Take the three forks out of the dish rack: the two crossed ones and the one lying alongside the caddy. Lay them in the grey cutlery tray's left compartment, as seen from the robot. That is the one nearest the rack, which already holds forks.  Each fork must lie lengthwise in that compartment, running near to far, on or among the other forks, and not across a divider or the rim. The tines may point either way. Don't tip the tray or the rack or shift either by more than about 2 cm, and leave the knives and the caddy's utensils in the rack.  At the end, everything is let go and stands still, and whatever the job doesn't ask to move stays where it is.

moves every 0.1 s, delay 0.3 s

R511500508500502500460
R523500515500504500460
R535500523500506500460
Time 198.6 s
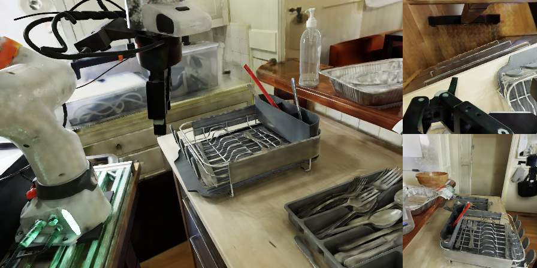C526 R475551365485598511499489599084e370458376

R543500528500507500460
R544499528500508501460
R546499528500508502464
R547499528500509502473
R546499527500509501483
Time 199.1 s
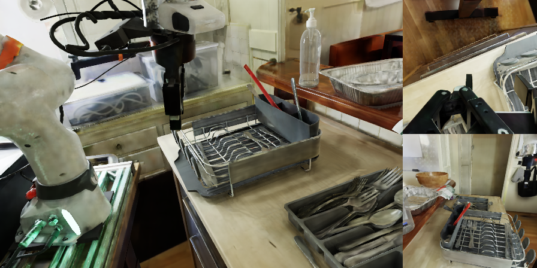C526 R483551370487599511502489599047e376455375

R547499528500509501492
R547499529500509501500
R545498528501508501500
R546499529501508501500
R547499529501509501500
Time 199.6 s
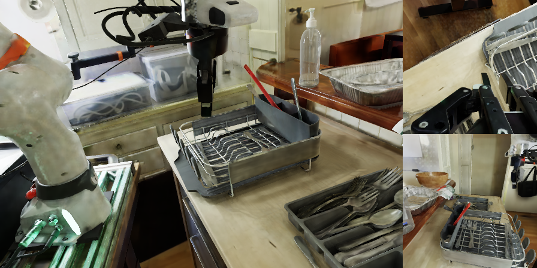C526 R498552380488599511511490599016e391450375

R546499528500509501500
R547499529500509501500
R548500530501509501500
R546500530501508501500
R545500529501508501500
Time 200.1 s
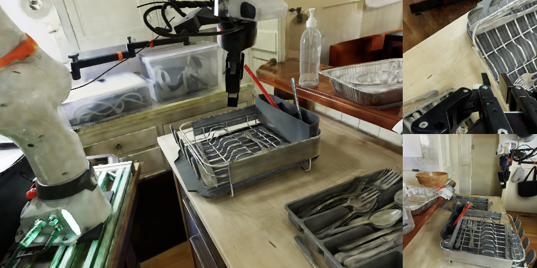C526 R512552389489599512519490598016e405448377

R542500527501508501500
R538499524501507501500
R533499521501507500500
R526499517501505500500
R522499515501505500500
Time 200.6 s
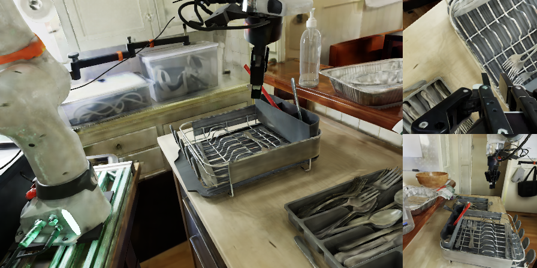C526 R526552397490599513527490596016e419448379

R519498513501504500500
R517498512501504500500
R515498512501504500500
R514498512502504501500
R514499512502504501500
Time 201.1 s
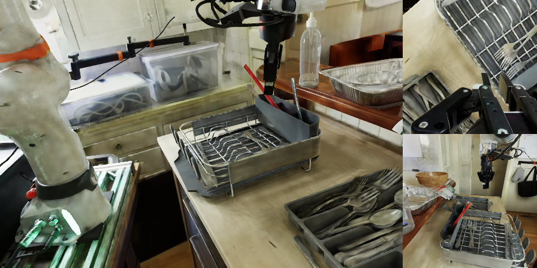C526 R533552402490599513530491595016e426450381

R514499511501504501500
R511499509501503501500
R508498508
R505498506
R504497506
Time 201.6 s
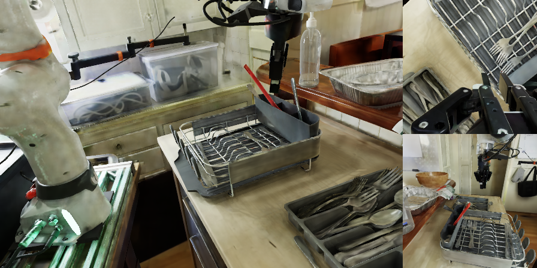C526 R537552404491599513532491594016e429450381

R503497505
R503497505
R502498505
R501499503
hold
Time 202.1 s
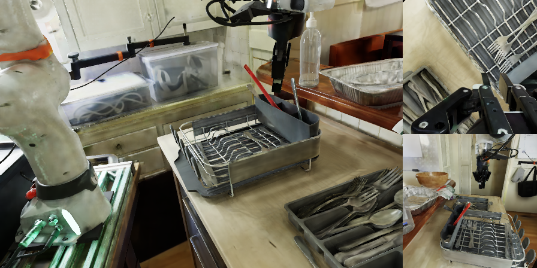C526 R539552404491599513533490594016e430451381

hold
hold
hold
hold
hold
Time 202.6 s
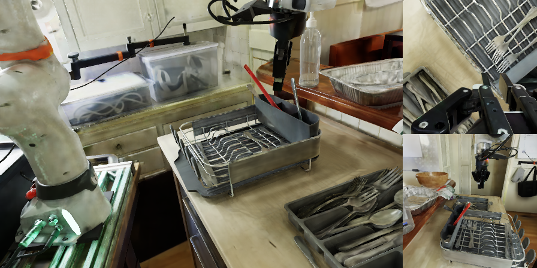C526 R539552406490599514534490593016e431451382

R496511506503507500500
R493523513506513500500
R490535518509518499500
R488544520510521499500
R490535514506516498500
R489534514506517498500
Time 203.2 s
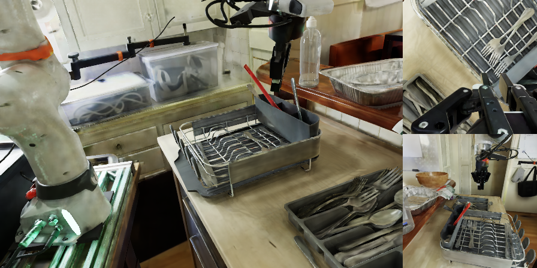C526 R538554408490598519541487590016e432451382

R489534517507520498500
R491527513506516497500
R489531513506517498500
R488534514506519498500
R490528511504515498500
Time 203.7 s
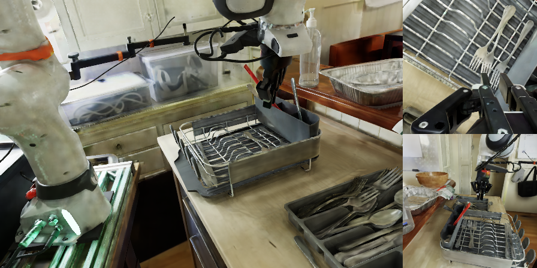C526 R536567416495595532561478576016e432451382

R489532511505517498500
R489534513506519498500
R491528509504515498500
R489530507503514498500
R491528505503513497500
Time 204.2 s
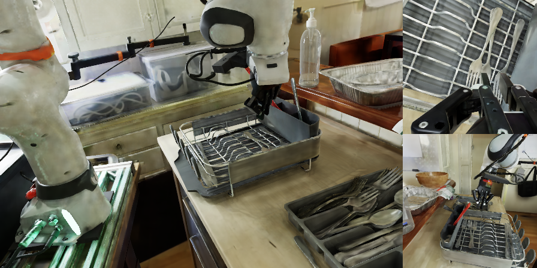C526 R533577423502591542575471559016e434452384

R491526504503512497500
R492523501501509497500
R493520498500508497500
R494517497500507497500
R494515496499506497500
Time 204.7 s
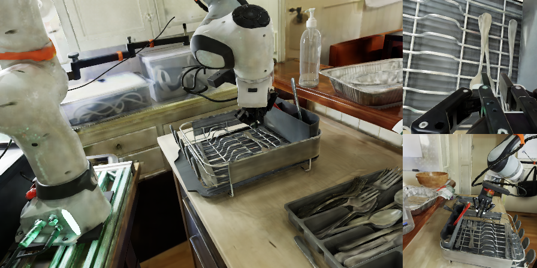C526 R530586429510587549586468540016e437453386

R494515495499504497500
R494514494498504497500
R493514494498504497500
R493514494497504497500
R493512492497503497500
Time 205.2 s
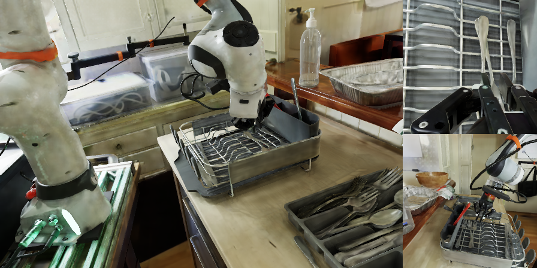C526 R529591432514584552589466531016e440454387

R494509491496501497500
R494507489496500497500
R495506488495500497500
R495505488495499497500
R495505488495499497500
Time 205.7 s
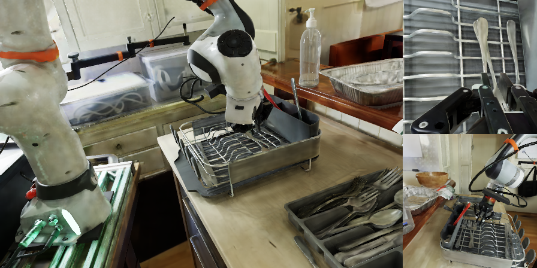C526 R529593434517583553590466526016e441455388

R494504490496499498500
R495502494
R497499497
R499497499
R500496500
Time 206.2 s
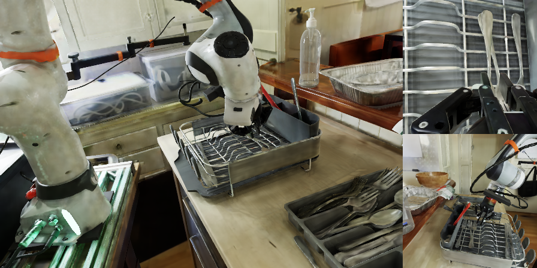C526 R528595431518585550590465527016e441455388

R500496500
R500497500
hold
hold
hold
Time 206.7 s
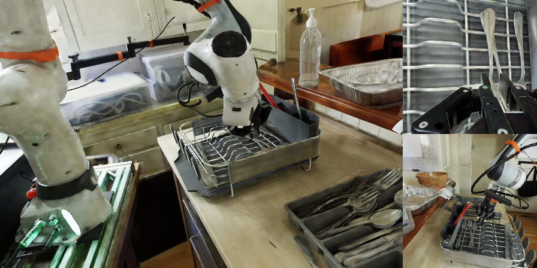C526 R528595431518585549589464528016e441455388

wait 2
R504510505
R507518508
R508519508
R512524510500501500500
R515525510
R517525511
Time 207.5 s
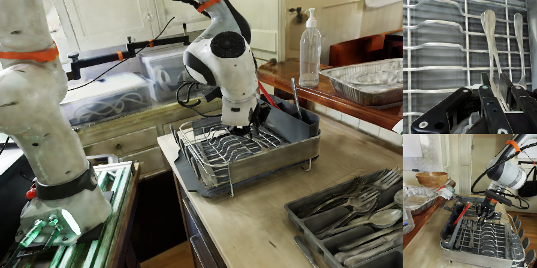C526 R527596431518585550589464527016e441455388

R516522509
R516520507
R515518506
R513515505
R512514504
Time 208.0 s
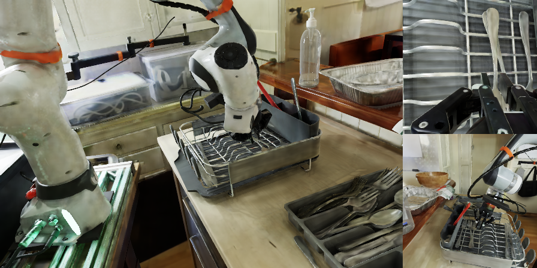C526 R529601434518584550590465527016e447458390

R512514504
R512515503
R512516503
R511514503
R510512502
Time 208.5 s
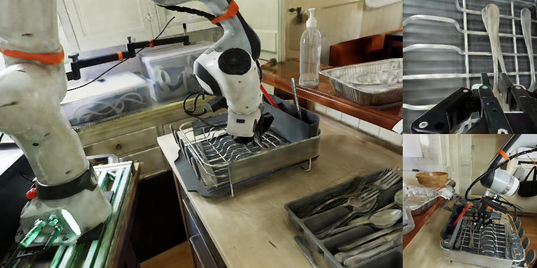C526 R530604435518584550590465526016e450460391

R510509502
R509508502
R509507502
R508507501
R507507501
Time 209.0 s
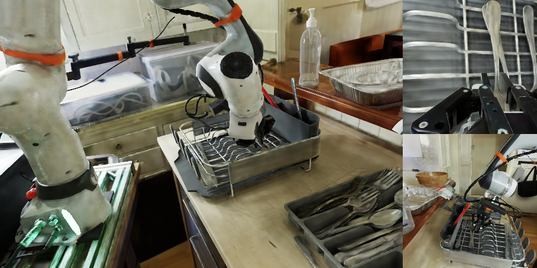C526 R531606435518584550590465527016e452461392

R505506501
R503504501
hold
hold
R499498500
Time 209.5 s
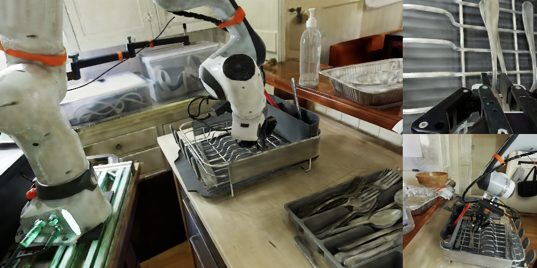C526 R533608436519585550590464527016e454463392

R499498500
R499498499
R499498499
R499498499
R499498499
R499498499
R499498499
R499498499
R499498499
R499498499
R499498499
R498499499
R498500499
R498500499500500501484
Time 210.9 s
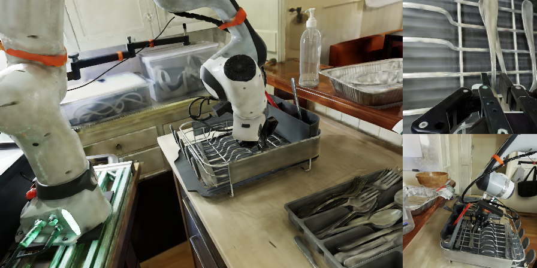C526 R534608436519585550590464527016e455463392

R498500499500500501484
R498500499500500500487
R499500500500500500490
R499500500500500500490
R500500500500500500490
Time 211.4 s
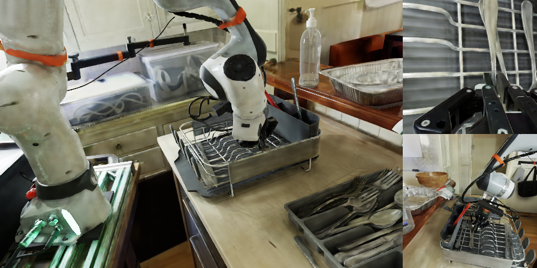C526 R533608436519585550589464527010e455463392

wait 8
R497492499
R493485498
R491476495501503501490
R489469492502506503490
R490465488504510505490
R490462484506513507490
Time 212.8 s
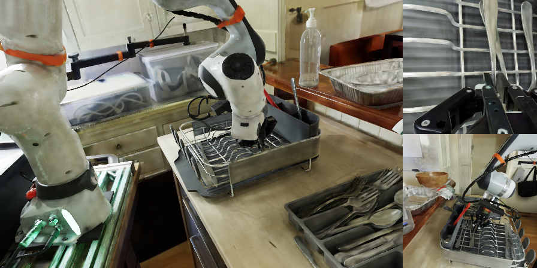C526 R533607435520585549589464526010e453462392

R492462480508516508490
R493462477509519509490
R496464473509521511490
R498466471510522511490
R501470468510523512490
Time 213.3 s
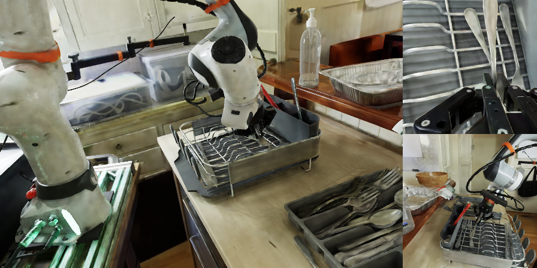C526 R531595430524583550594467510010e443456388

R503474466511523512490
R507480463511523512490
R509484461511524512490
R513490459511523512490
R515495459511523512490
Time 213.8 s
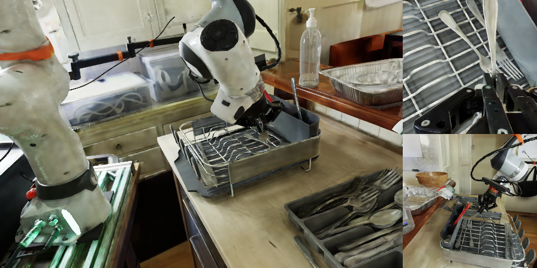C526 R533584418530580552595478478010e433451384

R512498471508516509490
R516502472508516509490
R521505471508517509490
R521506476508514508490
R525512473508515508490
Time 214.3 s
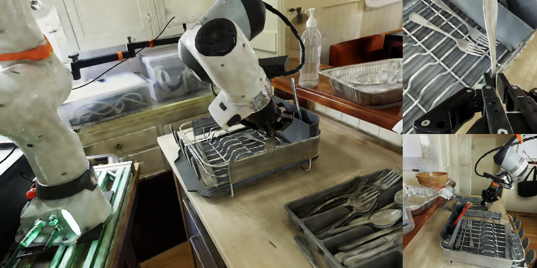C526 R537581402537578551586492450010e431451380

R528518470509517509490
R527518475508516508490
R531523474509517508490
R533526473509518508490
R531525477509516507490
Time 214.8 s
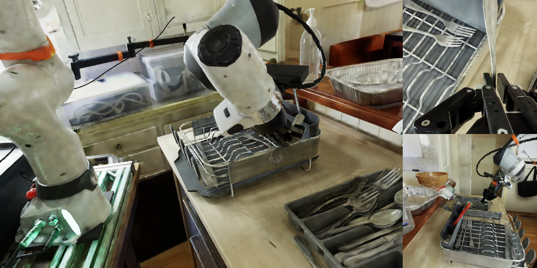C526 R541583391540577549575503434010e435452378

R533529476509518508490
R533530476509518508490
R530528480508516507490
R529527482508515506490
R526524484507514506490
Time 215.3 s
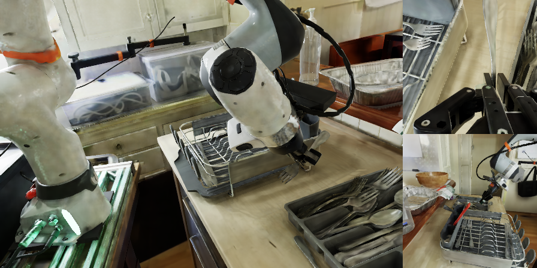C526 R548590381544577547559514421010e445456376

R524522486507512505490
R522519488506511504490
R519515492505508503490
R517514493504507503490
R515512494504506503490
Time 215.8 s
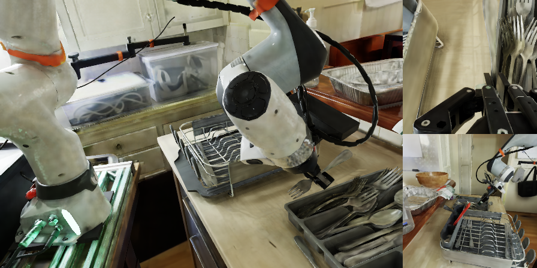C526 R554598375547576544544523413010e453461375

R515512494504506503490
R515513493504506503490
R515513493504507503490
R514512494503506502490
R512510496502504501490
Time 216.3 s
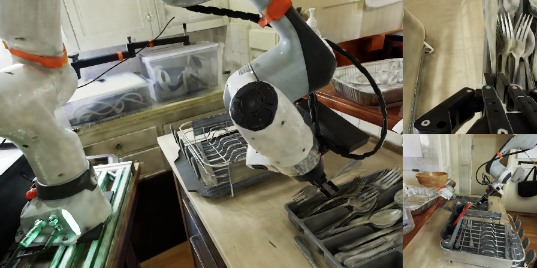C526 R556601372548576543537527411010e457463374

R510508497502503501490
R509507498
R509506498
R509506498
R508506498
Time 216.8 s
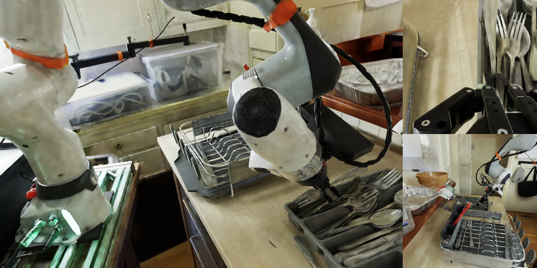C526 R558602371549576543533529410010e459465374

R505505499
R503503500
hold
R500499502
R499498502
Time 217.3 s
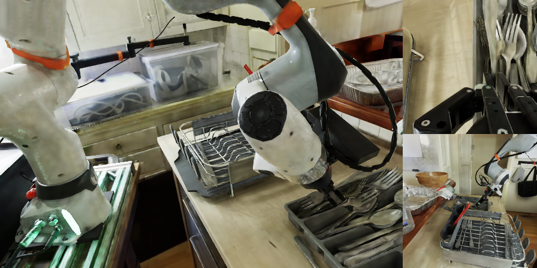C526 R560604370549576542531530410010e461466374

R499498501
R499498501
R498498501
R498498501
R499498501
R498498501
R498498501
R498498500
R498498500
R498498500
R498499500
R498500500
R498500500
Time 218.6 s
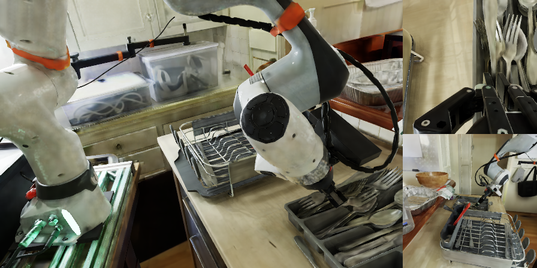C526 R561604371549576543531531410010e461467374

R498500500
hold
hold
hold
hold
R500505501
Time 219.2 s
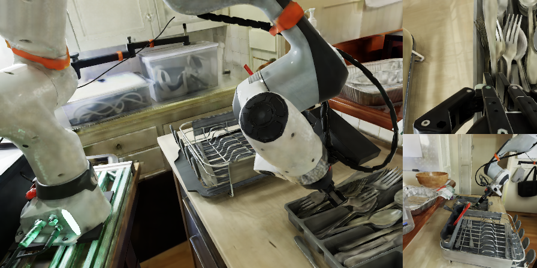C526 R560604371549576543531531410010e461466374

R499509501
R500509501
R500512502
R502514502
R502515502
R502517502
R503518501
R504518501
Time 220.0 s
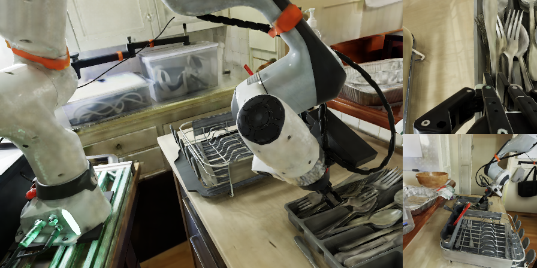C526 R559605371549576543530532410010e461467374

R505515501
R506512501
R508509501
R508507501
R508507501
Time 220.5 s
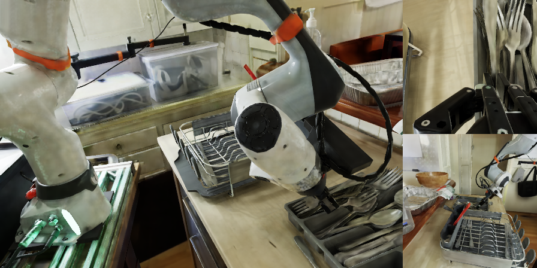C526 R558608372548576543529532410010e463468374

R506506500
R504504499
R502503498
R501503497
R501503497500500500514
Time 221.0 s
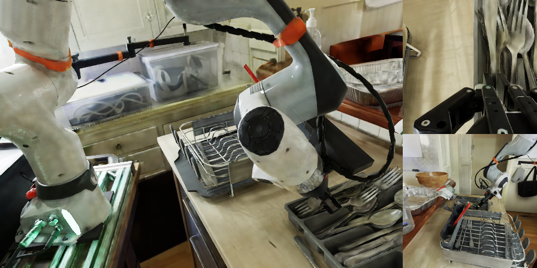C526 R559610372549576543531531410010e464469374

R501503497500500500506
R500503497500500500506
R499502498
R498501498
R498501499
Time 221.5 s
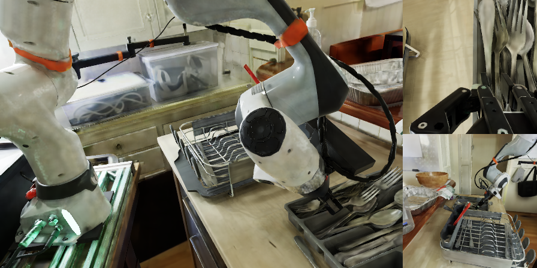C526 R560610372549576543532531410017e465470374

R498501499
R498501499
R498501499
R498501499
R498501499
R498501499
R498501500
R498501500
R498501500
R498501500
R498501500
R498501500
R498501500
R494495496
R490489493
R486480495498496499500
R482472499497492497500
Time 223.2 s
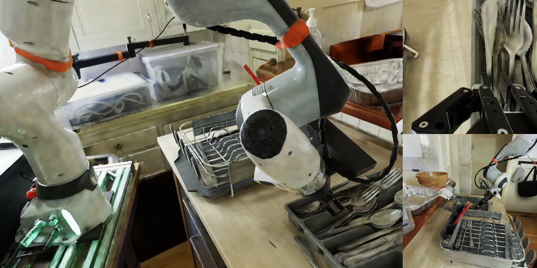C526 R560610372549576543532531410015e465470373

R480462508496485495500
R480454517495481492500
R478450526495477490500
R477449532495475490500
R475451539495474490500
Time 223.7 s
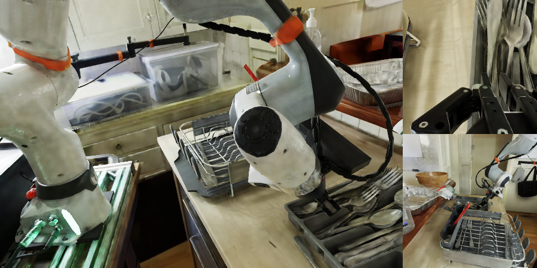C526 R556608370547577544539526412016e461467373

R474453544494474490500
R474457548494474490500
R473459549494474490500
R479467537496480492500
R479470537496480492500
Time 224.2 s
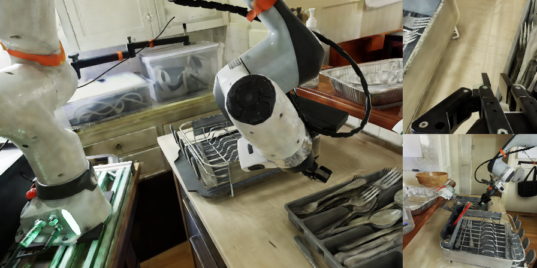C526 R550596380542575551566513426015e451460375

R479473539495479491500
R478476544494476491500
R478478548494474490500
R479482548494474490500
R481485546493474490500
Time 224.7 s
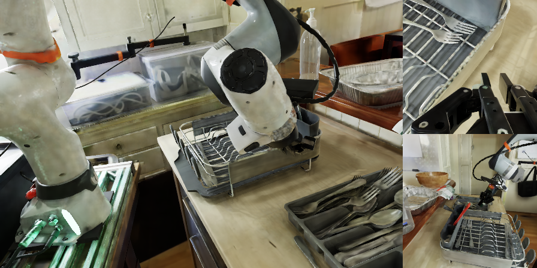C526 R544589394535575556584501446015e444455378

R482490543493474490500
R484493541493474489500
R486497537492474489500
R488500534492474489500
R491504530491474489500
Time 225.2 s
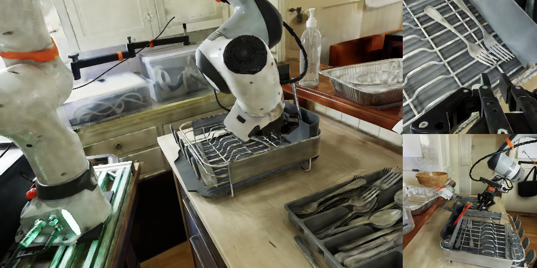C526 R538588411525576559596487476015e441454381

R495507527491475490500
R499505519493482492500
R503505517494483492500
R505504515494483492500
R506503513494484492500
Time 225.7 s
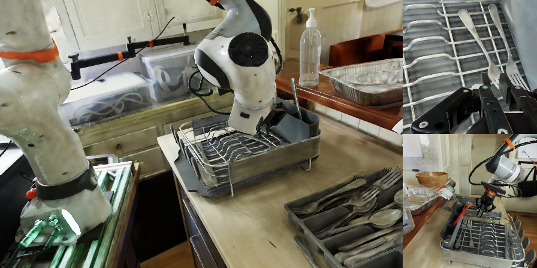C526 R532590423516579560596474509015e442455383

R507503513494485493500
R507502512494485493500
R507502511494485493500
R508500510495488494500
R508500509495488493500
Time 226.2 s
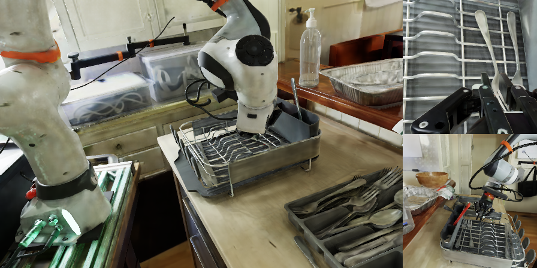C526 R531594427510581558590468529015e445456385

R508500509494487493500
R507499508495490494500
R508497507496493496500
R508495506498496497500
R508494504498498498500
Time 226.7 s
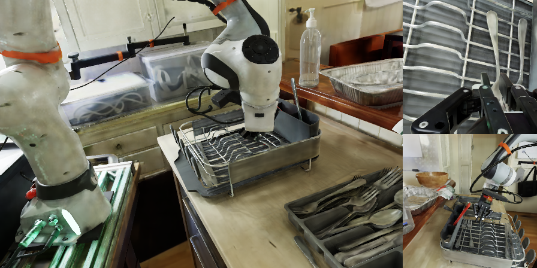C526 R531596429506583556582464545015e447457386

R508494504
R507493503
R506494503
R504496502
R501497501
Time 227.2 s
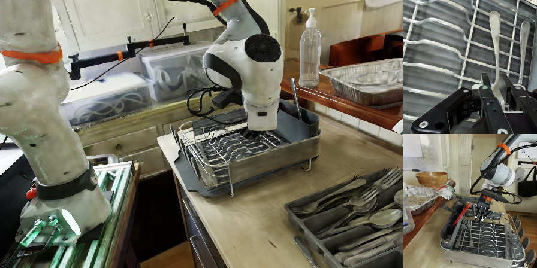C526 R532596430505584555579463549015e448458386

hold
hold
R499499498
R499499498
hold
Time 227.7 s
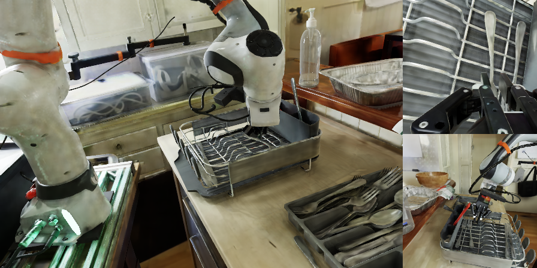C526 R533595431506584554578463550015e448458387

hold
R498499500
R498499501
R498499500
R499499500
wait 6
R502508505
R505517510500498500500
R506517510
R510522513
R514524514
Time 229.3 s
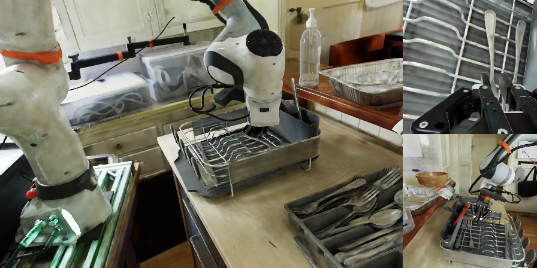C526 R533595431506584554579463549015e448458387

R517524514500498498500
R517522513
R516520512
R516518511501499498500
R514516510502499497500
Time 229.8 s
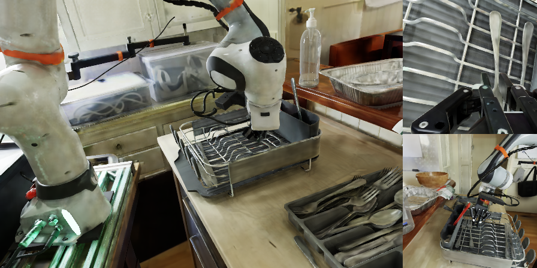C526 R533600433503585553579465551015e451460388

R514515509502499497500
R514516509502500497500
R514516508501500497500
R514516508501500497500
R513514508502500497500
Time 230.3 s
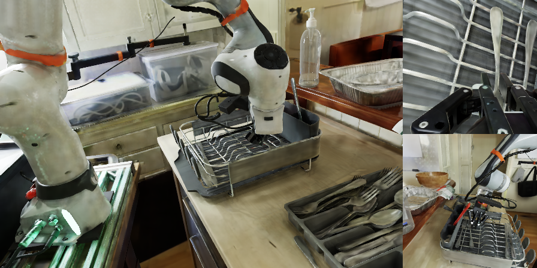C526 R535604435503585553578465552015e455463390

R512511508502500497500
R511509507502500497500
R511508506
R510507506
R510507506
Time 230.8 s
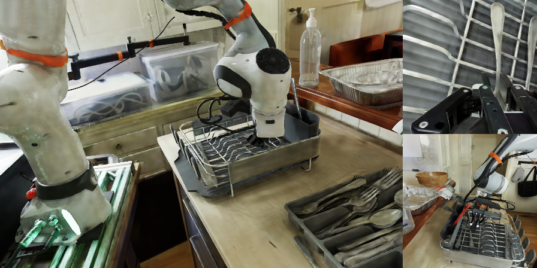C526 R535606436503585553578465552015e457464390

R508507505
R506506503
R504504501
R502501499
hold
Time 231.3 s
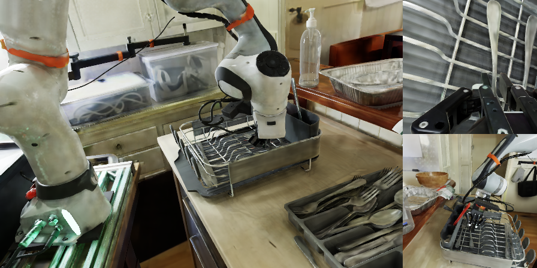C526 R537608437504584554577463552015e459466391

R500497499
R499497500
R498498501
R498498500
R498498500
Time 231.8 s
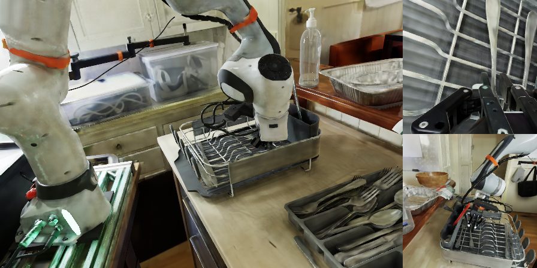C526 R539609437505584554577462552015e460467390

R498498500
R498498500
R498498500
R498498500
R498498500
R498498500
R497499499
R497500499
R497500499
R498500500500500501484
R499500500500500501484
R499500500500500501488
R499500500500500501490
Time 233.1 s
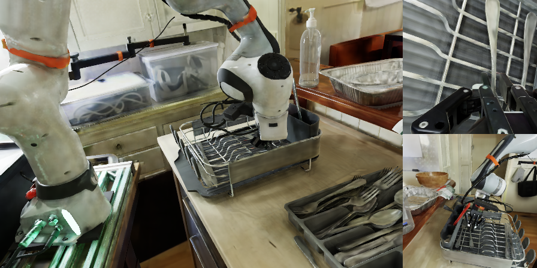C526 R538608437505584554577462552014e460466390

R499500500500500501490
R499500500500500501490
hold
hold
hold
hold
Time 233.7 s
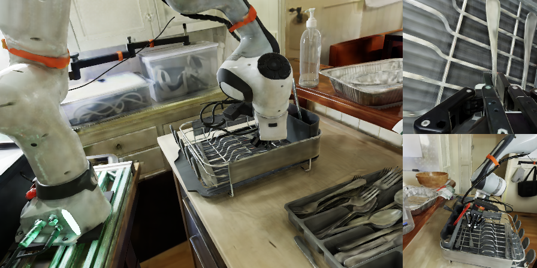C526 R538608437505584554577462551010e460466390

hold
hold
hold
hold
R497493499
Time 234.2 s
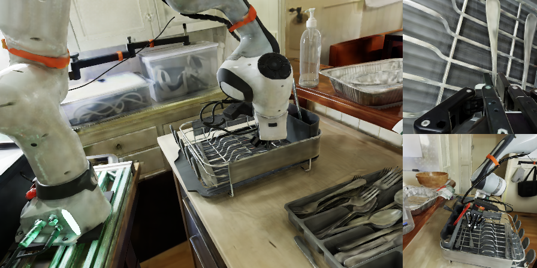C526 R538608437504584554577463551010e460466390

R493485498
R491477496500503501490
R489471494501506502490
R488468492503511503490
R488467490504514505490
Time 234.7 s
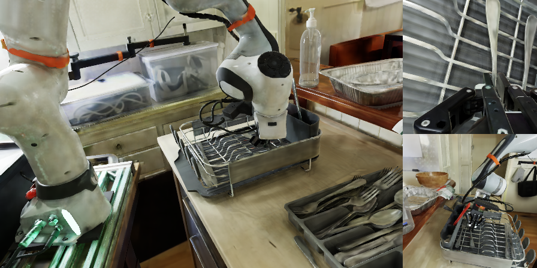C526 R537607437504584554578463551010e458465390

R489468488505518506490
R491468487506521507490
R493468485507524508490
R495469483508525508490
R498470480509527508490
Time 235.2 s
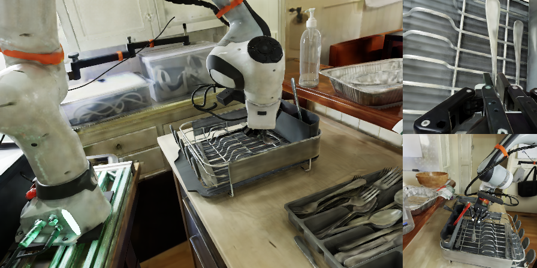C526 R533597434506583555586468539010e449459388

R500471477509527508490
R503474474509527509490
R505476472509527509490
R509479469509527509490
R512482467509527508490
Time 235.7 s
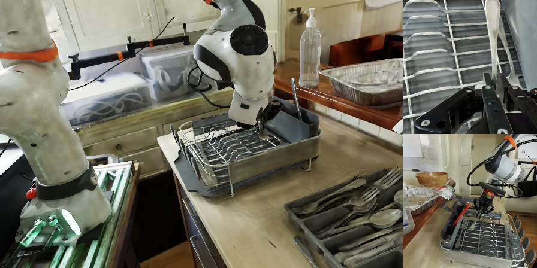C526 R532588427514580558597477509010e440454385

R515486463509528508490
R518490461509528508490
R521495459508527508490
R524499457508526508490
R521500468507520506490
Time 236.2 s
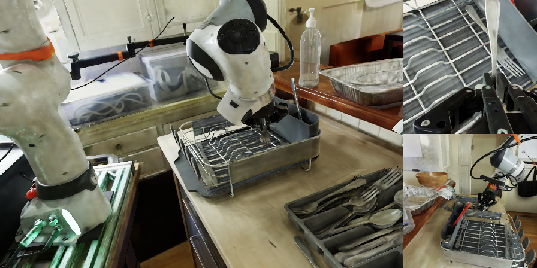C526 R534582415524577559596490475010e434452381

R525504468507519505490
R529509467506519506490
R531510470506518505490
R534516467506519505490
R537519465506520506490
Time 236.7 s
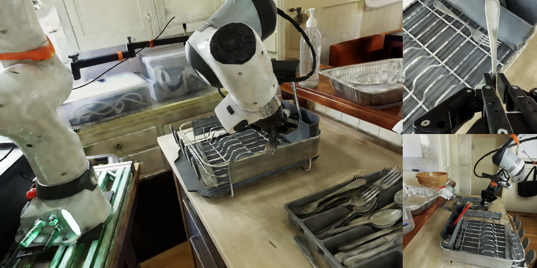C526 R538582401531576557586502450010e435452379

R535520468506518505490
R537523467506519505490
R538526467506521506490
R534524472505518505490
R534525473505518505490
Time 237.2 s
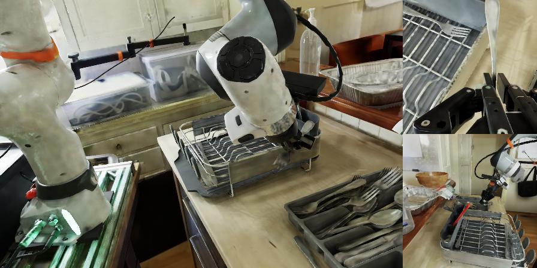C526 R545586389537576554573512433010e441454377

R532525474504518505490
R531524476504517504490
R528523478503516504490
R526522480502515503490
R524520482501513502490
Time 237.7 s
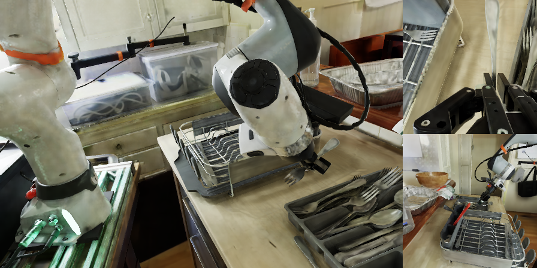C526 R551593381541575551557523421010e450459375

R522518484501512501490
R519515486500510501490
R518514486500509501490
R517513486500509501490
R518513486500509501490
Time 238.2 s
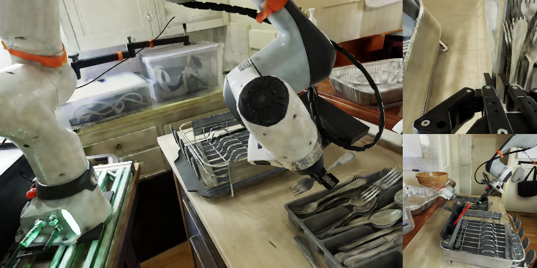C526 R556598376544575549544529415010e456462375

R517514486500509500490
R516512488499507500490
R514511490499506499490
R513509491498505499490
R512508491498504499490
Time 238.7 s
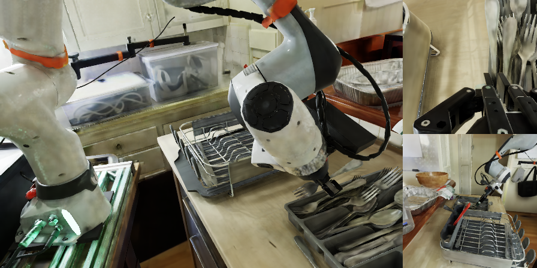C526 R558600375545576548538532413010e458464374

R511507492498504499490
R511507492498504499490
R510507494499503499490
R507506497
R504504499
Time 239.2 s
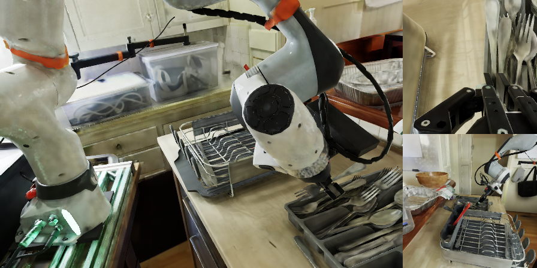C526 R559601373546576546536532412010e459465374

hold
hold
R499497500
R499497500
R498498501
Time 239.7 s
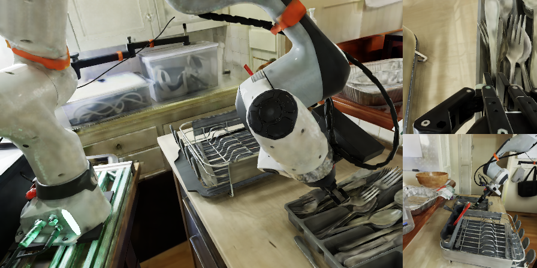C526 R561604372547576544533531411010e461467374

R498498501
R498498501
R498498501
R498498501
R498498501
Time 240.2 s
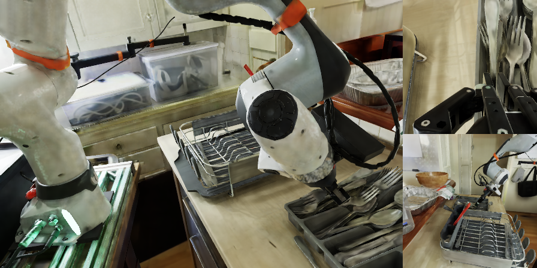C526 R561603372547576544534531411010e461467374

R498498501
R498498501
R498498501
R498499501
R497499501
R498500501
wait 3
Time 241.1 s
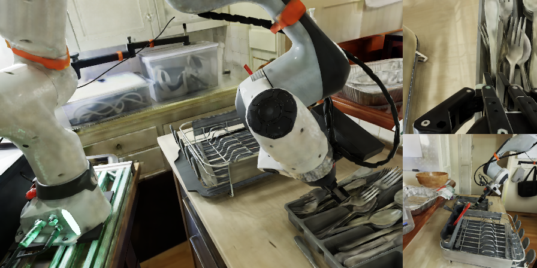C526 R561603372547576544534531411010e461467374

hold
R500505500
R500509500500501500490
R500511500
R500511500
R501513499
R502515498499501500490
R503517498
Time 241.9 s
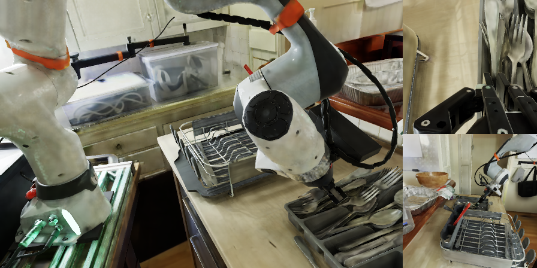C526 R560603372548576545534531411010e461466374

R503518498
R503515497
R505512497
R506509496
R506508496
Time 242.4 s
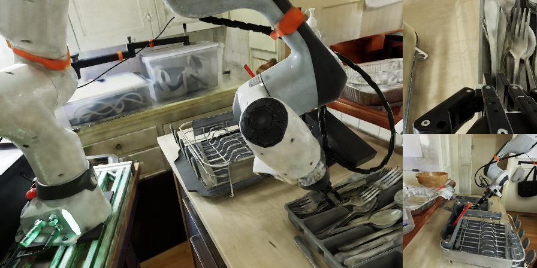C526 R559606373548575545533532411010e462467374

R506508496
R506508496
R507507497
R506506497
R504505497
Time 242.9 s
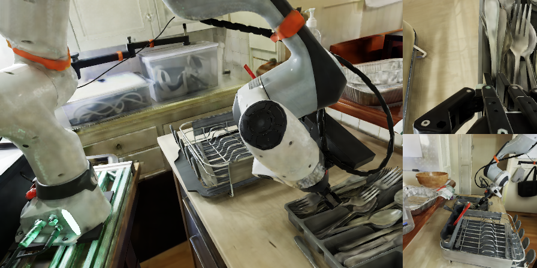C526 R559607373548576544533531411010e463468374

R502504498
R500504499
R499503500
R499502500500501501514
R499502500500501501506
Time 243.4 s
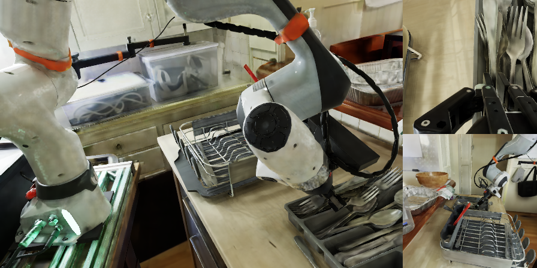C526 R561608372548576544533530411010e464469374

R499502500500501501506
hold
R501496502
R501494502
R500494501
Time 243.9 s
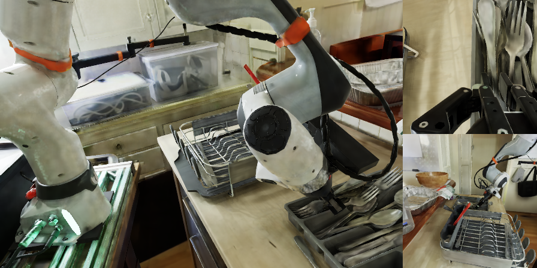C526 R560610372548577543532530410015e465470374

R499495501
R499495501
R498495501
R498496501
R497497501
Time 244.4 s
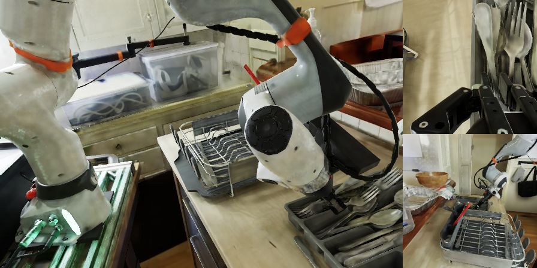C526 R561610372548576543532530410016e465470374

R497499501
R496500501
R496501501
R496501501
R498500501
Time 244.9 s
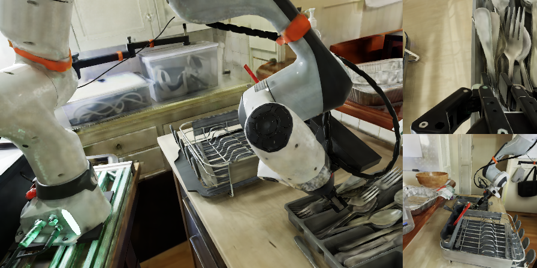C526 R562609372549576543532530410016e464470374

hold
hold
hold
hold
hold
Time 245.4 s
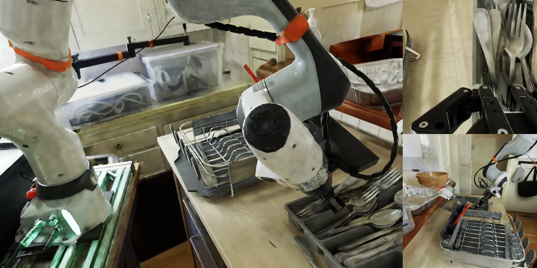C526 R561609372548576543532531410016e464469374

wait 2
R496494496
R492488493
R488479495498496497500
R485471498497492495500
R481465508495486492500
R479462515494482489500
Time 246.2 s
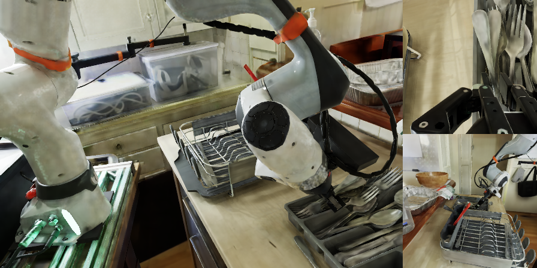C526 R560607372548576543532530410016e463468374

R476462525493479487495
R474462532492477486495
R474467538492476486500
R474470541492477486500
R479478534493481488500
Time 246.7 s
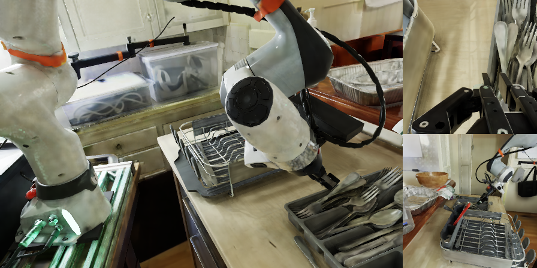C526 R555596375549574545549520415012e453461375

R480482534493482488500
R481484536493482488500
R485487531494485489500
R486490535494485488500
R486492537493484487500
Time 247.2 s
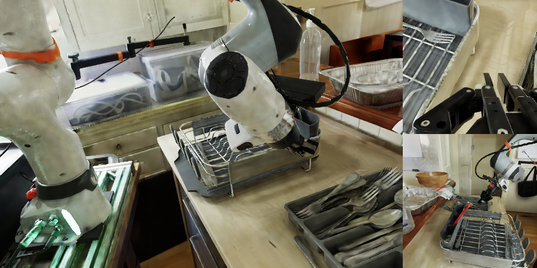C526 R547587389547572551570504429011e442455378

R489495531493486489500
R490499534492485488500
R491501536492484487500
R494502528493487489500
R494506530492486488500
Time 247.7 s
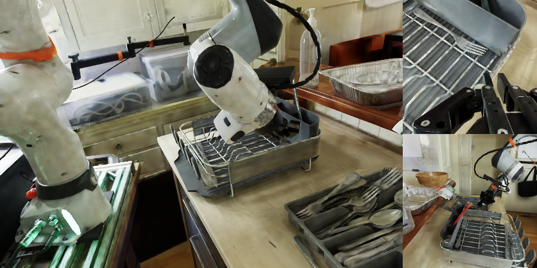C526 R542584404544570556583491446011e437453380

R495509533491484486500
R498508525493488489500
R499513527492486489500
R501517529491484488500
R503521533490481486500
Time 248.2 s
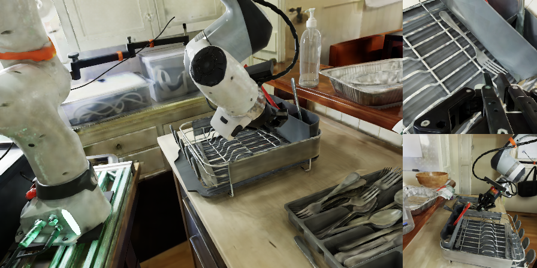C526 R538585417542568560590475464011e437453383

R506524534490480485500
R510520525492486488500
R513520521492487489500
R514519518492487489500
R514517516492488489500
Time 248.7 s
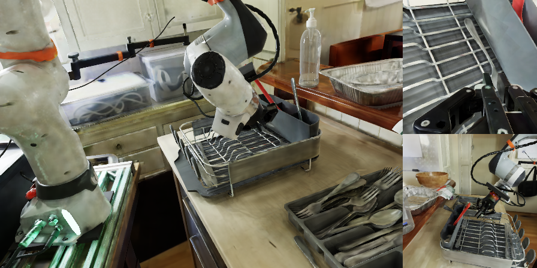C526 R534588429538568563591460488011e439454385

R514517515493488489500
R514516513493489490500
R514515511494490491500
R514514511494490491500
R513512508495493493500
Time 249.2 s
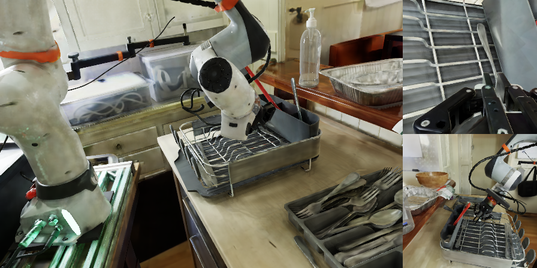C526 R534593435535568564586450507011e444456388

R512512508495492493500
R512512508495491493500
R511512507495491493500
R510511506495494495500
R510510504496496496500
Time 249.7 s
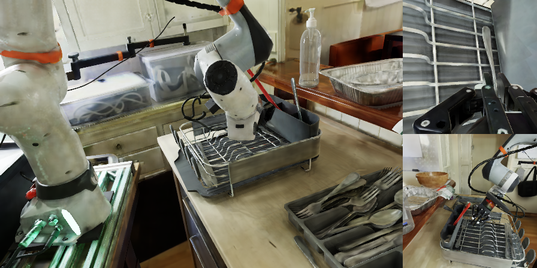C526 R536595438533568565580443518011e447458389

R509508502497497498500
R509508501497498498500
R509507500497498498500
R509508500497499498500
R508507501
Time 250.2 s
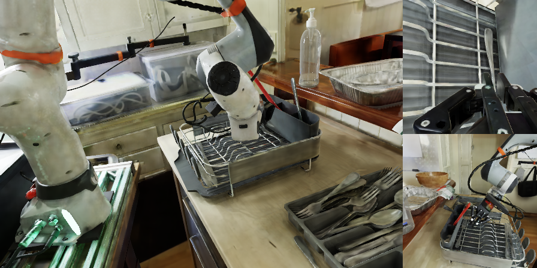C526 R536596440533568565577441524011e449459390

R505506501
R503504500
R502501500
hold
R500497499
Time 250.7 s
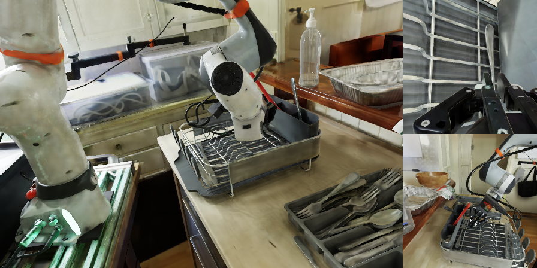C526 R538597440533570564576440526011e451460390

R499497499
R499498499
R499498499
R499498499
R499498499
R499498500
R499498500
R498498500
R498498500
R498498500
R498498500
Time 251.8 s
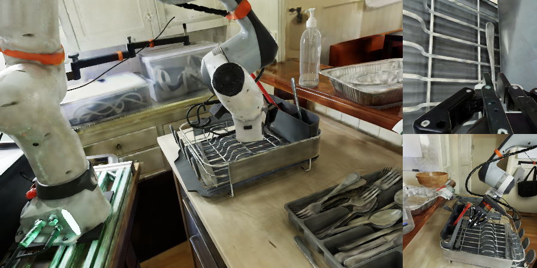C526 R539598440533570564576440526011e451460390

R498499499
R498499499
hold
hold
hold
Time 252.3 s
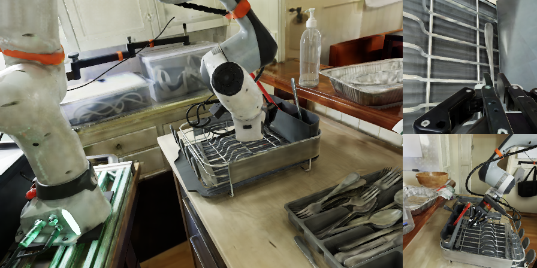C526 R539597440533570564576440526011e451460390

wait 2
R508505508500499501500
R516510515
R523515522
R528520526500499503500
R526526521499499503500
R522529516498500503500
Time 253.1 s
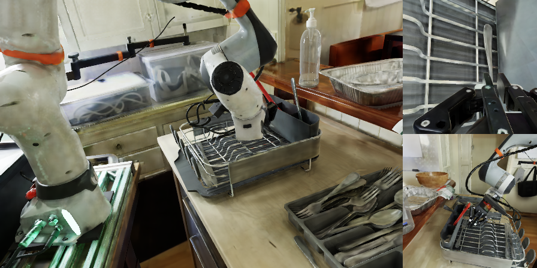C526 R539597441533569564575439526011e451461391

R516529510498500503500
R512527507498500503500
R509524505498500502500
R507521504
R505519502
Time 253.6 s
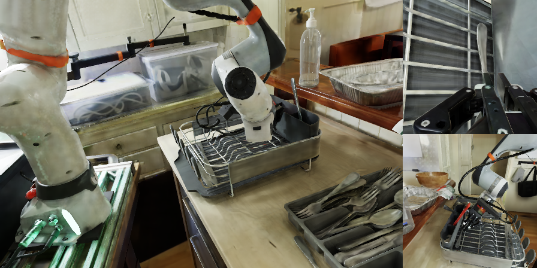C526 R545602446532569565575440526011e458465393

R503517501
R499514500
R497511499
R490509496
R483508494
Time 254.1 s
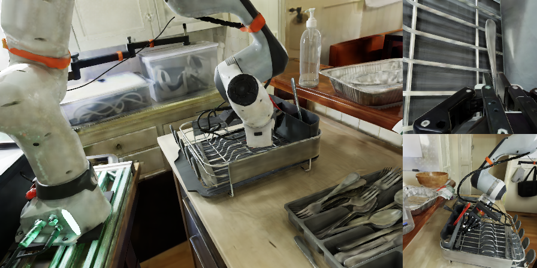C526 R545606446531569565576441527011e461468393

R478506492498500503500
R475503491497500506500
R474499490496500509500
R471499489495500512500
R472496489494500513500
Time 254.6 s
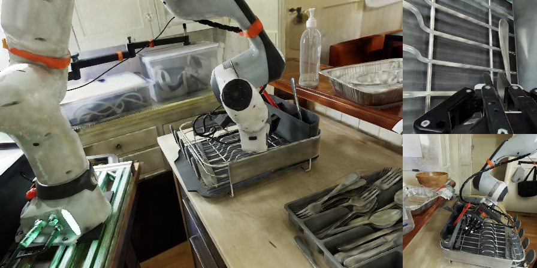C526 R540609445531570564577442527011e460467393

R476492491495500513500
R487483493496500510506
R498475494496500508506
R507469493497501506500
R511467491497501505500
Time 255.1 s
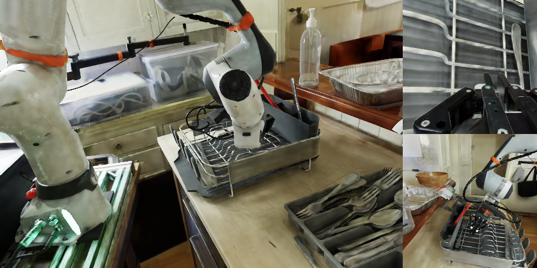C526 R534607442523575562582451529011e456464392

R508476492498501504500
R502487494499501504500
R497496497500500504500
R495502498500500504500
R496503499500500504500
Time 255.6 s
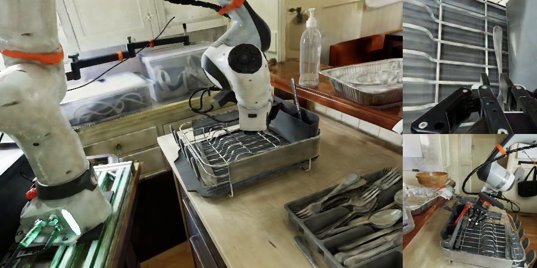C526 R537596440520578559584455530017e450459390

R497502500500500504500
R498501501
hold
hold
R501500502
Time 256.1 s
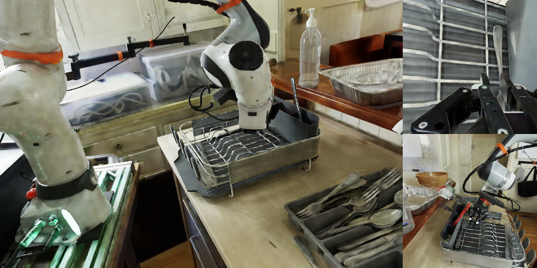C526 R536596439519578559585457530017e449459390

hold
hold
R502500500
R502500500
R502500500
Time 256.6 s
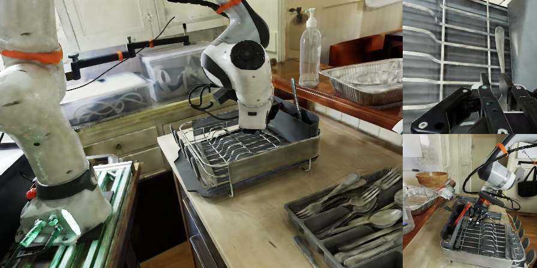C526 R535596439517579559586459530017e449459390

R502500500
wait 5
R509506507501499495494
R517511513503499491494
R524516519505498487500
R527521521505499486500
R522520517503499489500
R520520514502499491500
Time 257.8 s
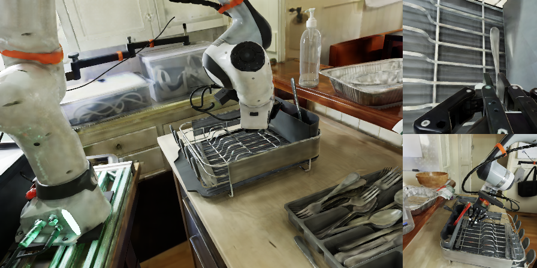C526 R538596441520577561584454530010e450460391

R518518512501500493500
R514514510501500494500
R511514507500501496500
R508515505500501497500
R506513504
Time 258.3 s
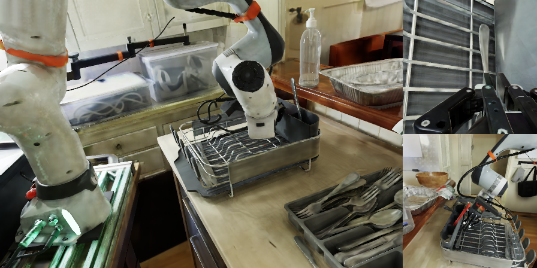C526 R545601446527571565578444529010e457465393

R505513503
R505513503
R505510503
R505511503
R505512503
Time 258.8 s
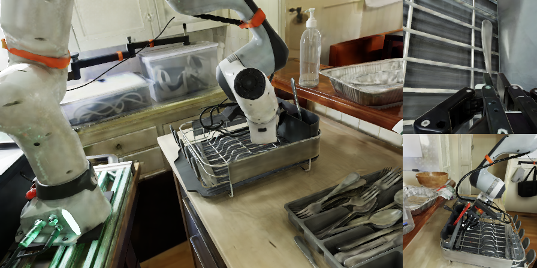C526 R546605447528571565577443529010e460467394

R505510503
R505508503
R505506503
R505505503
R505505503
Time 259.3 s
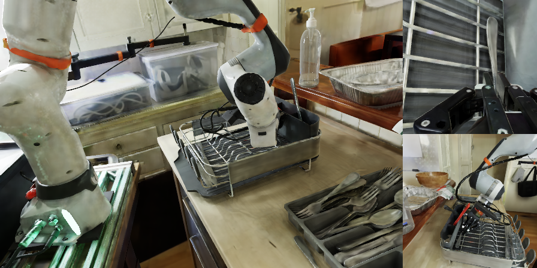C526 R546607447528571565577443529010e462469394

R505505502
R504505502
R503505501
R502505501
R502505501
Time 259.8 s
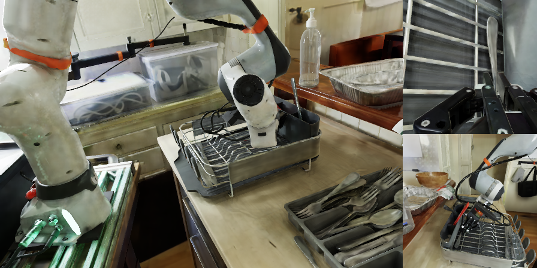C526 R546607447529570565576442529010e462469394

R502505501
R501505500
R499506500
R497506499
R494506498
R491506496
R487506495
R481506493
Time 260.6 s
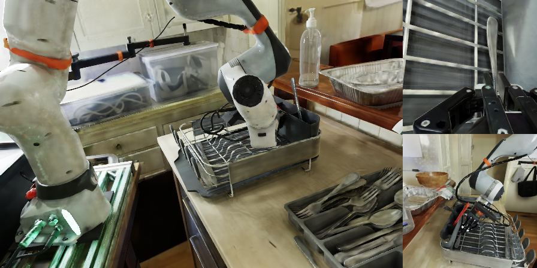C526 R546607447530570565576441528010e462469394

R474506490
R467505487498499504500
R460505485496499507500
R454505483495499511500
R450505482493498515500
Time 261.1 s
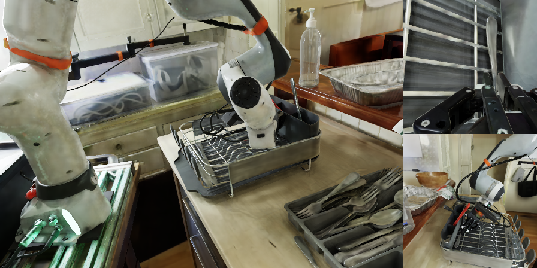C526 R546607447532569565575440527011e462469394

R454499482493498515500
R459494482493499514500
R470484483494499510506
R484472485496500506506
R495462484497501503500
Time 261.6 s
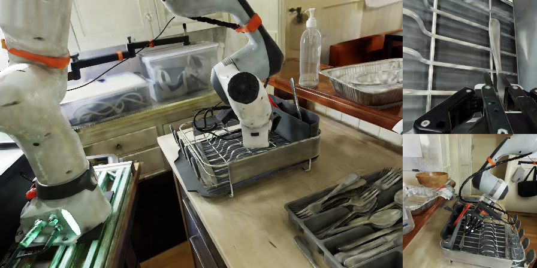C526 R539608445524573564580448530011e459466393

R499458482498501502500
R495468484498501502500
R490479486
R485489490499500503500
R483494491499500503500
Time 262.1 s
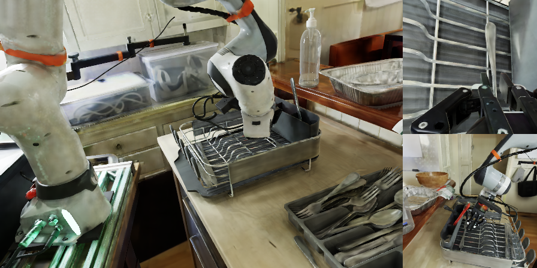C526 R539600442520576562582453531017e454463391

R483495492499499503500
R484495492499499503500
R487494494
R491493496
R495495499
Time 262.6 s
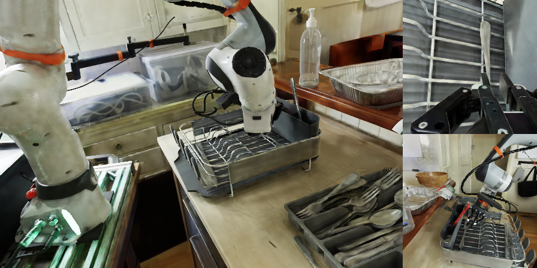C526 R539598440520577561583453532017e452461390

R498497500
hold
R501502501
R502503501
R502503501
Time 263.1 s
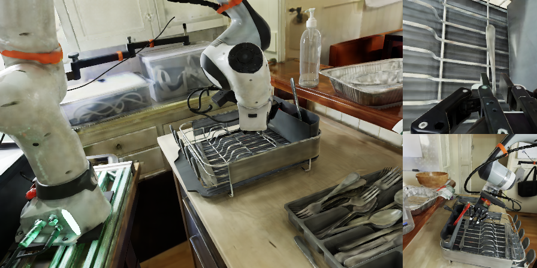C526 R536595439519577561583455532017e448459390

R502503501
R502503501
R502503501
R502503501
R502502501
R503502501
R503501501
R503500501
R503500501
R502500500
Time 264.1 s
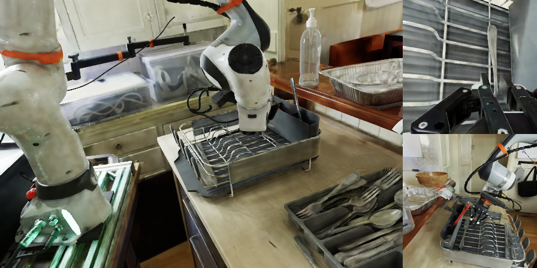C526 R535596439518577561583455532017e449459390

hold
hold
hold
hold
R505507506501500498500
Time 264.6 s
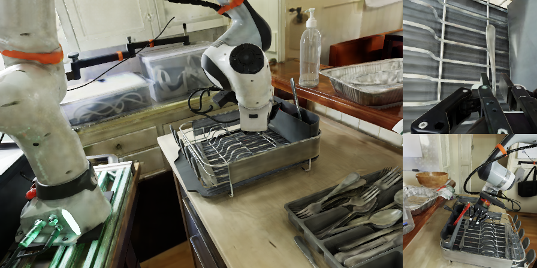C526 R536596439518577561583455532017e450459390

R510515511501499496500
R514521516502499495500
R516523516502499494500
R515522515502499495500
R512516511501499496500
R511512509501500496500
R510509509501500496500
R508508509501501497500
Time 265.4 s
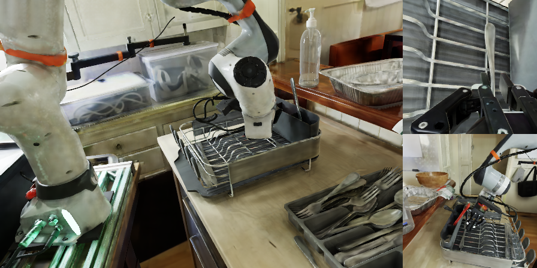C526 R539602443520575563580451533017e455463392

R507508507
R506509506
R506509505
R506509505
R504506504
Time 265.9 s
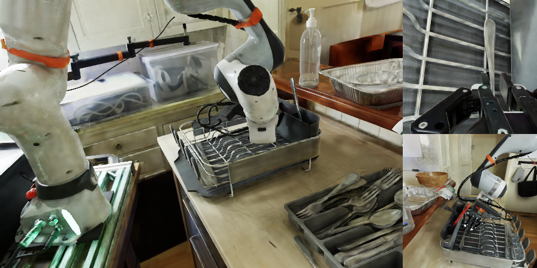C526 R542606445521574564579449533017e460467393

R503504503
R502502503
R502501502
R501500502
R501500502
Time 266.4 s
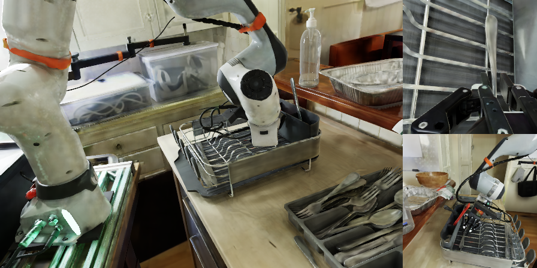C526 R543608446521574564579449533017e462469394

R501500502
R501500502
R501500502499501498483
R501500502499501498483
R502500502500501498487
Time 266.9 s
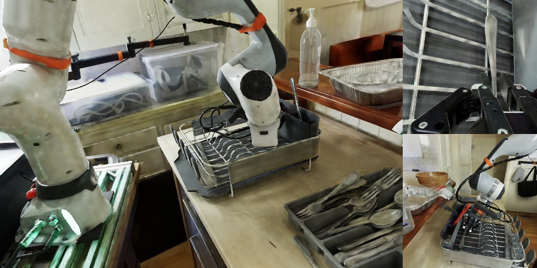C526 R543608446521574564579448533017e462469394

R501500501500501499491
R501501501500501499491
R501501501500501500491
hold
hold
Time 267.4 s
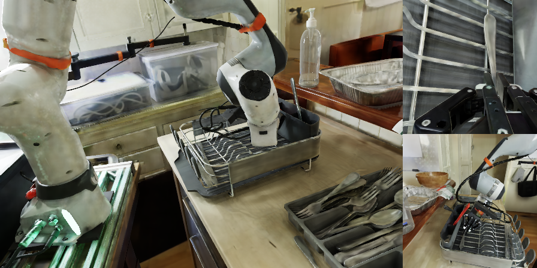C526 R543608446522574564578448533009e461468394

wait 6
R497493499
R493485498
R488475495501504502491
R482465492503508504491
R476457487505513507491
R471452484507517509491
R470450479508521512491
R469450476509523513491
R472452471510524514491
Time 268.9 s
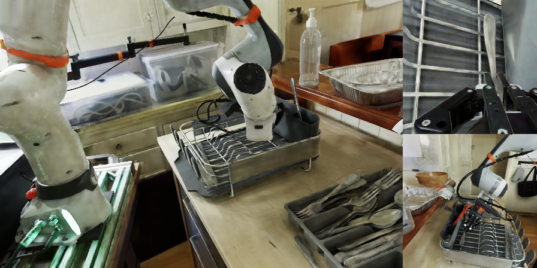C526 R542602446524573564582449526008e457465392

R475454467510524514491
R481459461511524514491
R486463456511524514491
R488473467509517511491
R492477466509516510491
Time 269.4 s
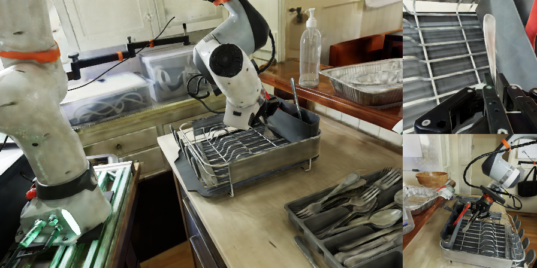C526 R536588437532571563592461498008e443456388

R495481465510516511491
R495484469509513510491
R500486465509513510491
R504487462509514511491
R505489464509513511491
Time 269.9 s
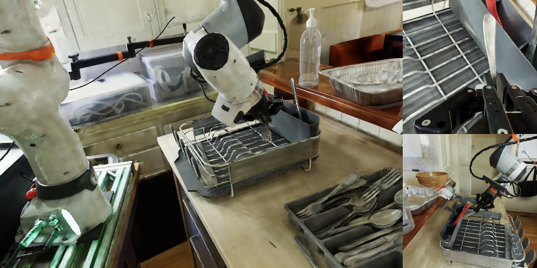C526 R537581424540569560592472471008e434452384

R509491463510514510491
R514493463510514510491
R518496463509514510491
R522501463509514511491
R525507463509514511491
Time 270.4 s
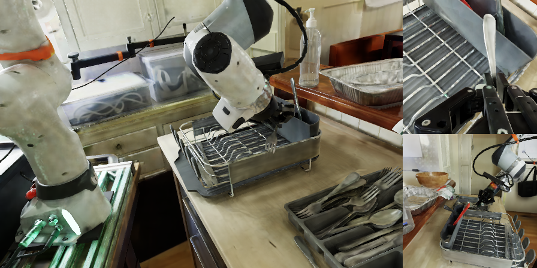C526 R541579410544569558587485452008e434452381

R527511464510514511491
R519510474508509509491
R520513475508509509491
R522514475508511509491
R526516471509513510491
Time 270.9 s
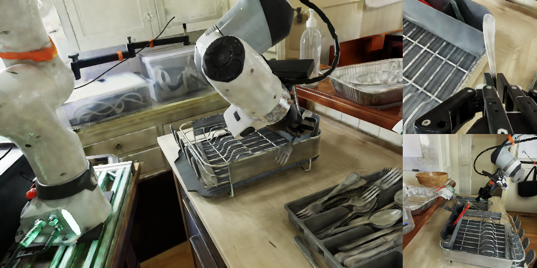C526 R550580395549568555576497436008e439453378

R529520470509514511491
R531523469510515511491
R528523473510514511491
R525523478509514510491
R522521482509513509491
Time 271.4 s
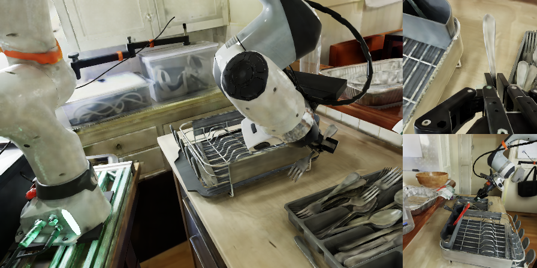C526 R558586384551569551565508424008e448458376

R519517486508512508491
R516513488507511507491
R512508491506509505491
R510506492506508504491
R509505493505507504491
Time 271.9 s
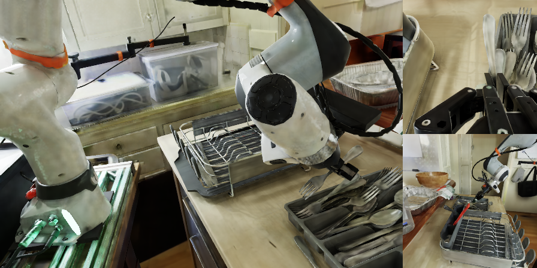C526 R566594377552571548551520416008e458464374

R508505492505507504491
R507505493504507504491
R507506493504507503491
R506505493504507503491
R505503494503506503491
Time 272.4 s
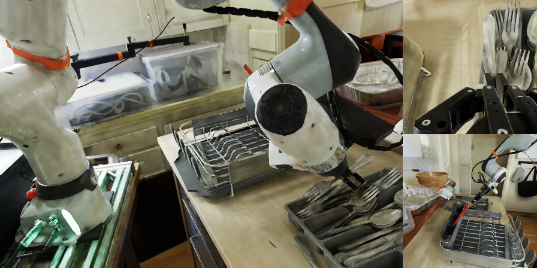C526 R569598375552571548544526414008e462467374

R504501494503504502491
R503499495502503502491
R502498496502503501491
R501498496502503501491
R501498496502503501491
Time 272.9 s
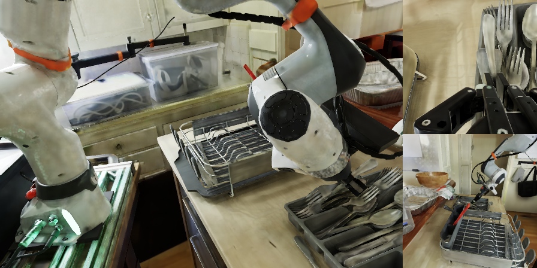C526 R570600374552571547539529413008e464469374

R500498497
R500498498
hold
R500498501
R500498501
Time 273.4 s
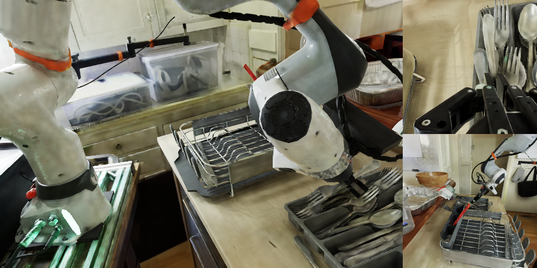C526 R571600373553571546537530412008e464469374

R500498501
R499498501
R499499501
R499499501
R499499501
R499499501
R499499501
R499499501
R499499501
R499499501
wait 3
R499503501
R499506501
R498509501
R498512501
R498515501499500500491
R498517501
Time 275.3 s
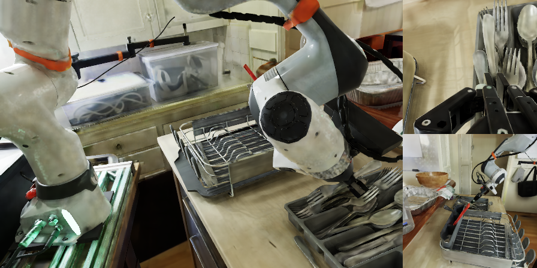C526 R571600373553570547536531412008e464469373

R499516502
R499513502
R500510502
R501508502
R501508502
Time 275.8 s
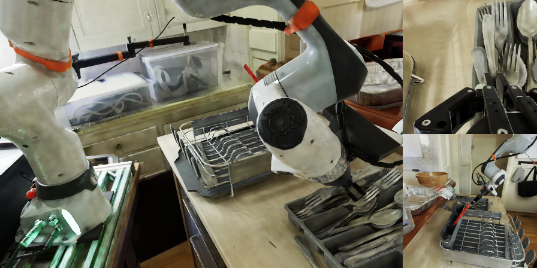C526 R570602373554570546535532412008e465470373

R501508502
R501507501
R502506500
R503503499
R503501499
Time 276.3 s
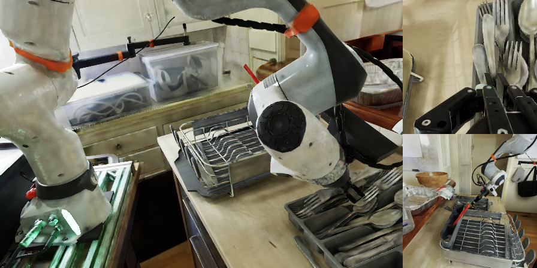C526 R570603373554570547535531412008e465470373

R503500498
R502500498
hold
hold
hold
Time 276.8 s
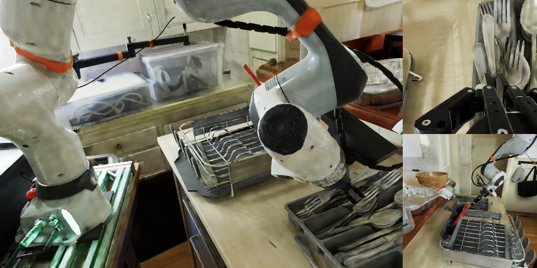C526 R570604374553570547536531412008e466471373

R499500500500501500514
R499500500500501500508
R499500500500500500507
hold
hold
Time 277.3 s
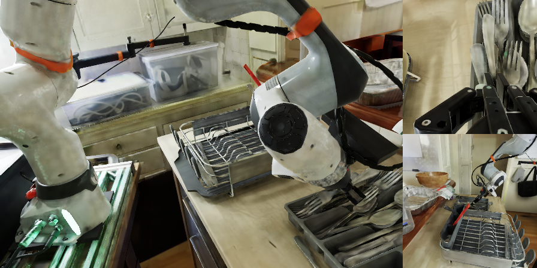C526 R571604373554571546535530412013e466471373

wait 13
R493491496
R487483490
R483470486
R481458483
R483444484
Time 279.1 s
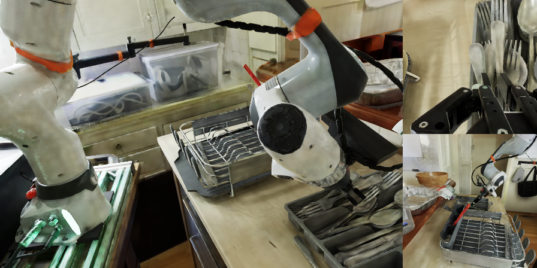C526 R570604373554571546535530411016e465470373

R484435486
R486438490503501501500
R486444493503501501500
R487463498504501502500
R489479501504501502500
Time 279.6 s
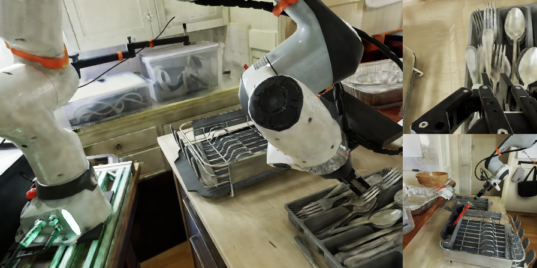C526 R567591365554572544537527411016e457464372

R491491503503501502500
R493496502503501503500
R495497502503501502500
R496495502503501502500
R497495502
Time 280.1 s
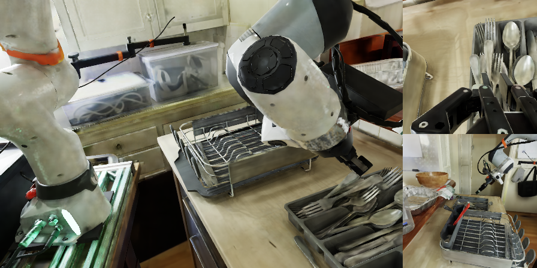C526 R565580364555571544536528411016e449458372

R498495501
R499496502
R499498502
hold
hold
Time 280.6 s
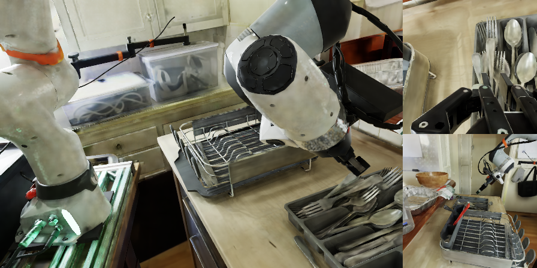C526 R564579364554571546535531411016e448458372

hold
hold
R501501499
hold
hold
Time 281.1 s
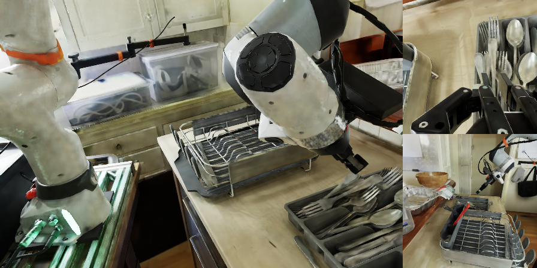C526 R563579365554571546535531412016e448458372

hold
hold
hold
hold
hold
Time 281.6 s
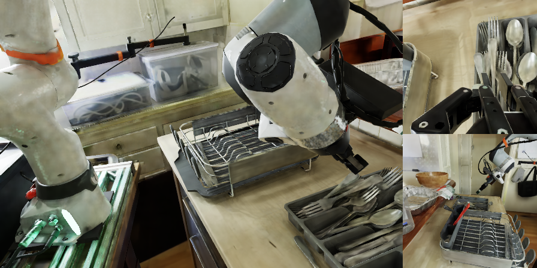C526 R563579365554571546535531412016e448458372

hold
hold
hold
hold
hold
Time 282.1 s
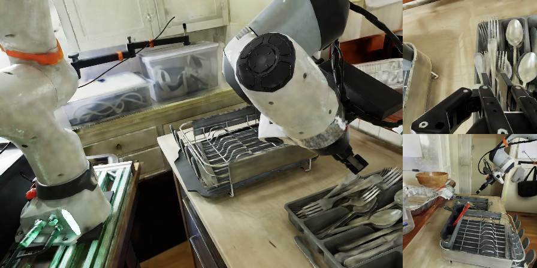C526 R563579365554571546535531412016e448458372

done
